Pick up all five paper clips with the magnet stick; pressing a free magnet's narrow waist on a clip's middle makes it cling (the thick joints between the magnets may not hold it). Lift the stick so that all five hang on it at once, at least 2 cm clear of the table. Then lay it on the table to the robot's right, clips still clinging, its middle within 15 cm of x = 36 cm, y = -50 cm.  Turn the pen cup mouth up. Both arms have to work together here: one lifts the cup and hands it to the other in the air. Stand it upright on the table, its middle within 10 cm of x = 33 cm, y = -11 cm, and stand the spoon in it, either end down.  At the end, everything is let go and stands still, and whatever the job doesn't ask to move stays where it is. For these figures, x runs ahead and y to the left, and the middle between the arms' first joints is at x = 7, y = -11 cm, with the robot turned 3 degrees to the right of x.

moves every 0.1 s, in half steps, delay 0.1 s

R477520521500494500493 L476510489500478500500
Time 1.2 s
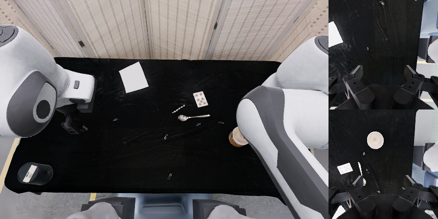C565 R566631297498600499497499400085e563546181 L441628304501600502500502400085e439546184

R452538542500488500493 L452520480500456500500
R422564567500482500485 L422534464498432499500
R399588582498478499491 L402546453498416499500
R389602591494476500483 L393550445500406500500
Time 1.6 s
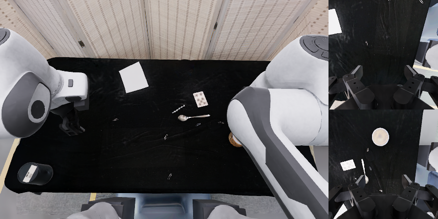C565 R559635304499600503505503400069e564543187 L433631302501600500526500404085e442546184

R387606596492476499491 L391552444502404501500
R389602602492478499484 L391550442503402503500
R388600605493478502491 L393550443503402503500
R388598605495478502484 L393550443503402503500
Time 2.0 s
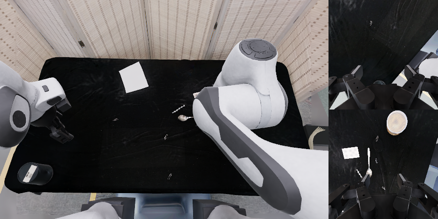C565 R543649316500600502518502402051e562539208 L417638295501600499569499428085e450546184

R386598605495478502491 L393550443501402503500
R389596603496478500483 L393550443500402504500
R391596602496478499492 L393550445499402504500
R401588598496482499489 L392552447499404504500
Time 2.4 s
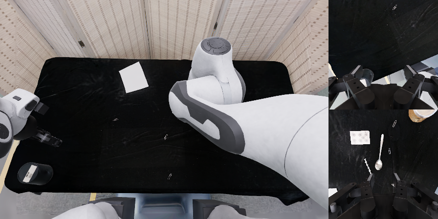C565 R527661330499600502530502405034e558539230 L401644288501600501595500470085e457546187

R412580591497486497500 L391556449497404501500
R431564577497492497500 L389560450496404500500
R444550564 L388564452496402499500
R464532544 L388564452496402499500
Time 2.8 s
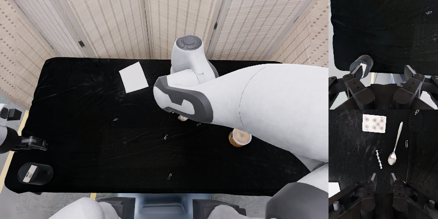C565 R516670340499600500536500407030e555543247 L386650280500600502598500519085e459544195

R479520526 L388564452494402498500
R491512514 L388562452494404498500
R495508507 L386560455494404498500
R496508505 L397562461494416498500
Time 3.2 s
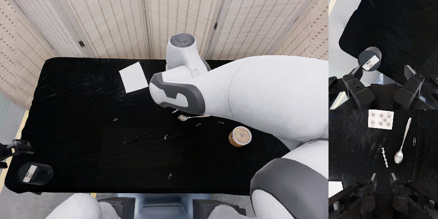C565 R514672343499600500536500407030e553546251 L370658273499600502577499564085e454540206

R497508503 L409566468494428498500
R497508503 L437568479494452498500
R497508503 L457570488494470498500
R497506503 L477552493496484499500
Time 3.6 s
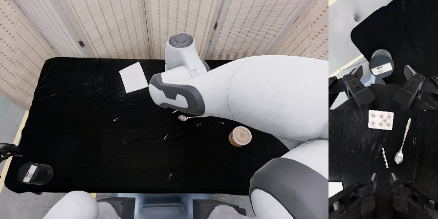C565 R514672343500600500536500407030e553546252 L361666269500600501556499583085e445538215

R499504502 L484534496496492499500
L487518495498494499500
L487508495
L489506496
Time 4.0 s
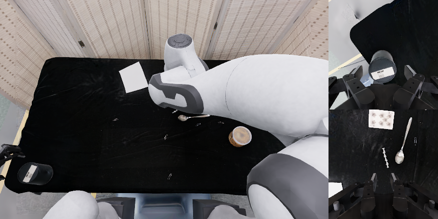C565 R513673344500600500536500407030e553546253 L360669269500600501554499584085e441537218

L491506496
L493508497
L493508497
L494508498
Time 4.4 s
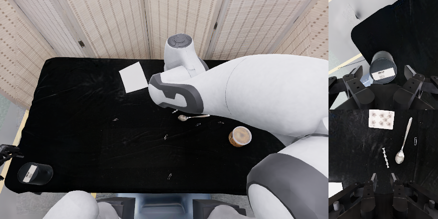C565 R513673344500600500536500407030e553546253 L359669269500600501552499585085e440537218

L496504499
hold
hold
hold
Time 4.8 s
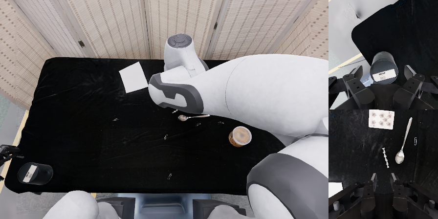C565 R513673344500600500536500407030e553546253 L358670269500600500552500585085e439537219

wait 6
R503534493502486501500
R504572482502470501500
R502610477501460503500
R501640475499456502500
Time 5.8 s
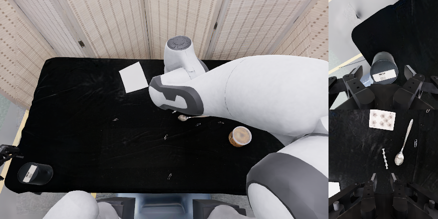C565 R514677342502600500544500410030e553548255 L358670269500600500552500585085e439537219

R498636482499466504500
R497618490500476504500
R497576501500486504500
R500542506502490505500
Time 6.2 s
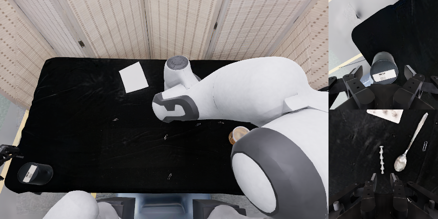C565 R514694338502600499555498417030e551552262 L358670269500600500552500585085e439537219

R501518509503494503500
R501506513505494504500
R502506511503494503500
R502506511503496503500
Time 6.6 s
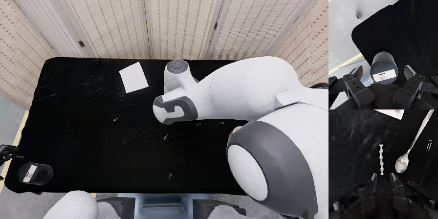C565 R514696339501600499556499417030e551553264 L358670269500600500552500585085e439537219

R504506508
R502508505
R499508502
R498508499
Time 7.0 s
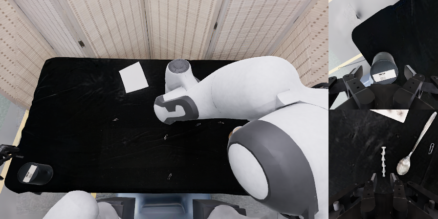C565 R515696340500600500557500418030e551554264 L358670269500600500552500585085e439537219

R497508497
R496506499 L504502500
R498502499 L504502500
hold
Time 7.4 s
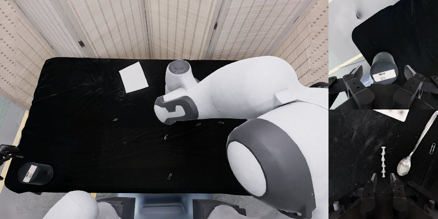C565 R514697340500600500557500418030e551554265 L358670269500600500552500585085e439537219

hold
hold
hold
hold
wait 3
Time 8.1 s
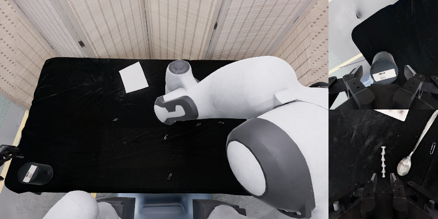C565 R514697340500600500557500418030e551554265 L359670268500600500552500585085e439537219

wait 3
R499508497 L499518502
R499518497 L499534504
R499530497 L498556506
R499540497 L495576509
R499542497 L492590510
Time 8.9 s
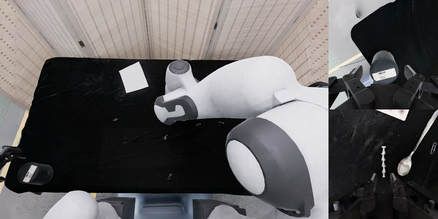C565 R514698339499600500557500418030e551555266 L360673268500600500552500585085e437537220

R500540500 L491596512
R499530502 L491578514
R500520504 L499566508
R500512506 L504554506
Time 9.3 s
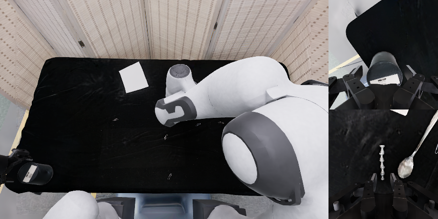C565 R514703339499600499557500418030e551557268 L360683267500600500552500585085e431538224

R500508506 L504540506
R498506506 L509534504
R498506506 L510528502
R499508504 L511526500
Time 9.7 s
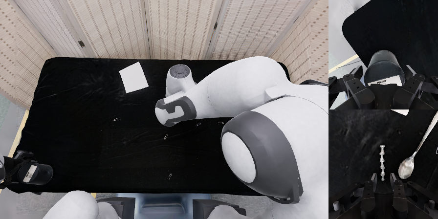C565 R514703339499600499557500418030e550557268 L362686266501600499552500585085e428538226

R500506504 L510524502
R501506503 L510522502
L511518500
L511516500
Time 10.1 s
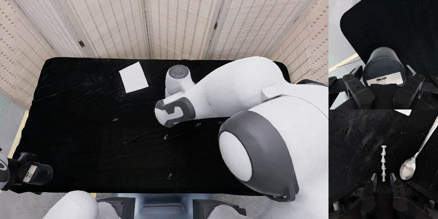C565 R514704339500600500558500419030e550557269 L365687265501600499552500585085e428538226

L507512503
L502510505
L497508507
L496506509
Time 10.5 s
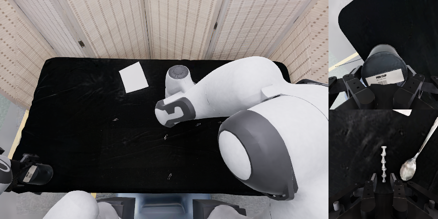C565 R514704340500600500557500418030e550558269 L366688264502600499552500585085e428538226

L496506509
L496506509
L497506507
L499506504
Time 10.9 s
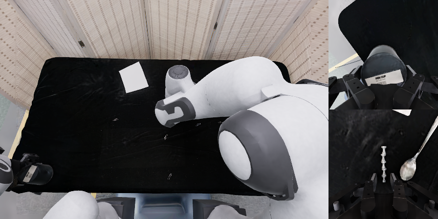C565 R514704340500600500557500418030e550558269 L366688265500600500553500585085e428538226

L499506502
L497506501
L498506499
L498506499
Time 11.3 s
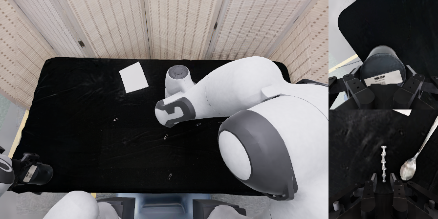C565 R514704340500600500557500418030e550558269 L366688265500600500553500585085e428538226

L498506499
L497504501
L497504501
hold
L496500500
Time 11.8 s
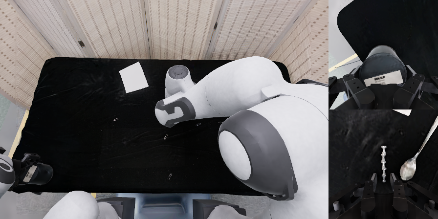C565 R514704340500600500557500418030e550558269 L366689265500600500552500585085e427538226

L495498502
L495498502
L497498503
hold
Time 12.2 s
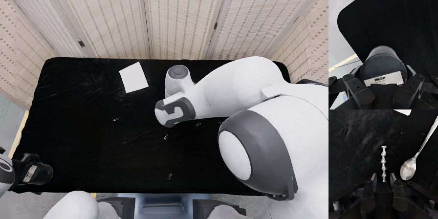C565 R514704340500600500557500418030e550558269 L365689265500600500552500586085e427538227

hold
hold
hold
R501498498500500500470 L501500498498502499470
R501498498500500500470 L501500498498502499470
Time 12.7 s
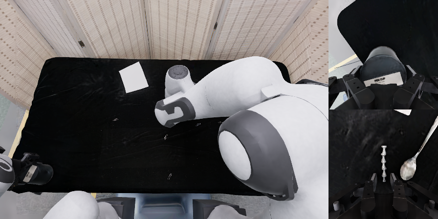C565 R514704340500600500557500418027e550558269 L365689265500600500552500585084e427539227

R501498498500500500473 L501498498498502499471
R501498498500500500488 L503500497498502499475
R503498499500500500490 L503500497498502499475
R503498499500500500490 L503500497498502499475
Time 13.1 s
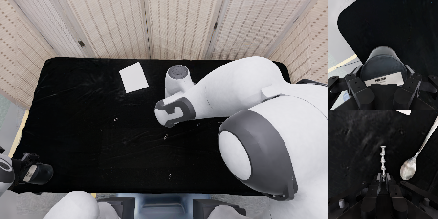C565 R514704340500600500557500418010e550558269 L365689265500600500552500585080e427539227

R503498499500500500490
hold
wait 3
R503478499 L503484499
R503458499 L501468498
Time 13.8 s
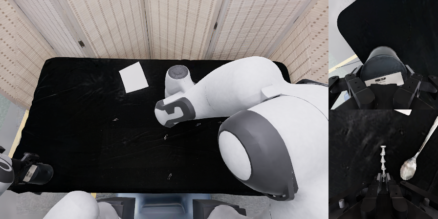C565 R514703340500600500557500418010e550557268 L365689265500600500553500585080e427538226

R501434496 L501444498
R503416493 L500422500
R507408488498498499490 L497406501504498506490
R513408483497496501490 L497398501506498507490
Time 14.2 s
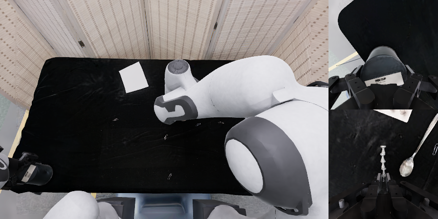C565 R514693341501600502557501418010e552553263 L366684265503600497553500585080e432538224

R542428473497484501490 L498420499506498507490
R572446463495472502490 L498444499504498506490
R610470452495458502490 L499468497504498506490
R636484444495450502490 L501484498502498505490
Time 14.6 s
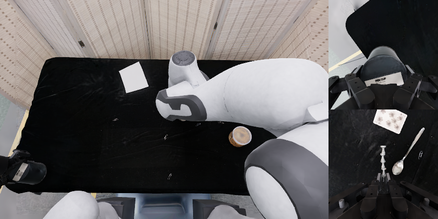C565 R522683339502600502566500425010e555547255 L365675266502600499553500585080e439537218

R650492441497444503490 L501488496
R650492441499442504490 L501488496
R647490444500442504490 L501488496
R644488445500442504490 L501490496
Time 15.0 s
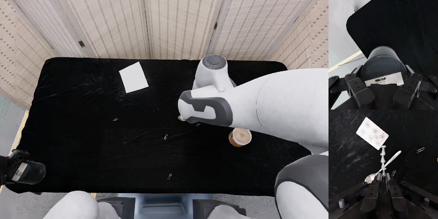C565 R547683331502600499584498446010e561543247 L365675266502600499554500584080e440537218

R639490449502442505490 L501492496
R633492454502444505490 L501494496
R601508465502456505490
R572524474503466503490
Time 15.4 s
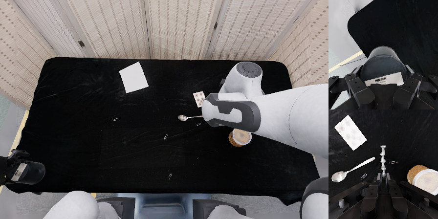C565 R569682324502600499596498471010e565541241 L366674265500600500553500585080e442537216

R532544489503478503490
R508560496503486503490 L497504501
R496566505502492505490 L497504503
R496572509500494504490 L497504503
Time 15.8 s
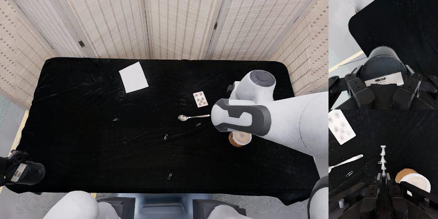C565 R573687321501600501597499477010e566541242 L366674265500600500553500585080e443538216

R498566512499494504490 L497504503
R501558513499494502490 L497504503
R503548516 L497504503
R504540518 L497504501
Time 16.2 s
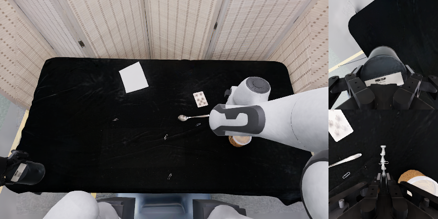C565 R573693320500600500598500478010e568543247 L366674265500600499553500585080e443538216

R504530518 L497504501
R504524518 L497504501
R503520520 L497504501
R503518520 L497504501
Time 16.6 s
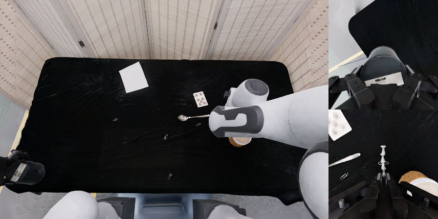C565 R573695320500600500598500479010e568544249 L366673265500600500553500585080e443538216

R503518520 L499504502
R504518518 L499504502
R501516515
R500510511
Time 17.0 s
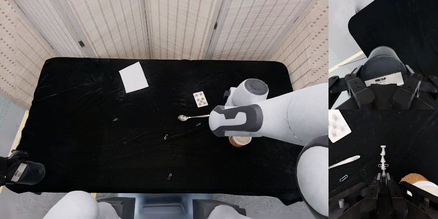C565 R573696322500600500598500479010e568545251 L366674265500600499553500585080e442537216

R500504504
hold
R501494498 L497498501
R500492496
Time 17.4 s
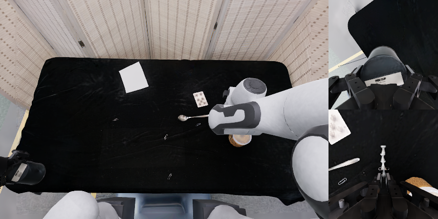C565 R573698323500600500598500480010e569546253 L366674265500600499553501585080e442537217

R500494496
R500494496
R500494496
R500494496
R500494496
R500494496
R500494496
R500494496
R500494496
R500494496
R498496493
R498498493
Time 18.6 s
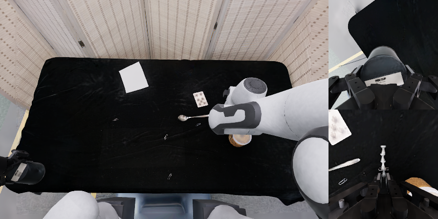C565 R573697323500600501598500480010e569546253 L365674265500600499553501585080e442537217

R500500496
hold
hold
hold
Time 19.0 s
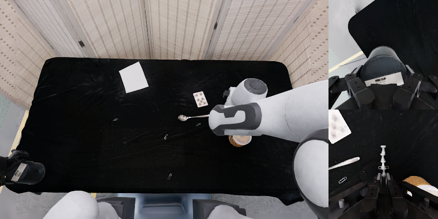C565 R573697322500600501598500480010e569545252 L365674265500600499553501585080e442537217

hold
R501502509
R503504516
R503508520
R505510526
R506512530
R506516530
R507522528
R506526524
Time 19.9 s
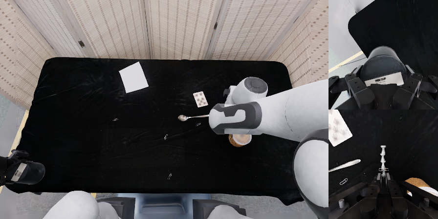C565 R573696324500600502598500480010e569545252 L365674265500600499553501585080e442537217

R505530521
R506530519
R506530519
R506528519
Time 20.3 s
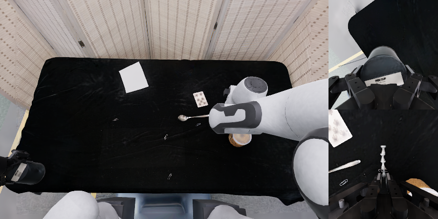C565 R574697324500600501598500480010e569546252 L366674265500600499553501585080e442537217

R505526521
R505526521
R505526521
R504524518
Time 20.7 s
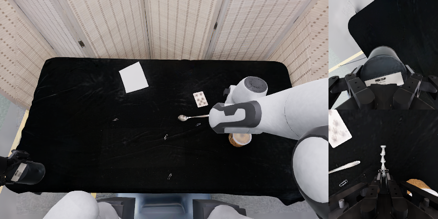C565 R574697325500600501598500480010e569546254 L366674265500600499553501585080e442537217

R502522511
R500516504
R500508500
hold
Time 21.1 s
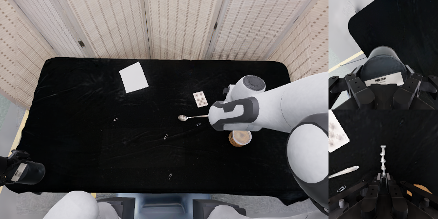C565 R574701327500600500598500480010e570548257 L366674265500600499553501585080e442537217

R501492498
R501490498
R500490496
R500492496
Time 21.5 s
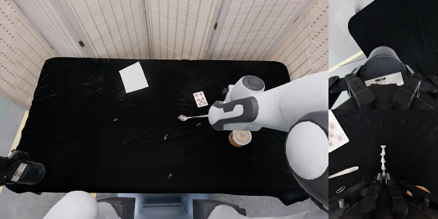C565 R574701327500600500598500480010e570549258 L366674265500600499553501585080e442537217

R500492496
R500492496
R500492494
R500492494
R500492494
R498494493
R499496491
R499500491
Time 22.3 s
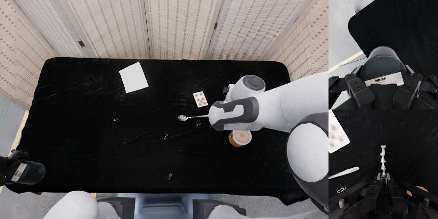C565 R574700327500600501598500480010e570548257 L366674265500600499553501585080e442537217

R498500493
hold
hold
hold
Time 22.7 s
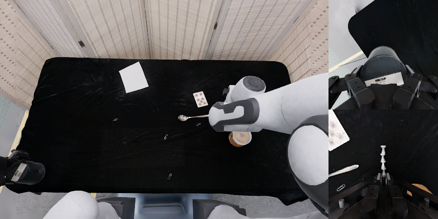C565 R574700326500600500598500480010e570548257 L365674265500600499553500585080e442537217

hold
R500504504
R500508506
R500510506
R500512506
R500514506
R500516506
R500518506
R500518506
R500520504
R499520504
R499522504
R498522506
R498524506
R498524506
R498526506
R500528506
R499526508
R499526508
R499526508
R499526508
R497524507
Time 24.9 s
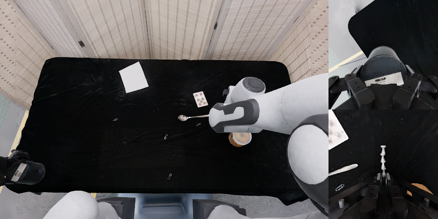C565 R574701326500600501598500480010e570548257 L365674265500600499553500585080e442537217

R499518508
R499512508
R500504511
R501504509
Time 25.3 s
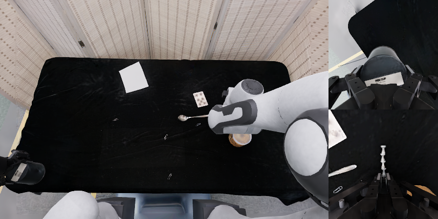C565 R574703326500600501598500480010e570549259 L365674265500600499553500585080e442537217

R500504506
R500504504
hold
hold
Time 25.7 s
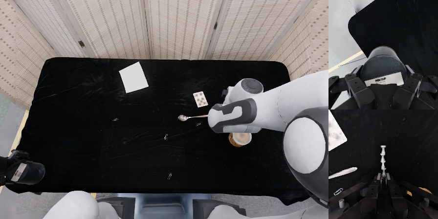C565 R574703327500600501598500480010e570550260 L365674265500600499553500585080e442537217

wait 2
R501480498
R501458498
R501432496
R500404496
R493384491500504500490
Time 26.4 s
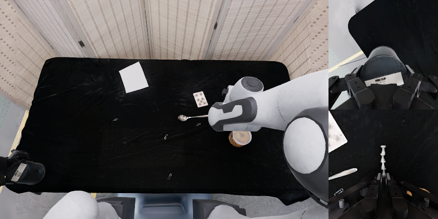C565 R575701328501600500598499480010e570548258 L365674265500600499553500585080e442537217

R484372485501508503490
R448388472501532503490
R415408460501552503490
R376436443501574503490
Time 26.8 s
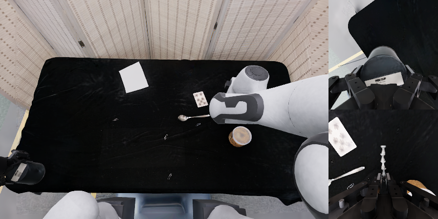C565 R571688330501600500595499468010e567544249 L365674265500600499553500585080e442537217

R349456430501586503490
R339466423501596503490
R343468422501600503490
R350466427501600503490
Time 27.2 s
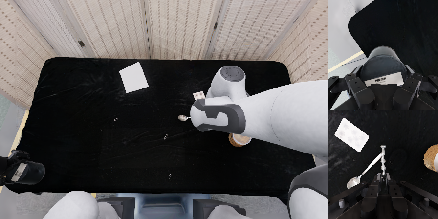C565 R546686324501600499570499428010e561542244 L365674265500600499553500585080e442537217

R360466430502602501490
R363466434502602501490
R364466434502602501490
R368468438502600501490
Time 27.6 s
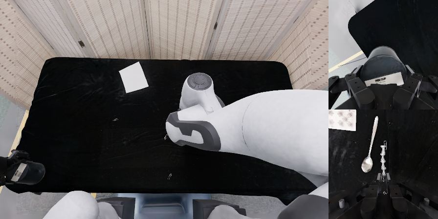C565 R521685316500600500524500403010e556542242 L365674265500600499553500585080e442537217

R370468443500598500490
R400486458500578500490
R428504469500558500490
R468532484499534497490
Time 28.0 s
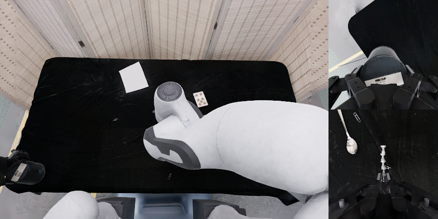C565 R502684309499600501480501402010e552542241 L365674265500600499553500585080e442537217

R493556495498518499490
R502564501497508501490
R505562504
R504548506
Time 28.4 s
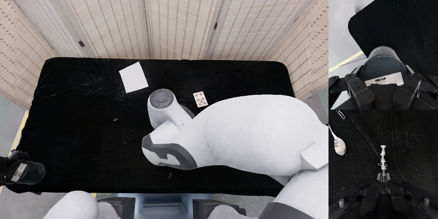C565 R501692308500600500472500404010e550545247 L365674265500600499553500585080e442537217

R500534504
R498520506
R499510504
R499500504
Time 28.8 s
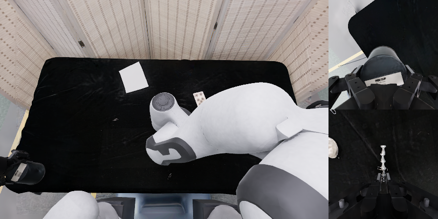C565 R501699308500600498472498404010e549548254 L365674265500600499553500585080e442537217

R500494504
R502490505
R502488505
R503490503
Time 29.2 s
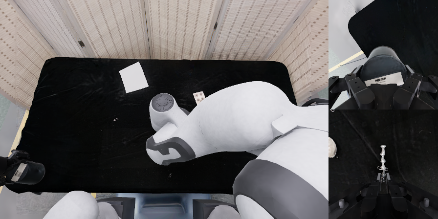C565 R500699308499600499472499404010e548548255 L365674265500600499553500585080e442537217

R504490501
R504490500
R505490498
R505490498
R505490498
R505492498
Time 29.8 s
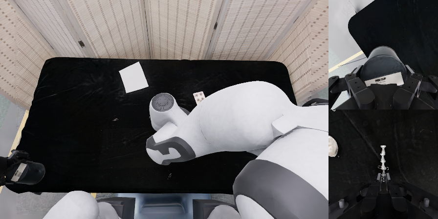C565 R500699309499600499472499404010e549548254 L365674265500600499553500585080e442537217

R506494496
R507496494
R505500491
R505500491
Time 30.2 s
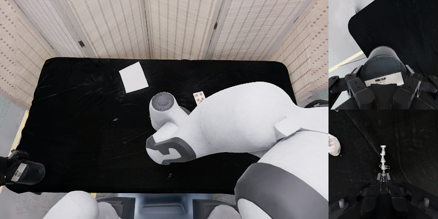C565 R500698309499600500472500404010e549548254 L365674265500600499553500585080e442537217

R505502493
hold
hold
hold
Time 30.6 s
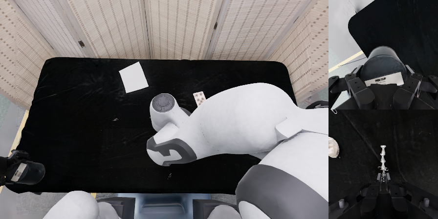C565 R501698308500600500472500404010e549547253 L365674265500600499553500585080e442537217

hold
R497504503
R495508507
R495512507
R495516507
R495518507
R493522506
R492524504
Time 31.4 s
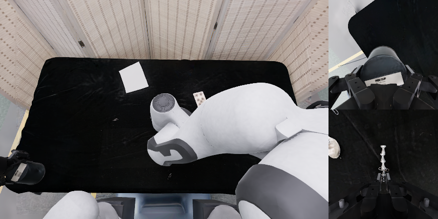C565 R502698308500600500473500404010e549547253 L365674265500600499553500585080e442537217

R490526503
R489528502
R489530502
R489530502
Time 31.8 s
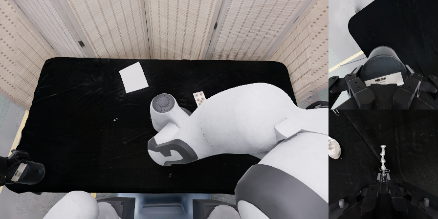C565 R502698308501600500473501404010e549547253 L365674265500600499553500585080e442537217

R489530502
R489530502
R489530502
R489530502
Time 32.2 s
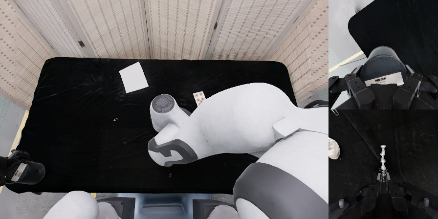C565 R502700308501600500472501404010e548548254 L366674265500600499553500585080e442537217

R490524503
R491516507
R492510510
R492510510
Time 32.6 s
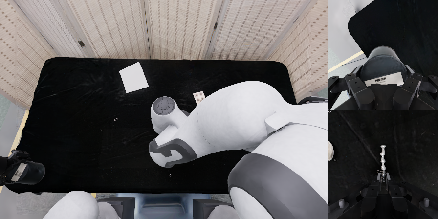C565 R502702307500600500472500404010e548549256 L366674265500600499553500585080e442537217

R492512510
R492512510
R491510507
R491510507
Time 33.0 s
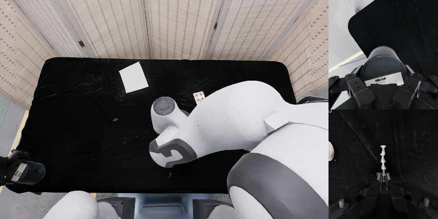C565 R502702307500600500472500404010e548549257 L366674265500600499553500585080e442537217

R491508507
R491508507
R493506508
R495504507
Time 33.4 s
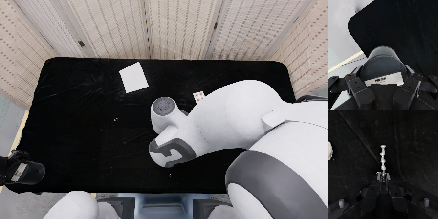C565 R501703308500600500472500404010e547550257 L366674265500600499553500585080e442537217

R498502506
hold
hold
hold
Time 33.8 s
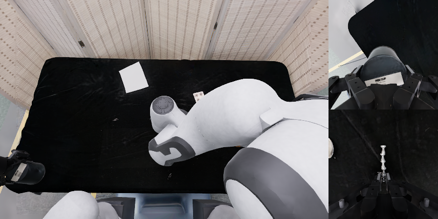C565 R500703309499600500472500404010e547550258 L365674265500600499553500585080e442537217

hold
R501492498
R501482498
R501474498
R501466496
R503466497
R504468495500502500490
R508468495
R509468493
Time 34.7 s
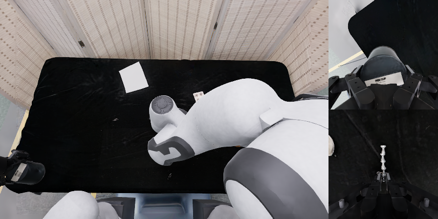C565 R500703309499600500472500404010e547550258 L365674265500600499553500585080e442537217

R509468493
R509470493
R510470495
R510474495
R511482493
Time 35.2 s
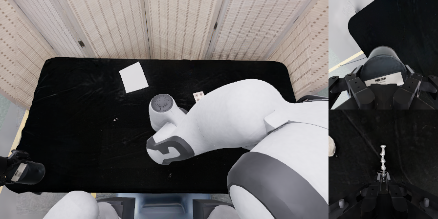C565 R500700309499600500470500405010e548549256 L365674265500600499553500585080e442537217

R509492493
R505500493
R501504496
R497506501
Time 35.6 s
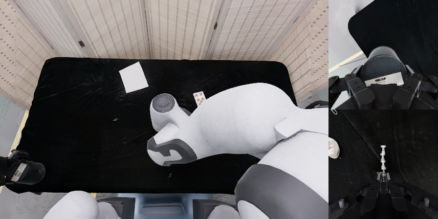C565 R501698308500600500471500404010e549547253 L365674265500600499553500585080e442537217

R495504502
R494504504
R494504504
R494504504
R494504504
R494504504
R494504504
R496504505
R497504503
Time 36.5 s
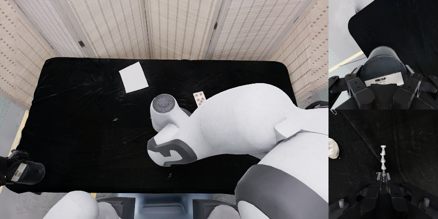C565 R501698308499600500471500404010e549547253 L365674265500600499553500585080e442537217

R497506503
R497506503
R497506501
R497506501
R497504501
R497504503
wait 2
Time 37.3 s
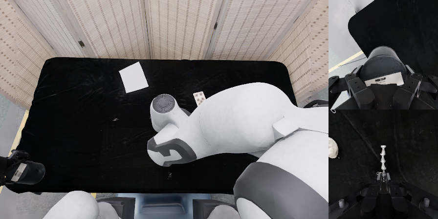C565 R501699308499600500471500404010e548548254 L365674265500600499553500585080e442537217

hold
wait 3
R497500503
R492500505
R492500505
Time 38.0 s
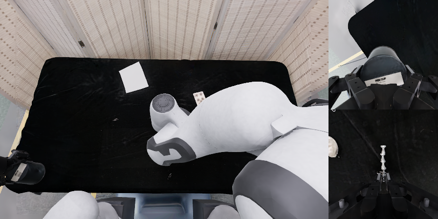C565 R500699309499600500471500404010e548548255 L365674265500600499553500585080e442537217

R489504507
R486506508
R490510505
R492512504
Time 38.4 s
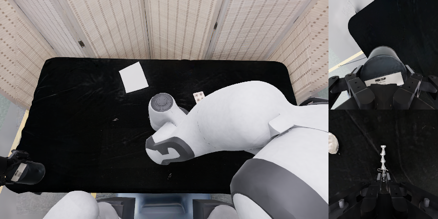C565 R498699310498600500472500404010e548549255 L365674265500600499553500585080e442537217

R497510501
R499506502
hold
hold
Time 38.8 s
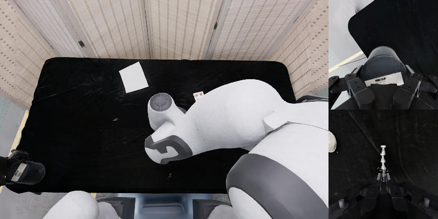C565 R498700310498600500472499404010e547549257 L366674265500600499553500585080e442537217

hold
hold
hold
hold
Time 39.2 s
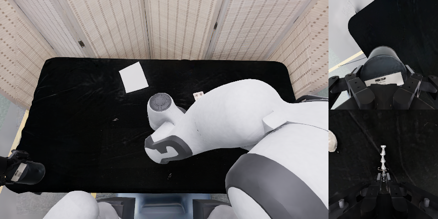C565 R498700310499600500471500404010e547550257 L366674265500600499553500585080e442537217

hold
hold
R499502502
R499504504
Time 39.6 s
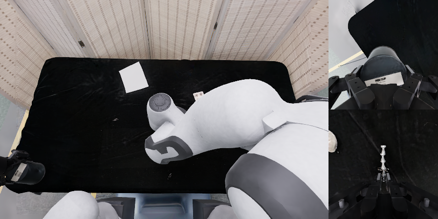C565 R498700310499600500471500404010e547550257 L366674265500600499553500585080e442537217

R499506504
R499508504
R499508502
R498508499
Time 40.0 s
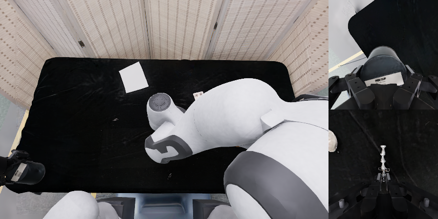C565 R498701311499600500471500404010e547550257 L366674265500600499553500585080e442537217

R498506499
R498504499
R498504499
hold
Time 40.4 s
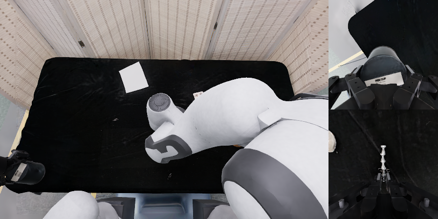C565 R498702310500600500471500404010e546551258 L365674265500600499553500585080e442537217

R500504500
R500506500
R500506500
R500506500
R498508499
R498508499
R497506501
R495502502
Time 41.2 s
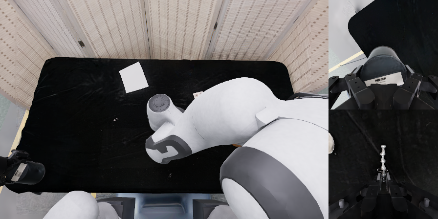C565 R498703310500600499471500404010e546551259 L365674265500600499553500585080e442537217

R495502502
R495502502
hold
hold
hold
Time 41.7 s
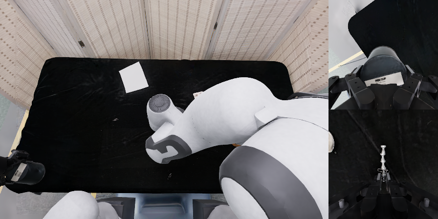C565 R498703311499600500471500404010e546551259 L365674265500600499553500585080e442537217

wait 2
R501480498
R501460498
R503442482
R505422463
R516422418
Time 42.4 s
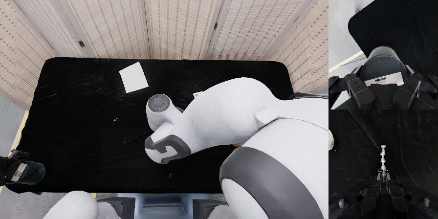C565 R495701310498600500470500405010e546550256 L365674265500600499553500585080e442537217

R529426376501500498490
R542440336
R551450318502502494490
R555458326504502495490
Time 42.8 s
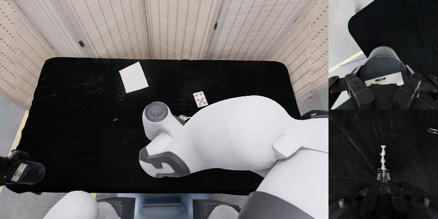C565 R494696292497600498468497405010e547544245 L366674265500600499553500585080e442537217

R554466339506500496490
R550476371508498496490
R546488400510498497490
R541500436510498497490
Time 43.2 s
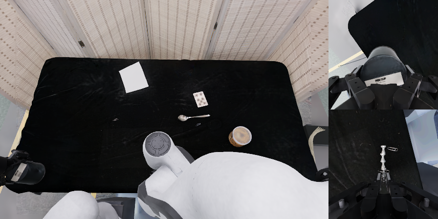C565 R497694270498600497467497405010e548540230 L366674265500600499553500585080e442537217

R536510460507500498490
R532516482
R527518491
R523520496
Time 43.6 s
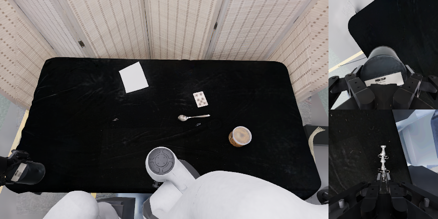C565 R499696266498600500468500405010e548540228 L366674265500600499553500585080e442537217

R521522495
R519518494
R519514494
R518508496
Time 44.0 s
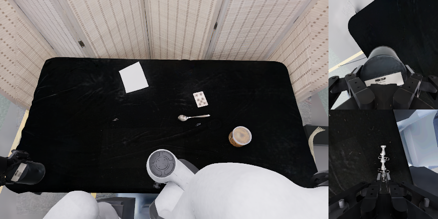C565 R499698265498600501468500405010e547540231 L366674265500600499553500585080e442537217

R518504498
R517502500
R517502500
R517502500
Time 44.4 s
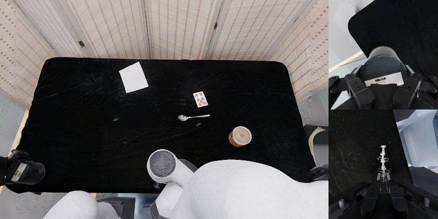C565 R500699265498600500468500405010e547540232 L366674265500600499553500585080e442537217

R514500497
R508500495
R503498497
hold
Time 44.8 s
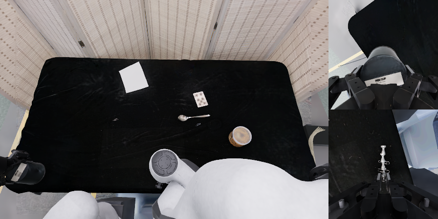C565 R501699265499600500467499405010e547540232 L366674265500600499553500585080e442537217

R499496502
R501496503
R501496503
R501496503
R501496503
R501496503
R501496503
R501496503
R501496503
R501496503
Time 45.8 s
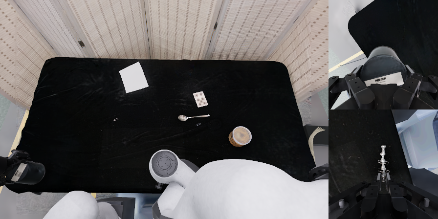C565 R501699265499600500467499406010e547540232 L366674265500600499553500585080e442537217

R501496503
hold
hold
hold
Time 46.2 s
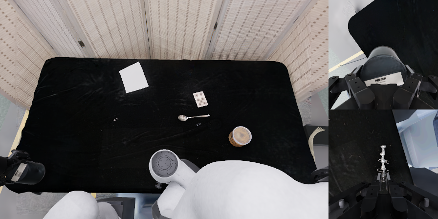C565 R501699265498600501467500406010e547540231 L366674265500600499553500585080e442537217

R503502497
R503502497
hold
hold
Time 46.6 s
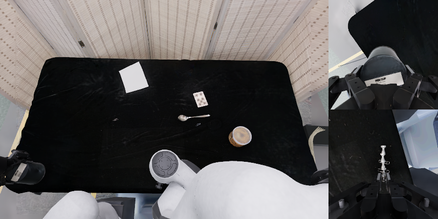C565 R502699265499600501467500406010e547540231 L366674265500600499553500585080e442537217

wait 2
R498502499
R498504499
R498508499
R499512497
R498512499
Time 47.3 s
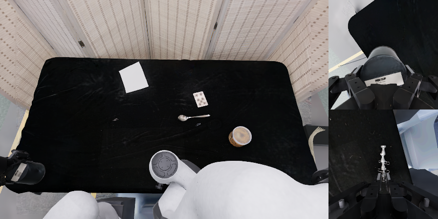C565 R502699265499600501470501405010e547540231 L366674265500600499553500585080e442537217

R497514497
R494514493
R491514490
R489514489
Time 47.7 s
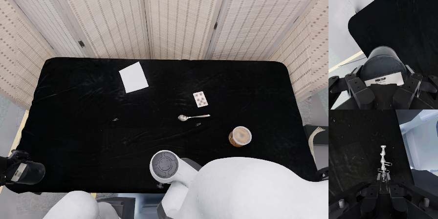C565 R503699266500600502470502405010e548540232 L366674265500600499553500585080e442537217

R489514489
R490514492
R492512493
R493510495
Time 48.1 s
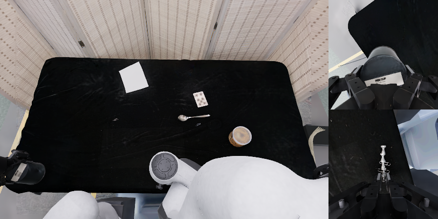C565 R502700265499600502468501405010e547541233 L366674265500600499553500585080e442537217

R494506500
R494502504
R495498507
R495496509
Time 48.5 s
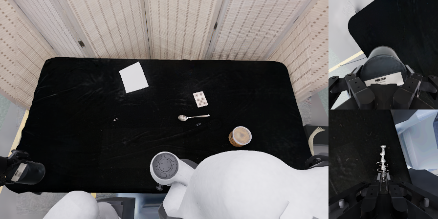C565 R502701264499600500467500406010e547541235 L366674265500600499553500585080e442537217

R496496505
R499498504
hold
hold
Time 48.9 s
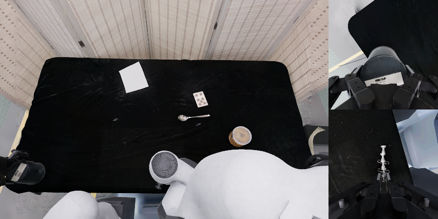C565 R501701265498600500467500406010e547541235 L366674265500600499553500585080e442537217

hold
hold
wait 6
R499500502
R499502502
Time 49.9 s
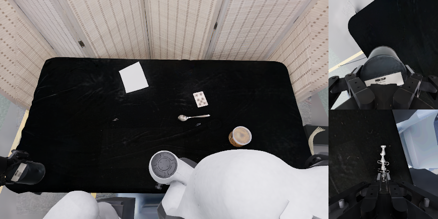C565 R501701265499600500468500405010e547541235 L366674265500600499553500585080e442537217

R499506502
R501508503
R500510500
R497510497
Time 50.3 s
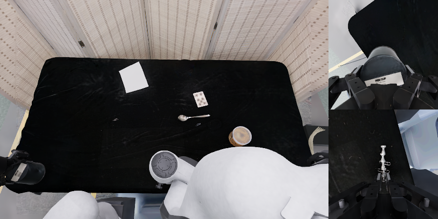C565 R502701266499600501468501405010e547541236 L366674265500600499553500585080e442537217

R492510493
R490510492
R490508492
R490508492
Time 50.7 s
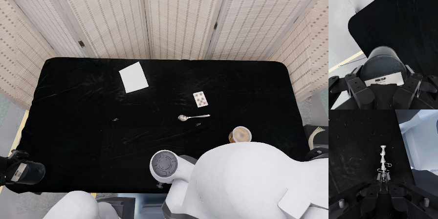C565 R502702266500600501468501405010e547542237 L366674265500600499553500585080e442537217

R492508493
R492508493
R490508492
R490510492
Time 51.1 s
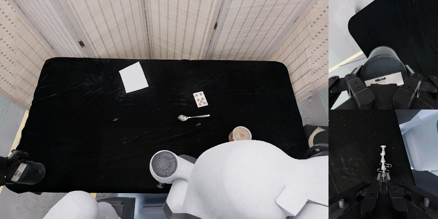C565 R503702266501600501468501405010e546542238 L366674265500600499553500585080e442537217

R490510492
R490512492
R490510492
R488510491
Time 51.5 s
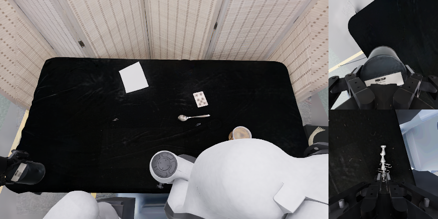C565 R503702266501600501468501405010e546542238 L366674265500600499553500585080e442537217

R488510491
R488508491
R490506492
R493504495
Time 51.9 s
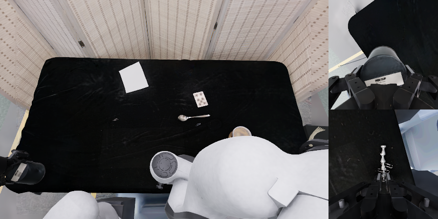C565 R502703265499600501468500405010e545543239 L366674265500600499553500585080e442537217

R494502498
R496502499
hold
hold
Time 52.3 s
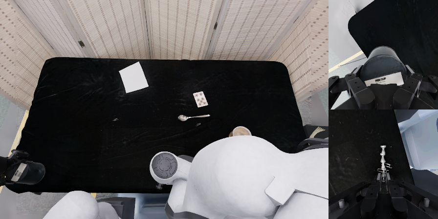C565 R502703265499600501467500405010e545543240 L366674265500600499553500585080e442537217

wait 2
R499482497
R501462498
R499440504501492498490
R510420514503486497490e536468347
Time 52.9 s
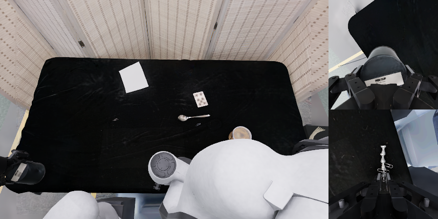C565 R498702263496600497466496406010e545542237 L366674265500600499553500585080e442537217

R502418539508464495490e535470366
R489420558510444495490
R468438574510424497490
R455458579508412496490
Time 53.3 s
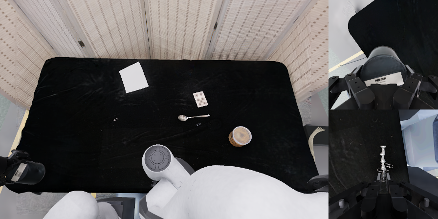C565 R493694268497600499488498401010e547540230 L366674265500600499553500585080e442537217

R449474585503406497490
R444486586500402496490
R439498584497400497490
R432502584495400496490
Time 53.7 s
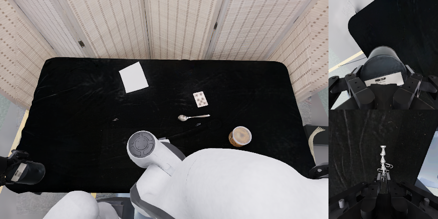C565 R483690280497600502536503407010e546542236 L366674265500600499553500585080e442537217

R430504583495400496490
R429500582495400496490
R428496584497400497490
R428492584497398497490
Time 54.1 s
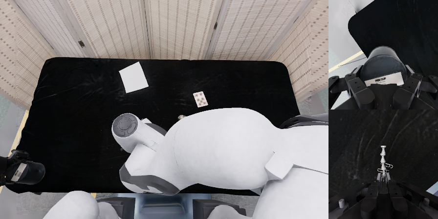C565 R472691291497600500577502436010e543547249 L366674265500600499553500585080e442537217

R425490585497398497490
R423488585497398497490
R422486584499398497490
R420484583499398497490
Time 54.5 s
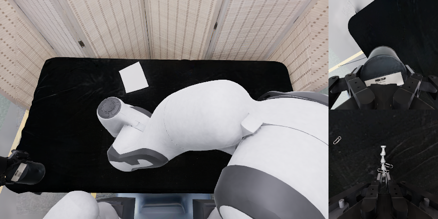C565 R461691303499600499598501481010e540554261 L366674265500600499553500585080e442537217

R424484578498408499490
R424484576496420499490
R434486567498444499490
R441488561498462499490
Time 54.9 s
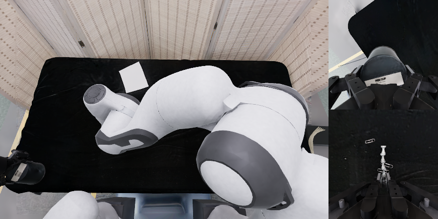C565 R450692313499600498598501521010e537563270 L366674265500600499553500585080e442537217

R456494543499478497490
R468498529499484497490
R481498516501488496490
R493496512501490496490
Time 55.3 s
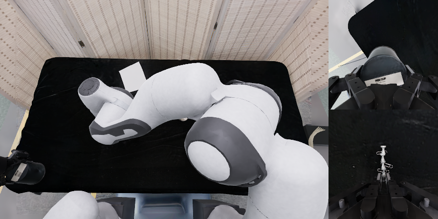C565 R444697318499600497596502527010e535570276 L366674265500600499553500585080e442537217

R498490510501492496490
R500484511503492497490
R500476513503492499490
R500470513504492500490
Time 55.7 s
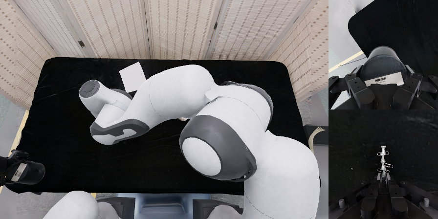C565 R444700318500600496596501528010e533573277 L366674265500600499553500585080e442537217

R498468512504492500490
R498466512504492500490
R498466512504494500490
R498466512504494500490
R498468510503494499490
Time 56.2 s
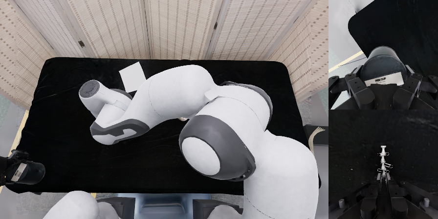C565 R444699319500600497596501529010e533573277 L366674265500600499553500585080e442537217

R503472503503494499490
R507478498
R510482495
R511490493
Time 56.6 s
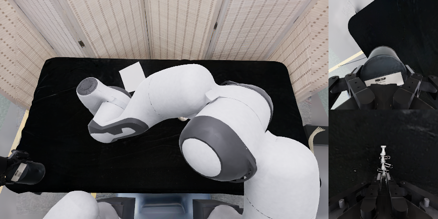C565 R443696320500600498595501531010e533572277 L366674265500600499553500585080e442537217

R509496493
R508502490
R508504490
R507504494
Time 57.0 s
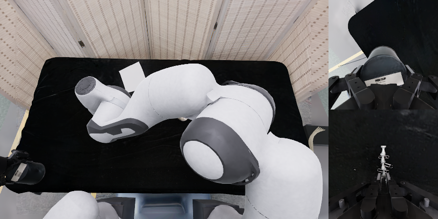C565 R444696320501600498595500532010e533571276 L366674265500600499553500585080e442537217

R503502497
hold
hold
R496498500
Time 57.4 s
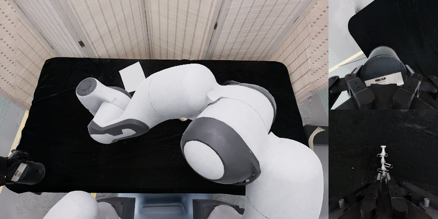C565 R445696319501600498595499532010e534571276 L366674265500600499553500585080e442537217

R496498500
R496500499
hold
hold
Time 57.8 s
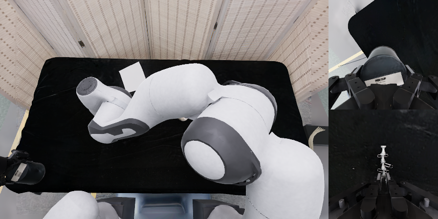C565 R444696319500600498595500531010e534571276 L366674265500600499553500585080e442537217

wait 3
R498504499
R499510497
R499516497
R500520496
R498518499
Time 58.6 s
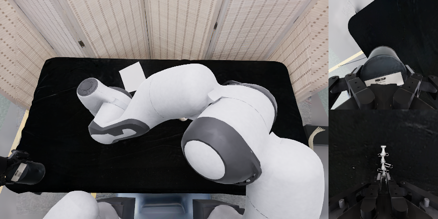C565 R444697318500600498595501531010e534571276 L366674265500600499553500585080e442537217

R497520501
R498522506
R498524506
R497524507
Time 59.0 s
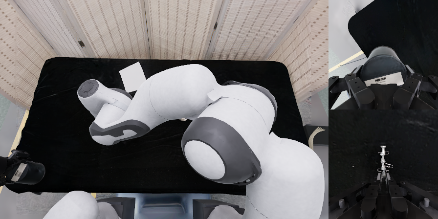C565 R445697318500600497595501531010e534571276 L366674265500600499553500585080e442537217

R495522507
R493520506
R493520506
R493520506
R492518505
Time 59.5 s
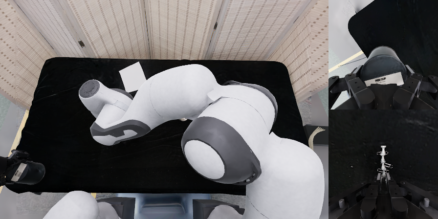C565 R445698318500600497595501531010e534571276 L366674265500600499553500585080e442537217

R492516505
R491510507
R491504507
R492500510
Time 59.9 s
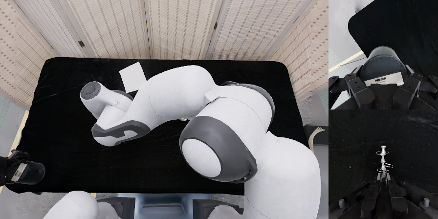C565 R445701318500600497595501532010e533572277 L366674265500600499553500585080e442537217

R495498509
R498498506
hold
hold
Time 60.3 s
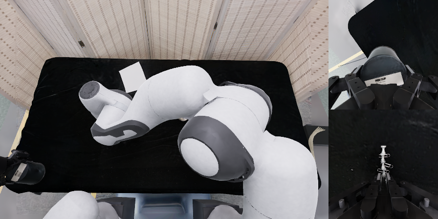C565 R444700319499600498595501531010e533573277 L366674265500600499553500585080e442537217

R503500497
R503500497
R503498497
hold
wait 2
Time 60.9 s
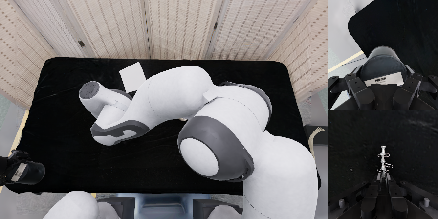C565 R444700319500600498595501531010e533573277 L366674265500600499553500585080e442537217

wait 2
R499500502
R499504502
R499506502
R499508502
R499510502
R499512502
R499512502
R499512502
R497510501
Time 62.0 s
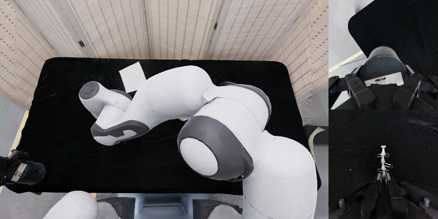C565 R445701319501600498595500531010e533573277 L366674265500600499553500585080e442537217

R497510501
R497510501
R497510501
R497510501
R497510503
R497512503
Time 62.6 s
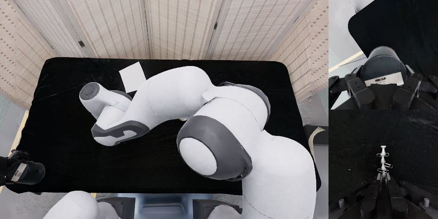C565 R445702318501600498595500531010e532574277 L366674265500600499553500585080e442537217

R497512503
R497510501
R497508501
R497506503
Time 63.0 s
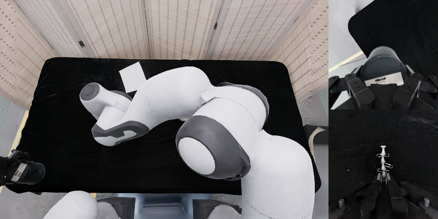C565 R445703318501600498595499531010e532574278 L366674265500600499553500585080e442537217

R495502502
R495502502
R495502502
hold
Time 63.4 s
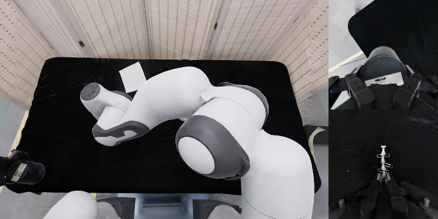C565 R444703319500600498595500531010e532575278 L366674265500600499553500585080e442537217

hold
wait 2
R500480500
R500460500
R518442496
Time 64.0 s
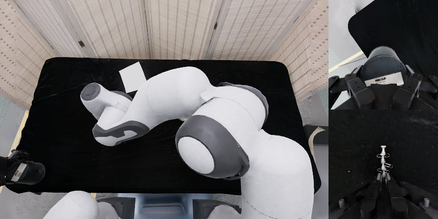C565 R444703319500600498595501531010e532574278 L366674265500600499553500585080e442537217

R539426493
R591430485499498497490
R640440475498496495490
R680456463496494494490
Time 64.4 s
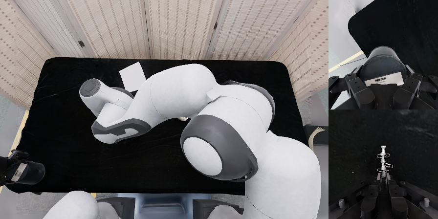C565 R448697321499600500595501530010e537570276 L366674265500600499553500585080e442537217

R700466457497492497490
R706472453496492499490
R707474449499492497490
R703474448499492497490
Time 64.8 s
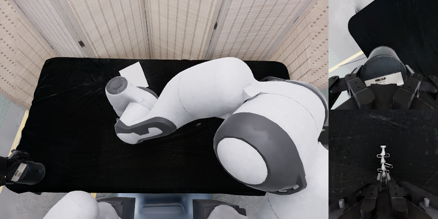C565 R473695320499600499594502533010e549560271 L366674265500600499553500585080e442537217

R699472448501492496490
R696472450501492496490
R695474452501492496490
R697476452502492494490
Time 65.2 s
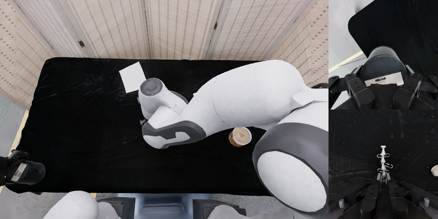C565 R498694317497600498593503536010e559551262 L366674265500600499553500585080e442537217

R697478452502492494490
R697482452502492494490
R697482452505492493490
R687488452505494491490
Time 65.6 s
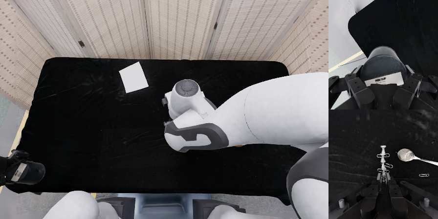C565 R523692315496600498592505539010e564545251 L366674265500600499553500585080e442537217

R676492453504494491490
R645500454504496491490
R620508459503496493490
R586518464503498493490
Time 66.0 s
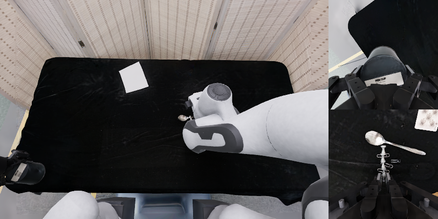C565 R544692313497600500591503540010e565542244 L366674265500600499553500585080e442537217

R564524466500498494490
R542528469
R526532471
R511532472
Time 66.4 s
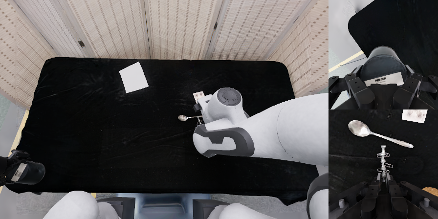C565 R551695312501600501591499542010e567542245 L366674265500600499553500585080e442537217

R504532474
R501524475
R501518479
R503512482
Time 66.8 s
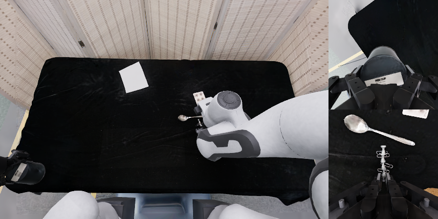C565 R551698311500600501591500542010e569543248 L366674265500600499553500585080e442537217

R504508482
R504506484
R506506485
R506506483
R504506484
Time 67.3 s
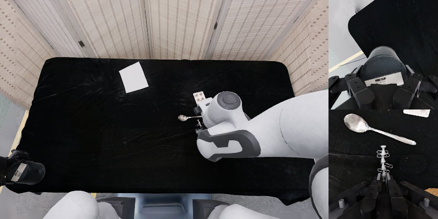C565 R551698311500600501591500542010e570544248 L366674265500600499553500585080e442537217

R503504486
R501502492
hold
hold
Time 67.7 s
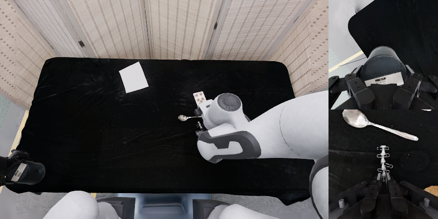C565 R552699309500600499591501541010e570544248 L366674265500600499553500585080e442537217

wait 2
R500500500
R500504500
R501506498
R499510497
R497510497
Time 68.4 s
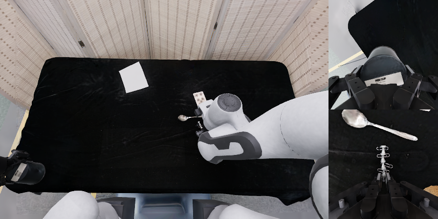C565 R552699309500600500591500541010e570544248 L366674265500600499553500585080e442537217

R496512499
R496510500
R496508500
R497504503
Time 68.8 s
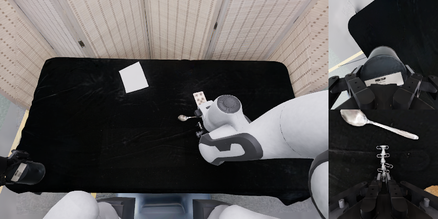C565 R552700308500600500591500541010e570544249 L366674265500600499553500585080e442537217

R497504503
R497502503
R497502503
R497502503
R497502503
R499502504
R499502504
R500500504
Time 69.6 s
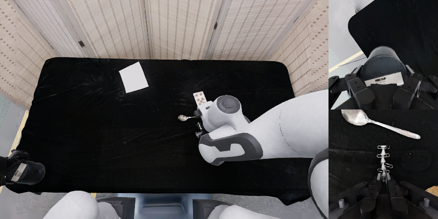C565 R552700308500600500591500541010e571544250 L366674265500600499553500585080e442537217

R500500506
R500500504
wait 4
R499502502
R500502504
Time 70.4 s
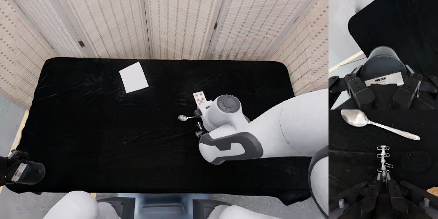C565 R552701309500600500591500541010e571545250 L366674265500600499553500585080e442537217

R500506504
R499506502
R500508500
R498508499
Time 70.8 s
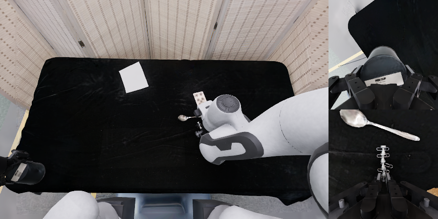C565 R552701309500600500591500541010e571545251 L366674265500600499553500585080e442537217

R500506500
R500504500
R500504500
R498504499
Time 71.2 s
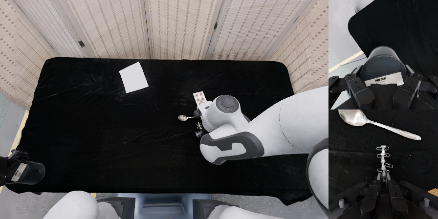C565 R552702309500600500591500541010e572546252 L366674265500600499553500585080e442537217

R498504499
R498506499
R498506499
R498506499
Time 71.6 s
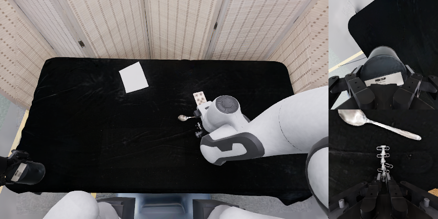C565 R552702309500600500591500541010e572546252 L366674265500600499553500585080e442537217

R498508499
R499508497
R498506499
R497504501
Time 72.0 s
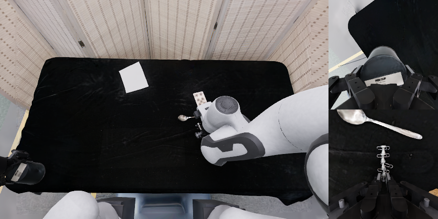C565 R552703308500600500591500541010e572546253 L366674265500600499553500585080e442537217

hold
hold
hold
hold
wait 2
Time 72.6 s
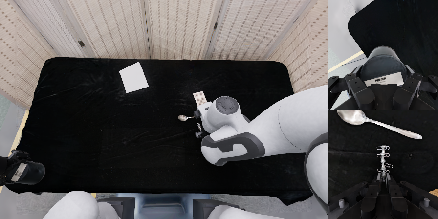C565 R552703309500600500591500541010e572546253 L366674265500600499553500585080e442537217

R498482499
R498462499
R501438498
R513416494499498497490
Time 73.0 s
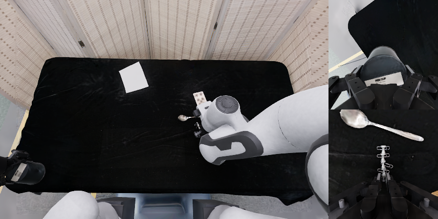C565 R548702310496600499592504539010e571545251 L366674265500600499553500585080e442537217

R540410479501506492490
R563414462501514485490
R588434435501526481490
R603454415501534481490
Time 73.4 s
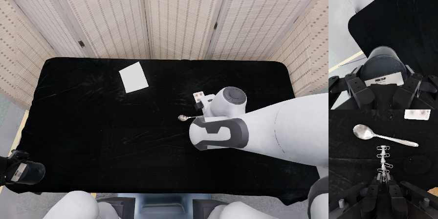C565 R550692311492600499595507532010e564541241 L366674265500600499553500585080e442537217

R609466404500542483490
R606474401499544485490
R592486413500538487490
R579498425500532489490
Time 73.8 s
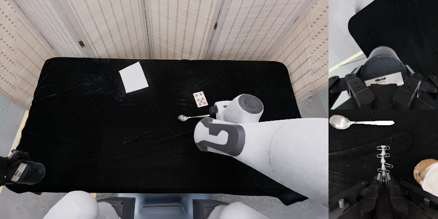C565 R562690301496600499599504509010e557539232 L366674265500600499553500585080e442537217

R556520442501522492490
R539540459501514492490
R526550469502508494490
R515558476499506497490
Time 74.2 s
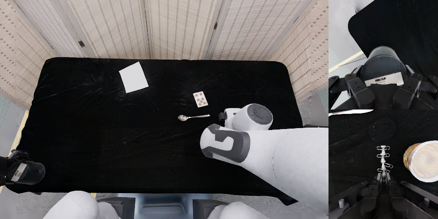C565 R568693296500600500600500501010e559539232 L366674265500600499553500585080e442537217

R505556481
R502548484e597518560
R501538485
R505528491
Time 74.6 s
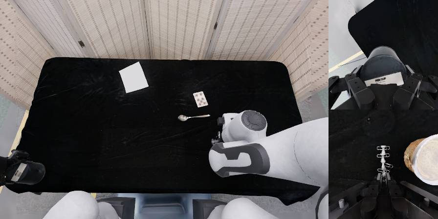C565 R568701294500600500600500501010e570541240 L366674265500600499553500585080e442537217

R508520496
R504514500
R502506501
hold
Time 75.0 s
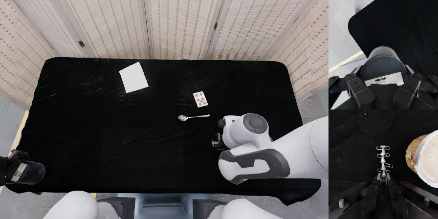C565 R569703294499600500600501499010e576543244 L366674265500600499553500585080e442537217

R501502498499500497532
R501502496498500499532
R501502496498500499532
R501500496500500500520
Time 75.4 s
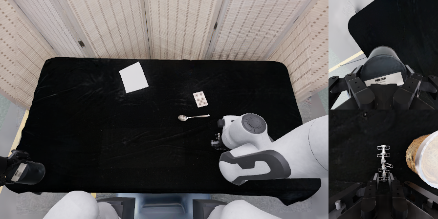C565 R568704294499600500600501499035e576543245 L366674265500600499553500585080e442537217

R504498500501500498507
R504496500
R504496500
R502496501
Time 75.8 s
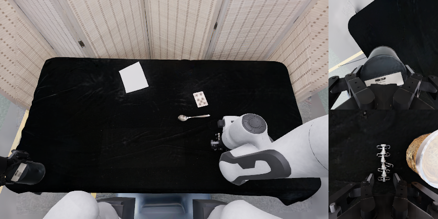C565 R569704293499600500600501499042e577543245 L366674265500600499553500585080e442537217

R502496501
R502496501
R502496501
R503496499
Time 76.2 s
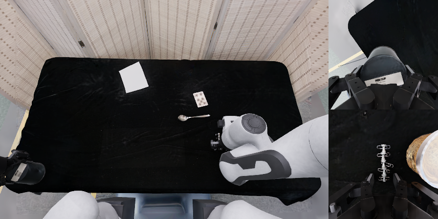C565 R569704293499600500600501499042e576543245 L366674265500600499553500585080e442537217

R503496499
R503496499
R503496499
R503496499
R503496499
R503496499
R503496499
R503496499
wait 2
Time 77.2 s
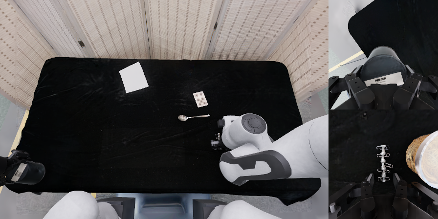C565 R569704294500600500600500499042e576543245 L366674265500600499553500585080e442537217

R500500496
R500500496
R498502495
R500502496
R500500496
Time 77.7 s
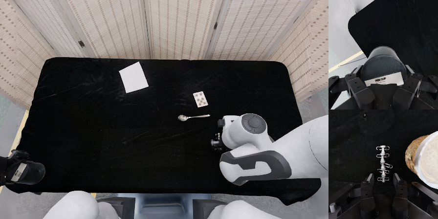C565 R569703294500600500600500499042e576543245 L366674265500600499553500585080e442537217

hold
hold
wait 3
R500478500 L534492513507506488490
R500454500 L569484526515512476490
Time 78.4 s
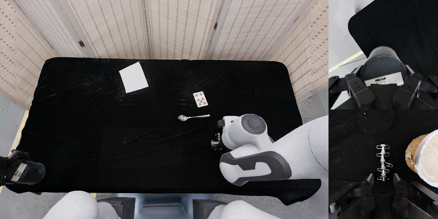C565 R569703294499600500600501498042e574542243 L366674265501600500553500585080e443538216

R496428500498498506500e344468397 L612474542523520462490
R497406497495498507500e320472366 L640464555530526454490
R475390499488502526500e331476358 L655458558529528445490
R443374509485508546500e359484364 L662458559525528439490
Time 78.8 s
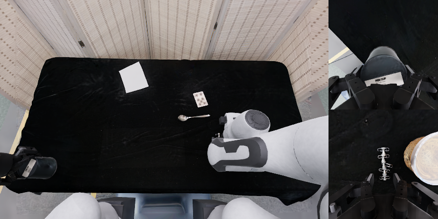C565 R570698294498600498600502495042e564540236 L382671272522597509559479578080e444538211

R404362528482512570500e401488388 L662460557518526434490
R369352553484516588500e450494423 L657460559513524432490
R358354571485518597500 L651460563506522434490
R375368573484518594500 L645462563500520436490
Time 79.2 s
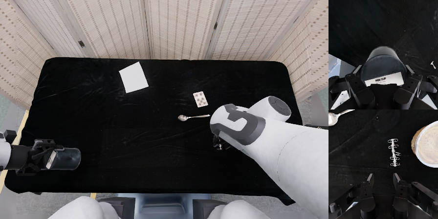C565 R558680295467594488593531483042e553538224 L408664279554584512558454568080e444538207

R391394562482518589500 L641470563497518439490
R401410555480518588500 L638474565496518441490
R401418555479518590500 L640478565499518446490
R404420558476520592500 L640478565502516449490
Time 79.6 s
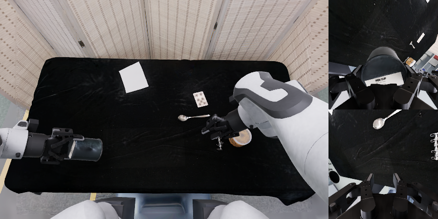C565 R542663300432572486572562468042e556538224 L430658287575565507548438563080e439538211

R408418564476520592500 L643478564511516453490
R413414566476522592500 L644476565519516454490
R415412566474522591500 L645474563533518452490
R418412565473522588500 L646474561540518451490
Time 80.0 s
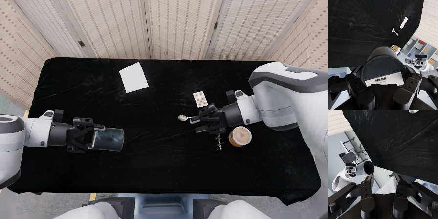C565 R527650305408538490538580454042e564539232 L452653296588546506537423552080e436537219

R423426559476518574500 L646476561550520446490
R427438554481516563500 L645478559559520441490
R431460542488510544500 L632486554552518447490
R432476534493504529500 L618496549545516455490
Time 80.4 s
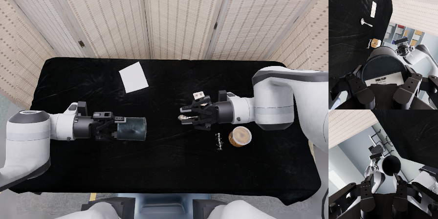C565 R516640310400508496509582444042e569541239 L474646302598520506518404523080e434538229

R452486525495502519500 L594504540526510469490
R472490524497500514500 L578508531513506482490
R489494524498502512500 L548506525506502489490
R497496525498504510500 L527502519503500493490
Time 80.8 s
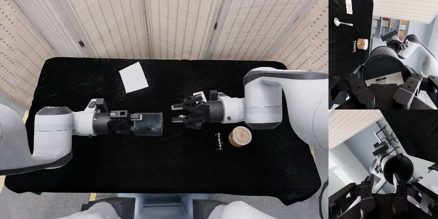C565 R510639310400504495506582443042e570541241 L486647305600509503508401511080e434540240

R498496527498504510500 L513502516502498494490
R499496525498504510500 L507504515500498494490
R498498523498502510500 L508504514500498494490
R499500519499500508500 L508504514
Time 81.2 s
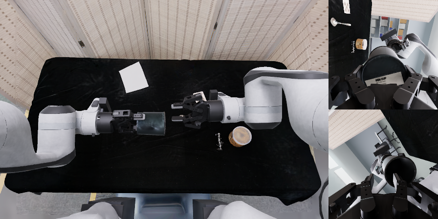C565 R510638311400503497504582443042e571542242 L486646306600508503508401510080e434540241

R500500513497500507500 L508504512
R499500508 L507506509
L507506505
L504504501
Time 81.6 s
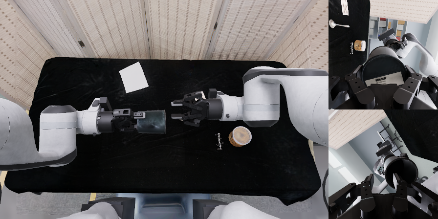C565 R510639313400499497501581442042e573543245 L487647307600506504505401510080e434541243

R502496494
R502496494
R502496494 L498496499
R502498494 L498496499
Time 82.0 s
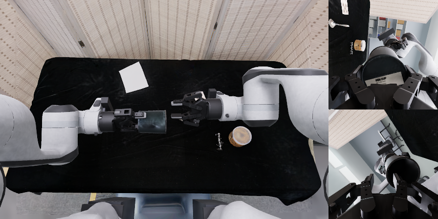C565 R510639314400498497500581442042e574543245 L488648308600505503505401510080e434541245

R502498494 L499496497
R502498494 L499496497
R502498494 L499496497
R502498494 L499496497
R502498494 L499496497
R502498494 L499496497
R500500494 L499496497
R500502494 L499496497
R500502494 L499496497
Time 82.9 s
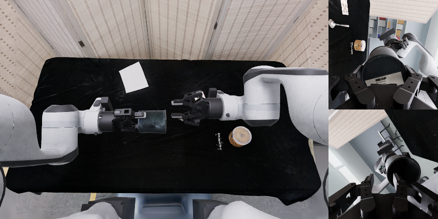C565 R510638314400499497501582442042e573543245 L488648308600505503505401510080e434541245

R498504493 L499496497
R500504496
R500502496
L500500496
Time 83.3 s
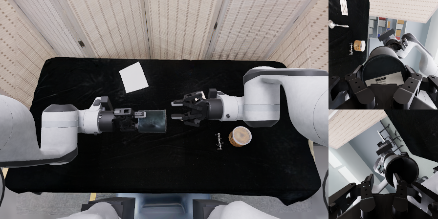C565 R510639313400499497501581442042e573543244 L487647308600505503505401510080e434541244

L500502496
L500502496
hold
hold
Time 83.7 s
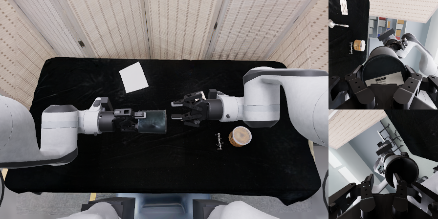C565 R510639313400499497501581442042e573543244 L488647307600505503505401510080e434541244

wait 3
R487502500
R477504500
R460504500
R448506502
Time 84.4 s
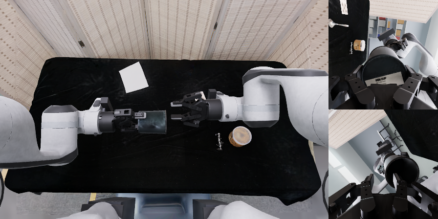C565 R509638312400499496502581442042e572542244 L488647307600505503505401510080e434541244

R445508505
R445512505
R455512507
R463510507
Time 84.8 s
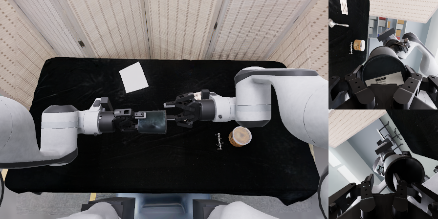C565 R502638311400499495502581442042e571542245 L488647307600505503505401510080e434541244

R475510510
R483510511503506499500
R488510510503506499483
R489508511503506499483
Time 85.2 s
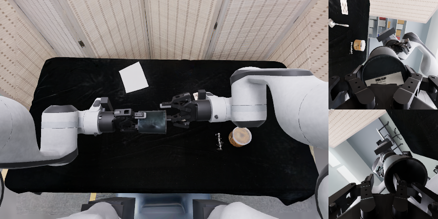C565 R500638311400499495502581442039e570542245 L488647307600505503505401510080e434541244

R488508510501504498485
R489508511
R489506507
R492504505
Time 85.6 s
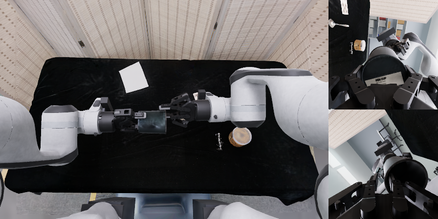C565 R500639312400500496502581442025e570542245 L488647307600506503505401510080e434541244

R497502503
hold
hold
hold
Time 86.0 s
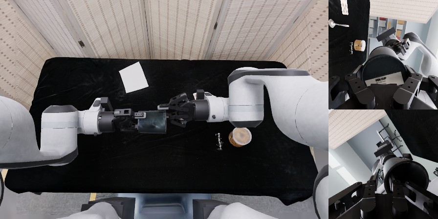C565 R499639312400500496502582442025e569542245 L487647307600506503505401510080e434541244

R503500503500502500475
R503500503500502500475
R502500501500500500478
R501496503501500503493
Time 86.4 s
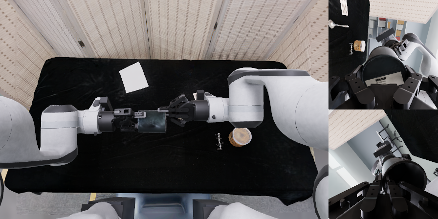C565 R499640312400500497502581442005e569542245 L487647308600506504505401510080e434541243

R502496501502498501494 L501502496
R502496501502498501494 L501502496
R502496501502498501494 L501502496
R502496501 L501502496
R502496501 L501502496
R502496501
R502496501
R502496501
R502496501
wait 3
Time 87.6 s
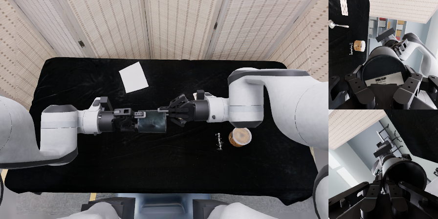C565 R499640312400500497502582442005e569542245 L487647307600506504505401510080e434541243

L501504498
L501504498
L500504500
L498504499499500502514
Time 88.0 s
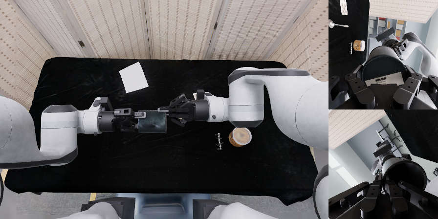C565 R499640312400500496503582442005e570542245 L488647307600505503505401510080e434541243

L498504499499500502505
L498504499499500502505
hold
R498504499 L498502506
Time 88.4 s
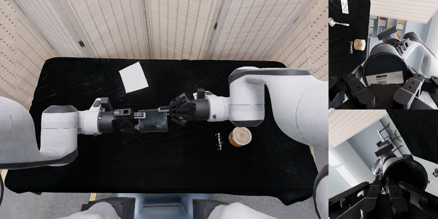C565 R499639313400500496502583445005e570542245 L488647307600506503505401512085e434541243

R496504499494502500495 L498500506
R496504499494502500495 L498500506
R496504499494502500495 L498500506
R496504499494502500495 L498500506
R496504499494502500495 L498500506
R496504499 L498500506
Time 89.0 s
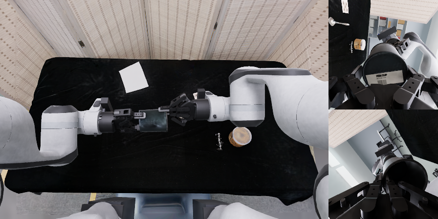C565 R499639312400500496502582443005e570542245 L488647307600506503505401512085e434541243

R496504499 L498500506
R496502500 L498500506
R496502500 L480498503
L461496502
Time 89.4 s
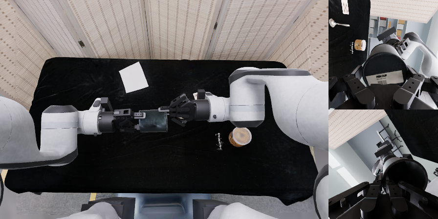C565 R499639313400500497502582442005e570542245 L487647307600506503506401510085e434541243

R511502500 L434494501
R526502499499500497495 L411492499
R530514494498504482495 L391486495
R530526488496506466495 L381484494498500493500
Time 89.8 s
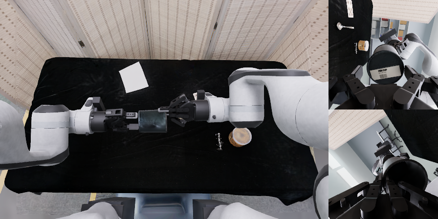C565 R500640313400501498502581441005e569542244 L476648307599510504510401509085e431541243

R518544475491510443495 L376478494497502490500
R505552459489510426495 L375480498495502490500
R493554450490510413495 L385484500495504490500
R486552446492512407495 L394488503493504489500
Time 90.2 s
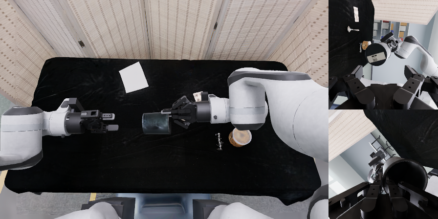C565 R501648312403525501518573434005e561540234 L456646305599511506510401508085e426542242

R488552446493514405495 L433494503493504489500
R496552449495516406495 L466496504493506489500
R500552453494516408495 L493496502493506489500
R505552457495514411495 L506494500495506490500
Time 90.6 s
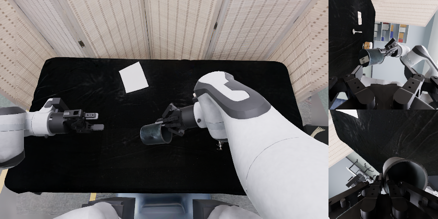C565 R496657305423564503542553426005e545540214 L447646306599511506510401509085e423543244

R510554461493512410495e436536393 L507492498495506490500
R511552466494512412495e442534421 L507492498495506490500
R508548473494512414495 L506496500496506492500
R499544480495512417495 L503500503498504495500
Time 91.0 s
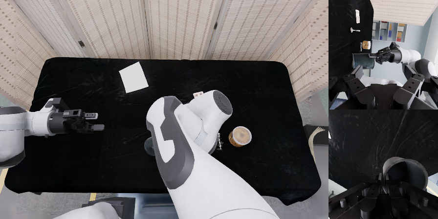C565 R495667297458591500554524419005e535544202 L447645305600507505507401510085e422543246

R498542489497510422495 L503502503
R501544498500510427495
R509548510501506445495
R516550515502502460495
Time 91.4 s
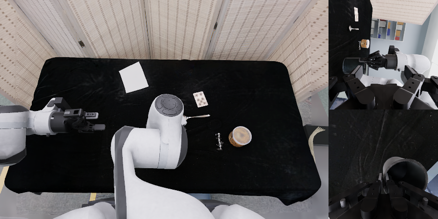C565 R492676291491599496553502415005e526549200 L448645306600506503505401511085e422544248

R522544521504498474495 L500496500
R521536523504498482495
R516526525507496488495
R510520525508496490495
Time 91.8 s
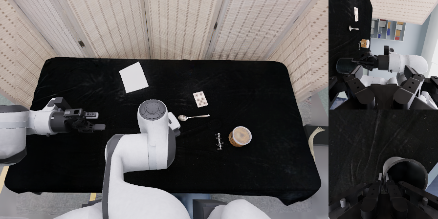C565 R494684291499600494552496415005e519552202 L448645306600506503505401511085e422544248

R504514525509496493495
R500510523508494495495e483510506
R500508523508496496495e485510505
R498506523508496496495
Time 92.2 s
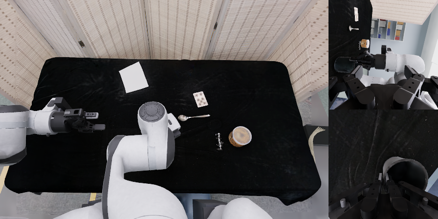C565 R495687291500600495552496415005e518553204 L448645306600506503505401511085e422544248

R499502521505496498495
R499502519506496496495
R499502519506494496495
R500502517506494496495
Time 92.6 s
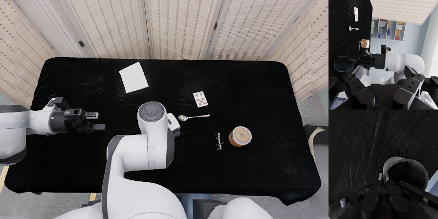C565 R494687292500600495552496414005e517553205 L447645306600506503506401510085e422544248

R500502517506494496495
R500502517506494496495
R500502517506494496495
R500502517506494496495
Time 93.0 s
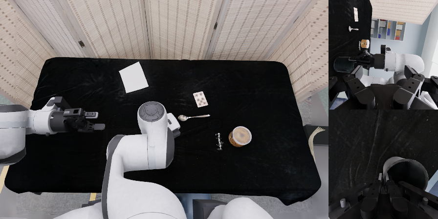C565 R494687292500600495552496414005e517553205 L448645306600506503505401510085e422544248

R500502517506494496495
R500502517506494496495
R500502517506494496495
R500502517506494496495
R500502517506494496495
R500502517506494496495
R500502517506494496495
R500500517506494496495
R500500517506494496525
R500500517506494496525
R500500517506494496524
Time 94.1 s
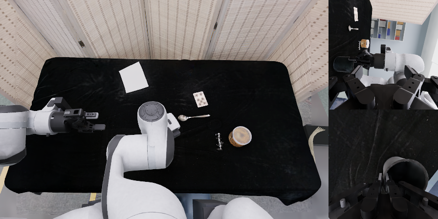C565 R494687292500600495552495414018e517553205 L448645306600506503505401510085e422544247

R500500517508496496512
R500498517505496498500
R503498514505496498500
R505498510
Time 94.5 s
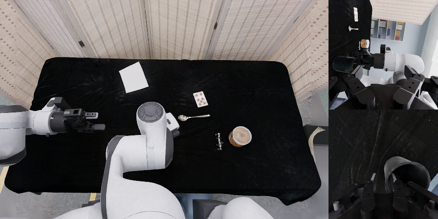C565 R494687293500600497552497415030e517553205 L448645306600506503506401510085e422544247

R506498507
R505500504
hold
hold
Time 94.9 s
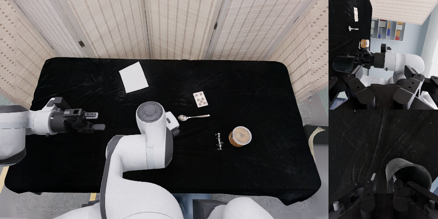C565 R494687294502600498553498415030e516554204 L447645306600506503506401510085e422544247

R499478497
R499456497
R509440505499502497500
R519432511500506494500
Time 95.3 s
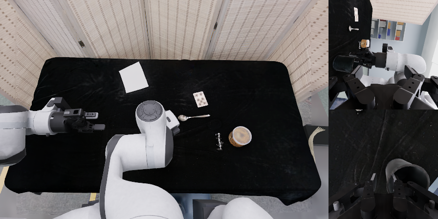C565 R495683296501600499554499416030e517554203 L447645306600506503506401510085e422544247

R551454536504518482500
R577476557508526473500
R602500577511534464500
R618514591512538457500
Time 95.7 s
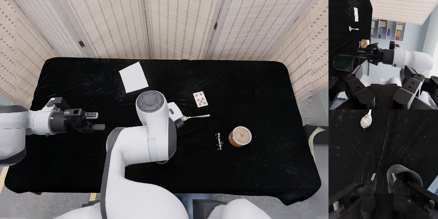C565 R502677303509600503548498412030e514556202 L447645306600506503506401510085e422544247

R623520599512540456500
R623522604512540456500
R620522603514540456500
R615520603516540457500
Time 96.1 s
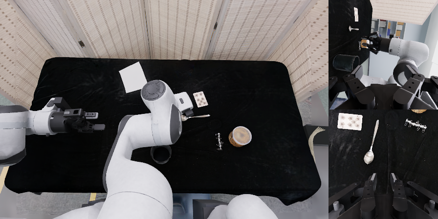C565 R521681319530595507531497405030e502567210 L447645306600506503506401510085e422544247

R597528590515534461500
R578534576513530466500
R546546549509520476500
R521554529506514485500
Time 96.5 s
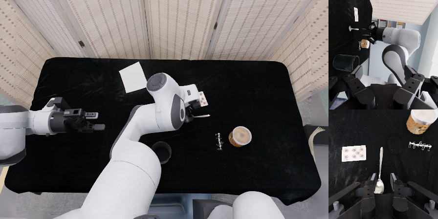C565 R535687331546588507517499401030e493579220 L447645306600506503506401510085e422544247

R501548513505508493500
R490540509505506498500
R486520510507506503500
R482504513507506505500
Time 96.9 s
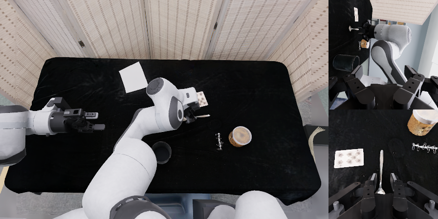C565 R538695331551586505516496401030e489586224 L447645306600506503506401510085e422544247

R484494513509506505500
R484492513509506505500
R484492513509506505500
R484492513507506505500
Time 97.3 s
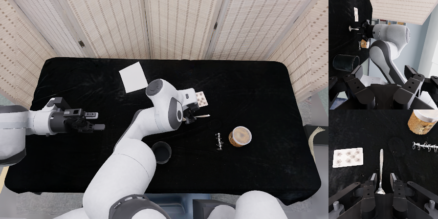C565 R537696332551586505515497401030e489587225 L447645306600506503506401510085e422544247

R488492510505504504500
R491492507
R495494502
R498496499
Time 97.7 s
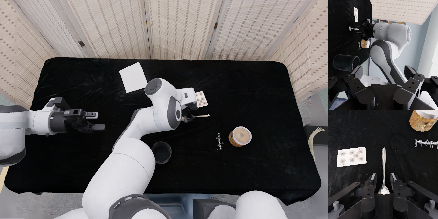C565 R536695333550586507513500401030e489587225 L447645306600506503506401510085e422544247

hold
R500500496
R500500496
R500500496
R500500496
R500500496
R500500496
R500500496
R500500496
R500500496
R500500496
R500500496
R500500496
R500500496
R500500496
R505508498
R510516497
R514524497499502502494
R515530499499500502494
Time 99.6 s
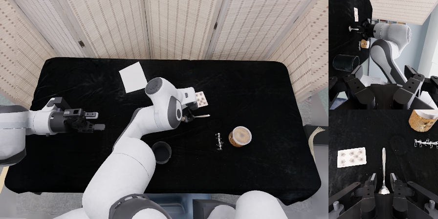C565 R536695333550586506512499401029e489587225 L447645306600506503506401510085e422544247

R514528503502500501495
R511526506
R505524508
R504522508
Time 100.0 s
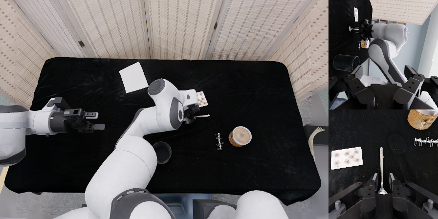C565 R538699332549587504511499401024e489588227 L447645306600506503506401510085e422544247

R504522508
R505522510
R507518511
R506514513
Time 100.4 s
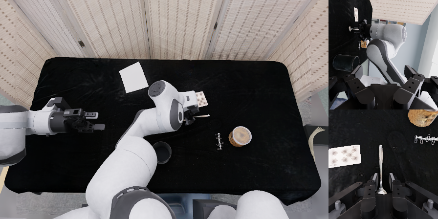C565 R537701331549587504511498401024e489588228 L447645306600506503506401510085e422544247

R508510514
R506508513
R506508513
R506508513
R507508511
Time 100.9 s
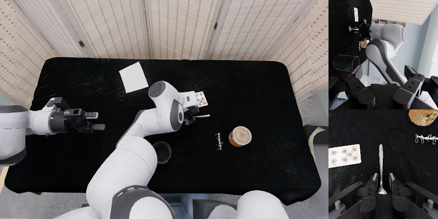C565 R537701332549587505511499401024e489588228 L447645306600506503506401510085e422544247

R507506509
R506504507
R504502506
R505500504
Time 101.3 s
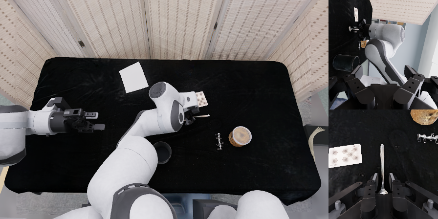C565 R538702332549587506512500401024e489589229 L447645306600506503506401510085e422544247

R503500503
R503500503
hold
R497498503
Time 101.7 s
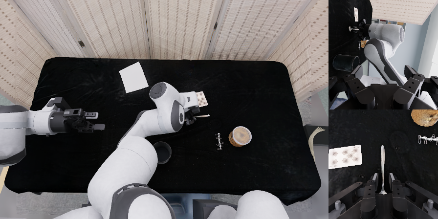C565 R539702333550587506512500401024e489590229 L447645306600506503506401510085e422544247

R495498502
R494498500
R496498499
hold
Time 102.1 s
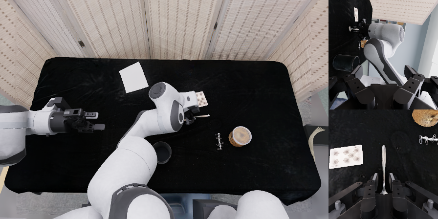C565 R538702333550586507513500401024e488590229 L448645306600506503506401510085e422544247

hold
hold
hold
R501498498500500500476
R501498498500500500476
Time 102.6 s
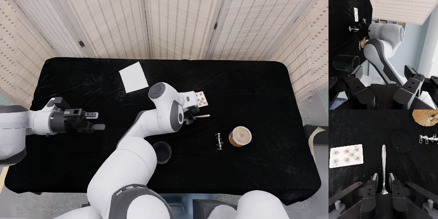C565 R538702333550586507513500401021e488590228 L448645306600506503506401510085e422544247

R501498498500500500478
R501498498500500500494
hold
hold
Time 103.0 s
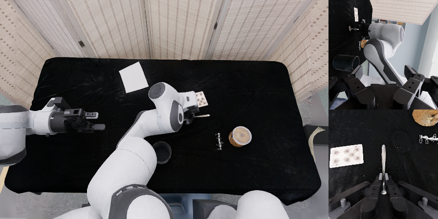C565 R538702333550586507513500401004e488590228 L448645306600506503506401510085e422544247

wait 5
R503476497
R503454497
R495424490498500506496
R486406480496498511496
R464394452492498527496
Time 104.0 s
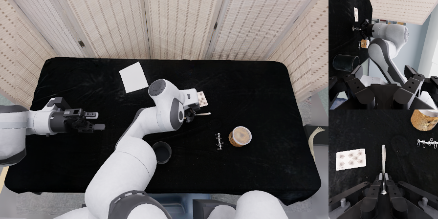C565 R538693334549587508512502401004e489587223 L448645306600506503506401510085e422544247

R445392426488496543496
R427394398484496560496
R418398382480494571496
R414406371477494579496
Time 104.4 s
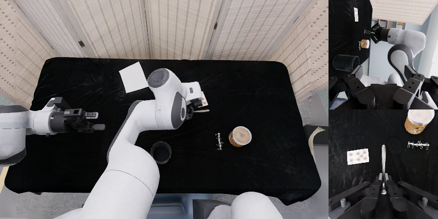C565 R530673327534594509515504401004e498574211 L448645306600506503506401510085e422544247

R412412369476494581496
R413420373477494579496
R415424380478494575496
R419444386480494571496
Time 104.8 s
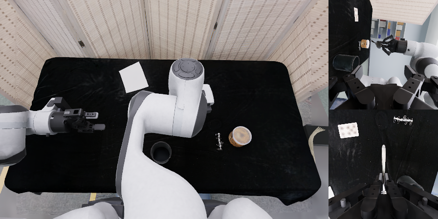C565 R515655309495600502517503401004e516557195 L448645306600506503506401510085e422544247

R425462393481494568496
R430494395482494564496
R437518395481494561496
R447532403482496555496e563476485
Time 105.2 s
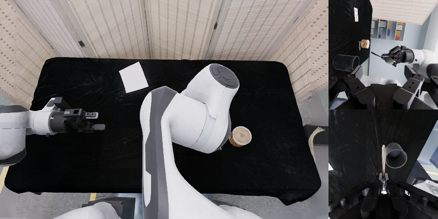C565 R500648294458591494520503402004e530552185 L448645306600506503506401510085e422544247

R455536408484496549496e557476496
R478532438486498531496
R496528464489500517496
R507524486489502507496
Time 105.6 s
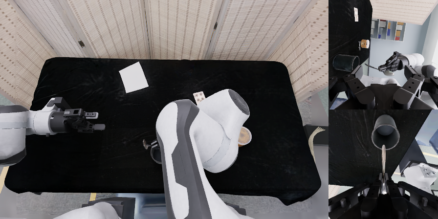C565 R494650283441580490522504403004e536551181 L448645306600506503506401510085e422544247

R510520497490502503496
R510520497491502501496
R510520497491502501496
R510520497491502501496
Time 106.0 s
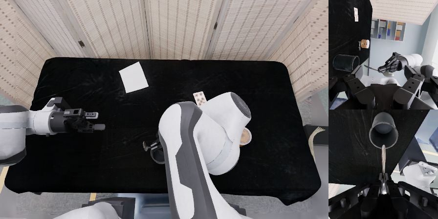C565 R494650283440579489522503402004e537551181 L448645306600506503506401510085e422544247

R506516500494502500496
R505510504
R504506506
R502502507
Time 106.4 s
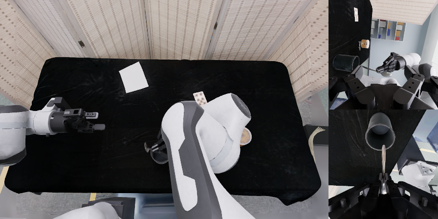C565 R495652282439578487521500402004e537549184 L448645306600506503506401510085e422544247

R500498506
R500498504
R499496504
hold
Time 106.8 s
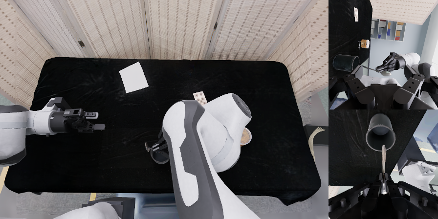C565 R495652283439578487521500402004e537549184 L448645306600506503506401510085e422544247

hold
hold
hold
R503502497
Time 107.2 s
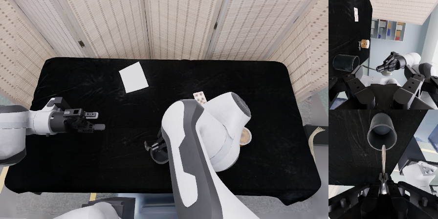C565 R494652283439578487521501402004e537549184 L448645306600506503506401510085e422544247

hold
hold
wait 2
R500520506
R498540512
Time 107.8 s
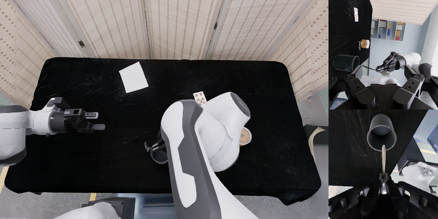C565 R495652283440579488521501402004e537549185 L448645306600506503506401510085e422544247

R500568511
R500590511496500505496
R504602508495500509496
R506610507493500512496
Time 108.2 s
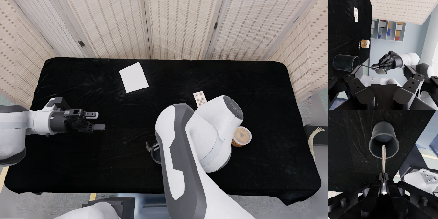C565 R496662285445583489522502402004e537547192 L448645306600506503506401510085e422544247

R505600504493502514496
R500590500493502514496
R496572500493502512496
R491558501495502513496
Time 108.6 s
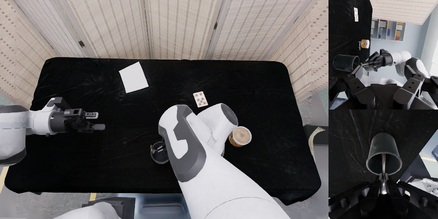C565 R499676285444582488522501403004e540542208 L448645306600506503506401510085e422544247

R488544504498502512496
R485534505498502512496
R485522507498504512496
R485512505498504512496
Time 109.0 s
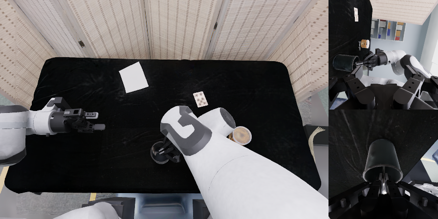C565 R500682285443581487523500403004e544540220 L448645306600506503506401510085e422544247

R485506505498504510522
R487504506499504508522
R490504505499504508521
R490504505499504508509
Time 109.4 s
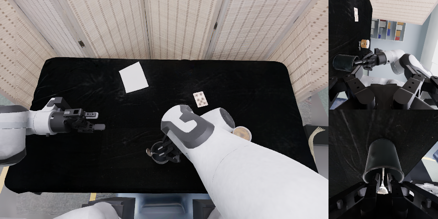C565 R499682285442581487522500403025e546539223 L448645306600506503506401510085e422544247

R493504502500502506500
R495504502
R496502500
hold
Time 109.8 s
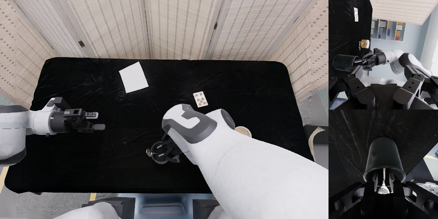C565 R498682285440579487521501402026e547539225 L448645306600506503506401510085e422544247

hold
hold
hold
R514486503
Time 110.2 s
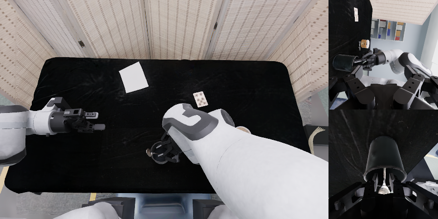C565 R497683285439578487521500402026e548539225 L448645306600506503506401510085e422544247

R524472505
R541448509
R560426512
R583404512502498494500
R595390508502500490500
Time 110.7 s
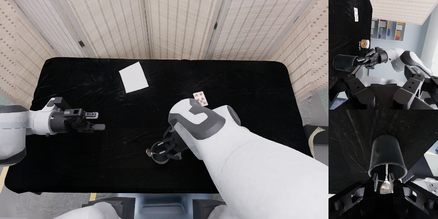C565 R501676289436575487522501402026e545540219 L448645306600506503506401510085e422544247

R597392498500502487500
R593398492499502487500
R567430480499502487500e458530397
R543460476496502488500
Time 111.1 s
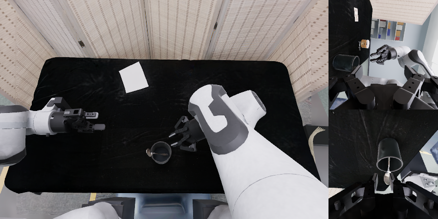C565 R513661293436576488522503402026e540541207 L448645306600506503506401510085e422544247

R524482471495502490500
R515494467493500491500
R513494466493500491500
R512494468495500492500
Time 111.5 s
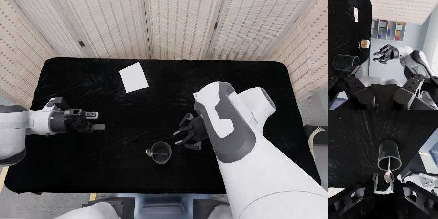C565 R515660292437577488521502402026e539543203 L448645306600506503506401510085e422544247

R509492476496500492500
R508490484500500494500
R507490494
R504492500
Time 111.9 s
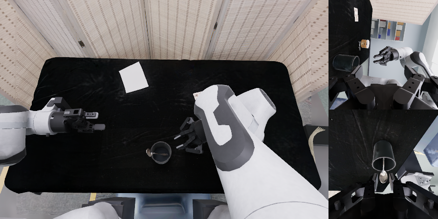C565 R516659289439578486522499402026e538543200 L448645306600506503506401510085e422544247

R503496503
hold
hold
hold
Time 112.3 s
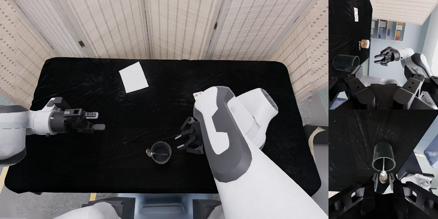C565 R516659289440579487521501402026e537544198 L448645306600506503506401510085e422544247

hold
hold
R497502503
R497502503
R497502503
hold
R497502503
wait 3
R499500504
R500500506
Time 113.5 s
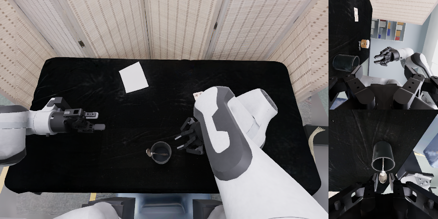C565 R516659288440579486521500402026e537544198 L448645306600506503506401510085e422544247

R500498506
R500498506
R502498507
R502500505
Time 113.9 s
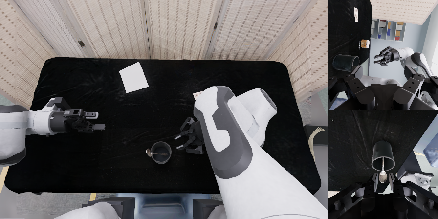C565 R516659289440579486521500402026e537544199 L448645306600506503506401510085e422544247

hold
hold
hold
hold
hold
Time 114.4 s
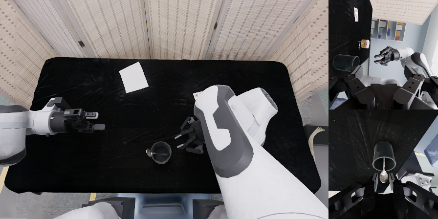C565 R516659289440579487521500402026e537544199 L448645306600506503506401510085e422544247

hold
hold
hold
hold
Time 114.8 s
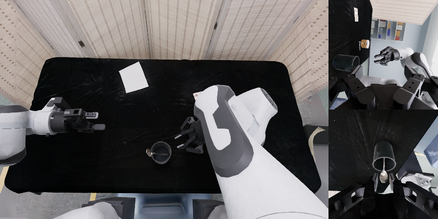C565 R516659289440579487522500402026e537544199 L448645306600506503506401510085e422544247

hold
hold
hold
hold
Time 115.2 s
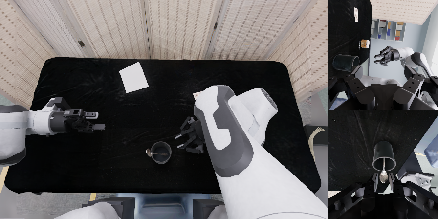C565 R516659289440579487522500402026e537544199 L448645306600506503506401510085e422544247

hold
hold
hold
hold
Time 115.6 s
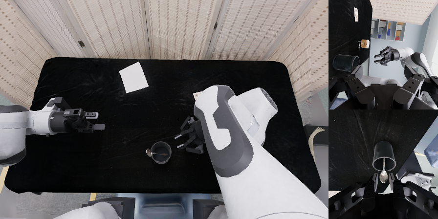C565 R516659289440579487522500402026e537544199 L448645306600506503506401510085e422544247

done
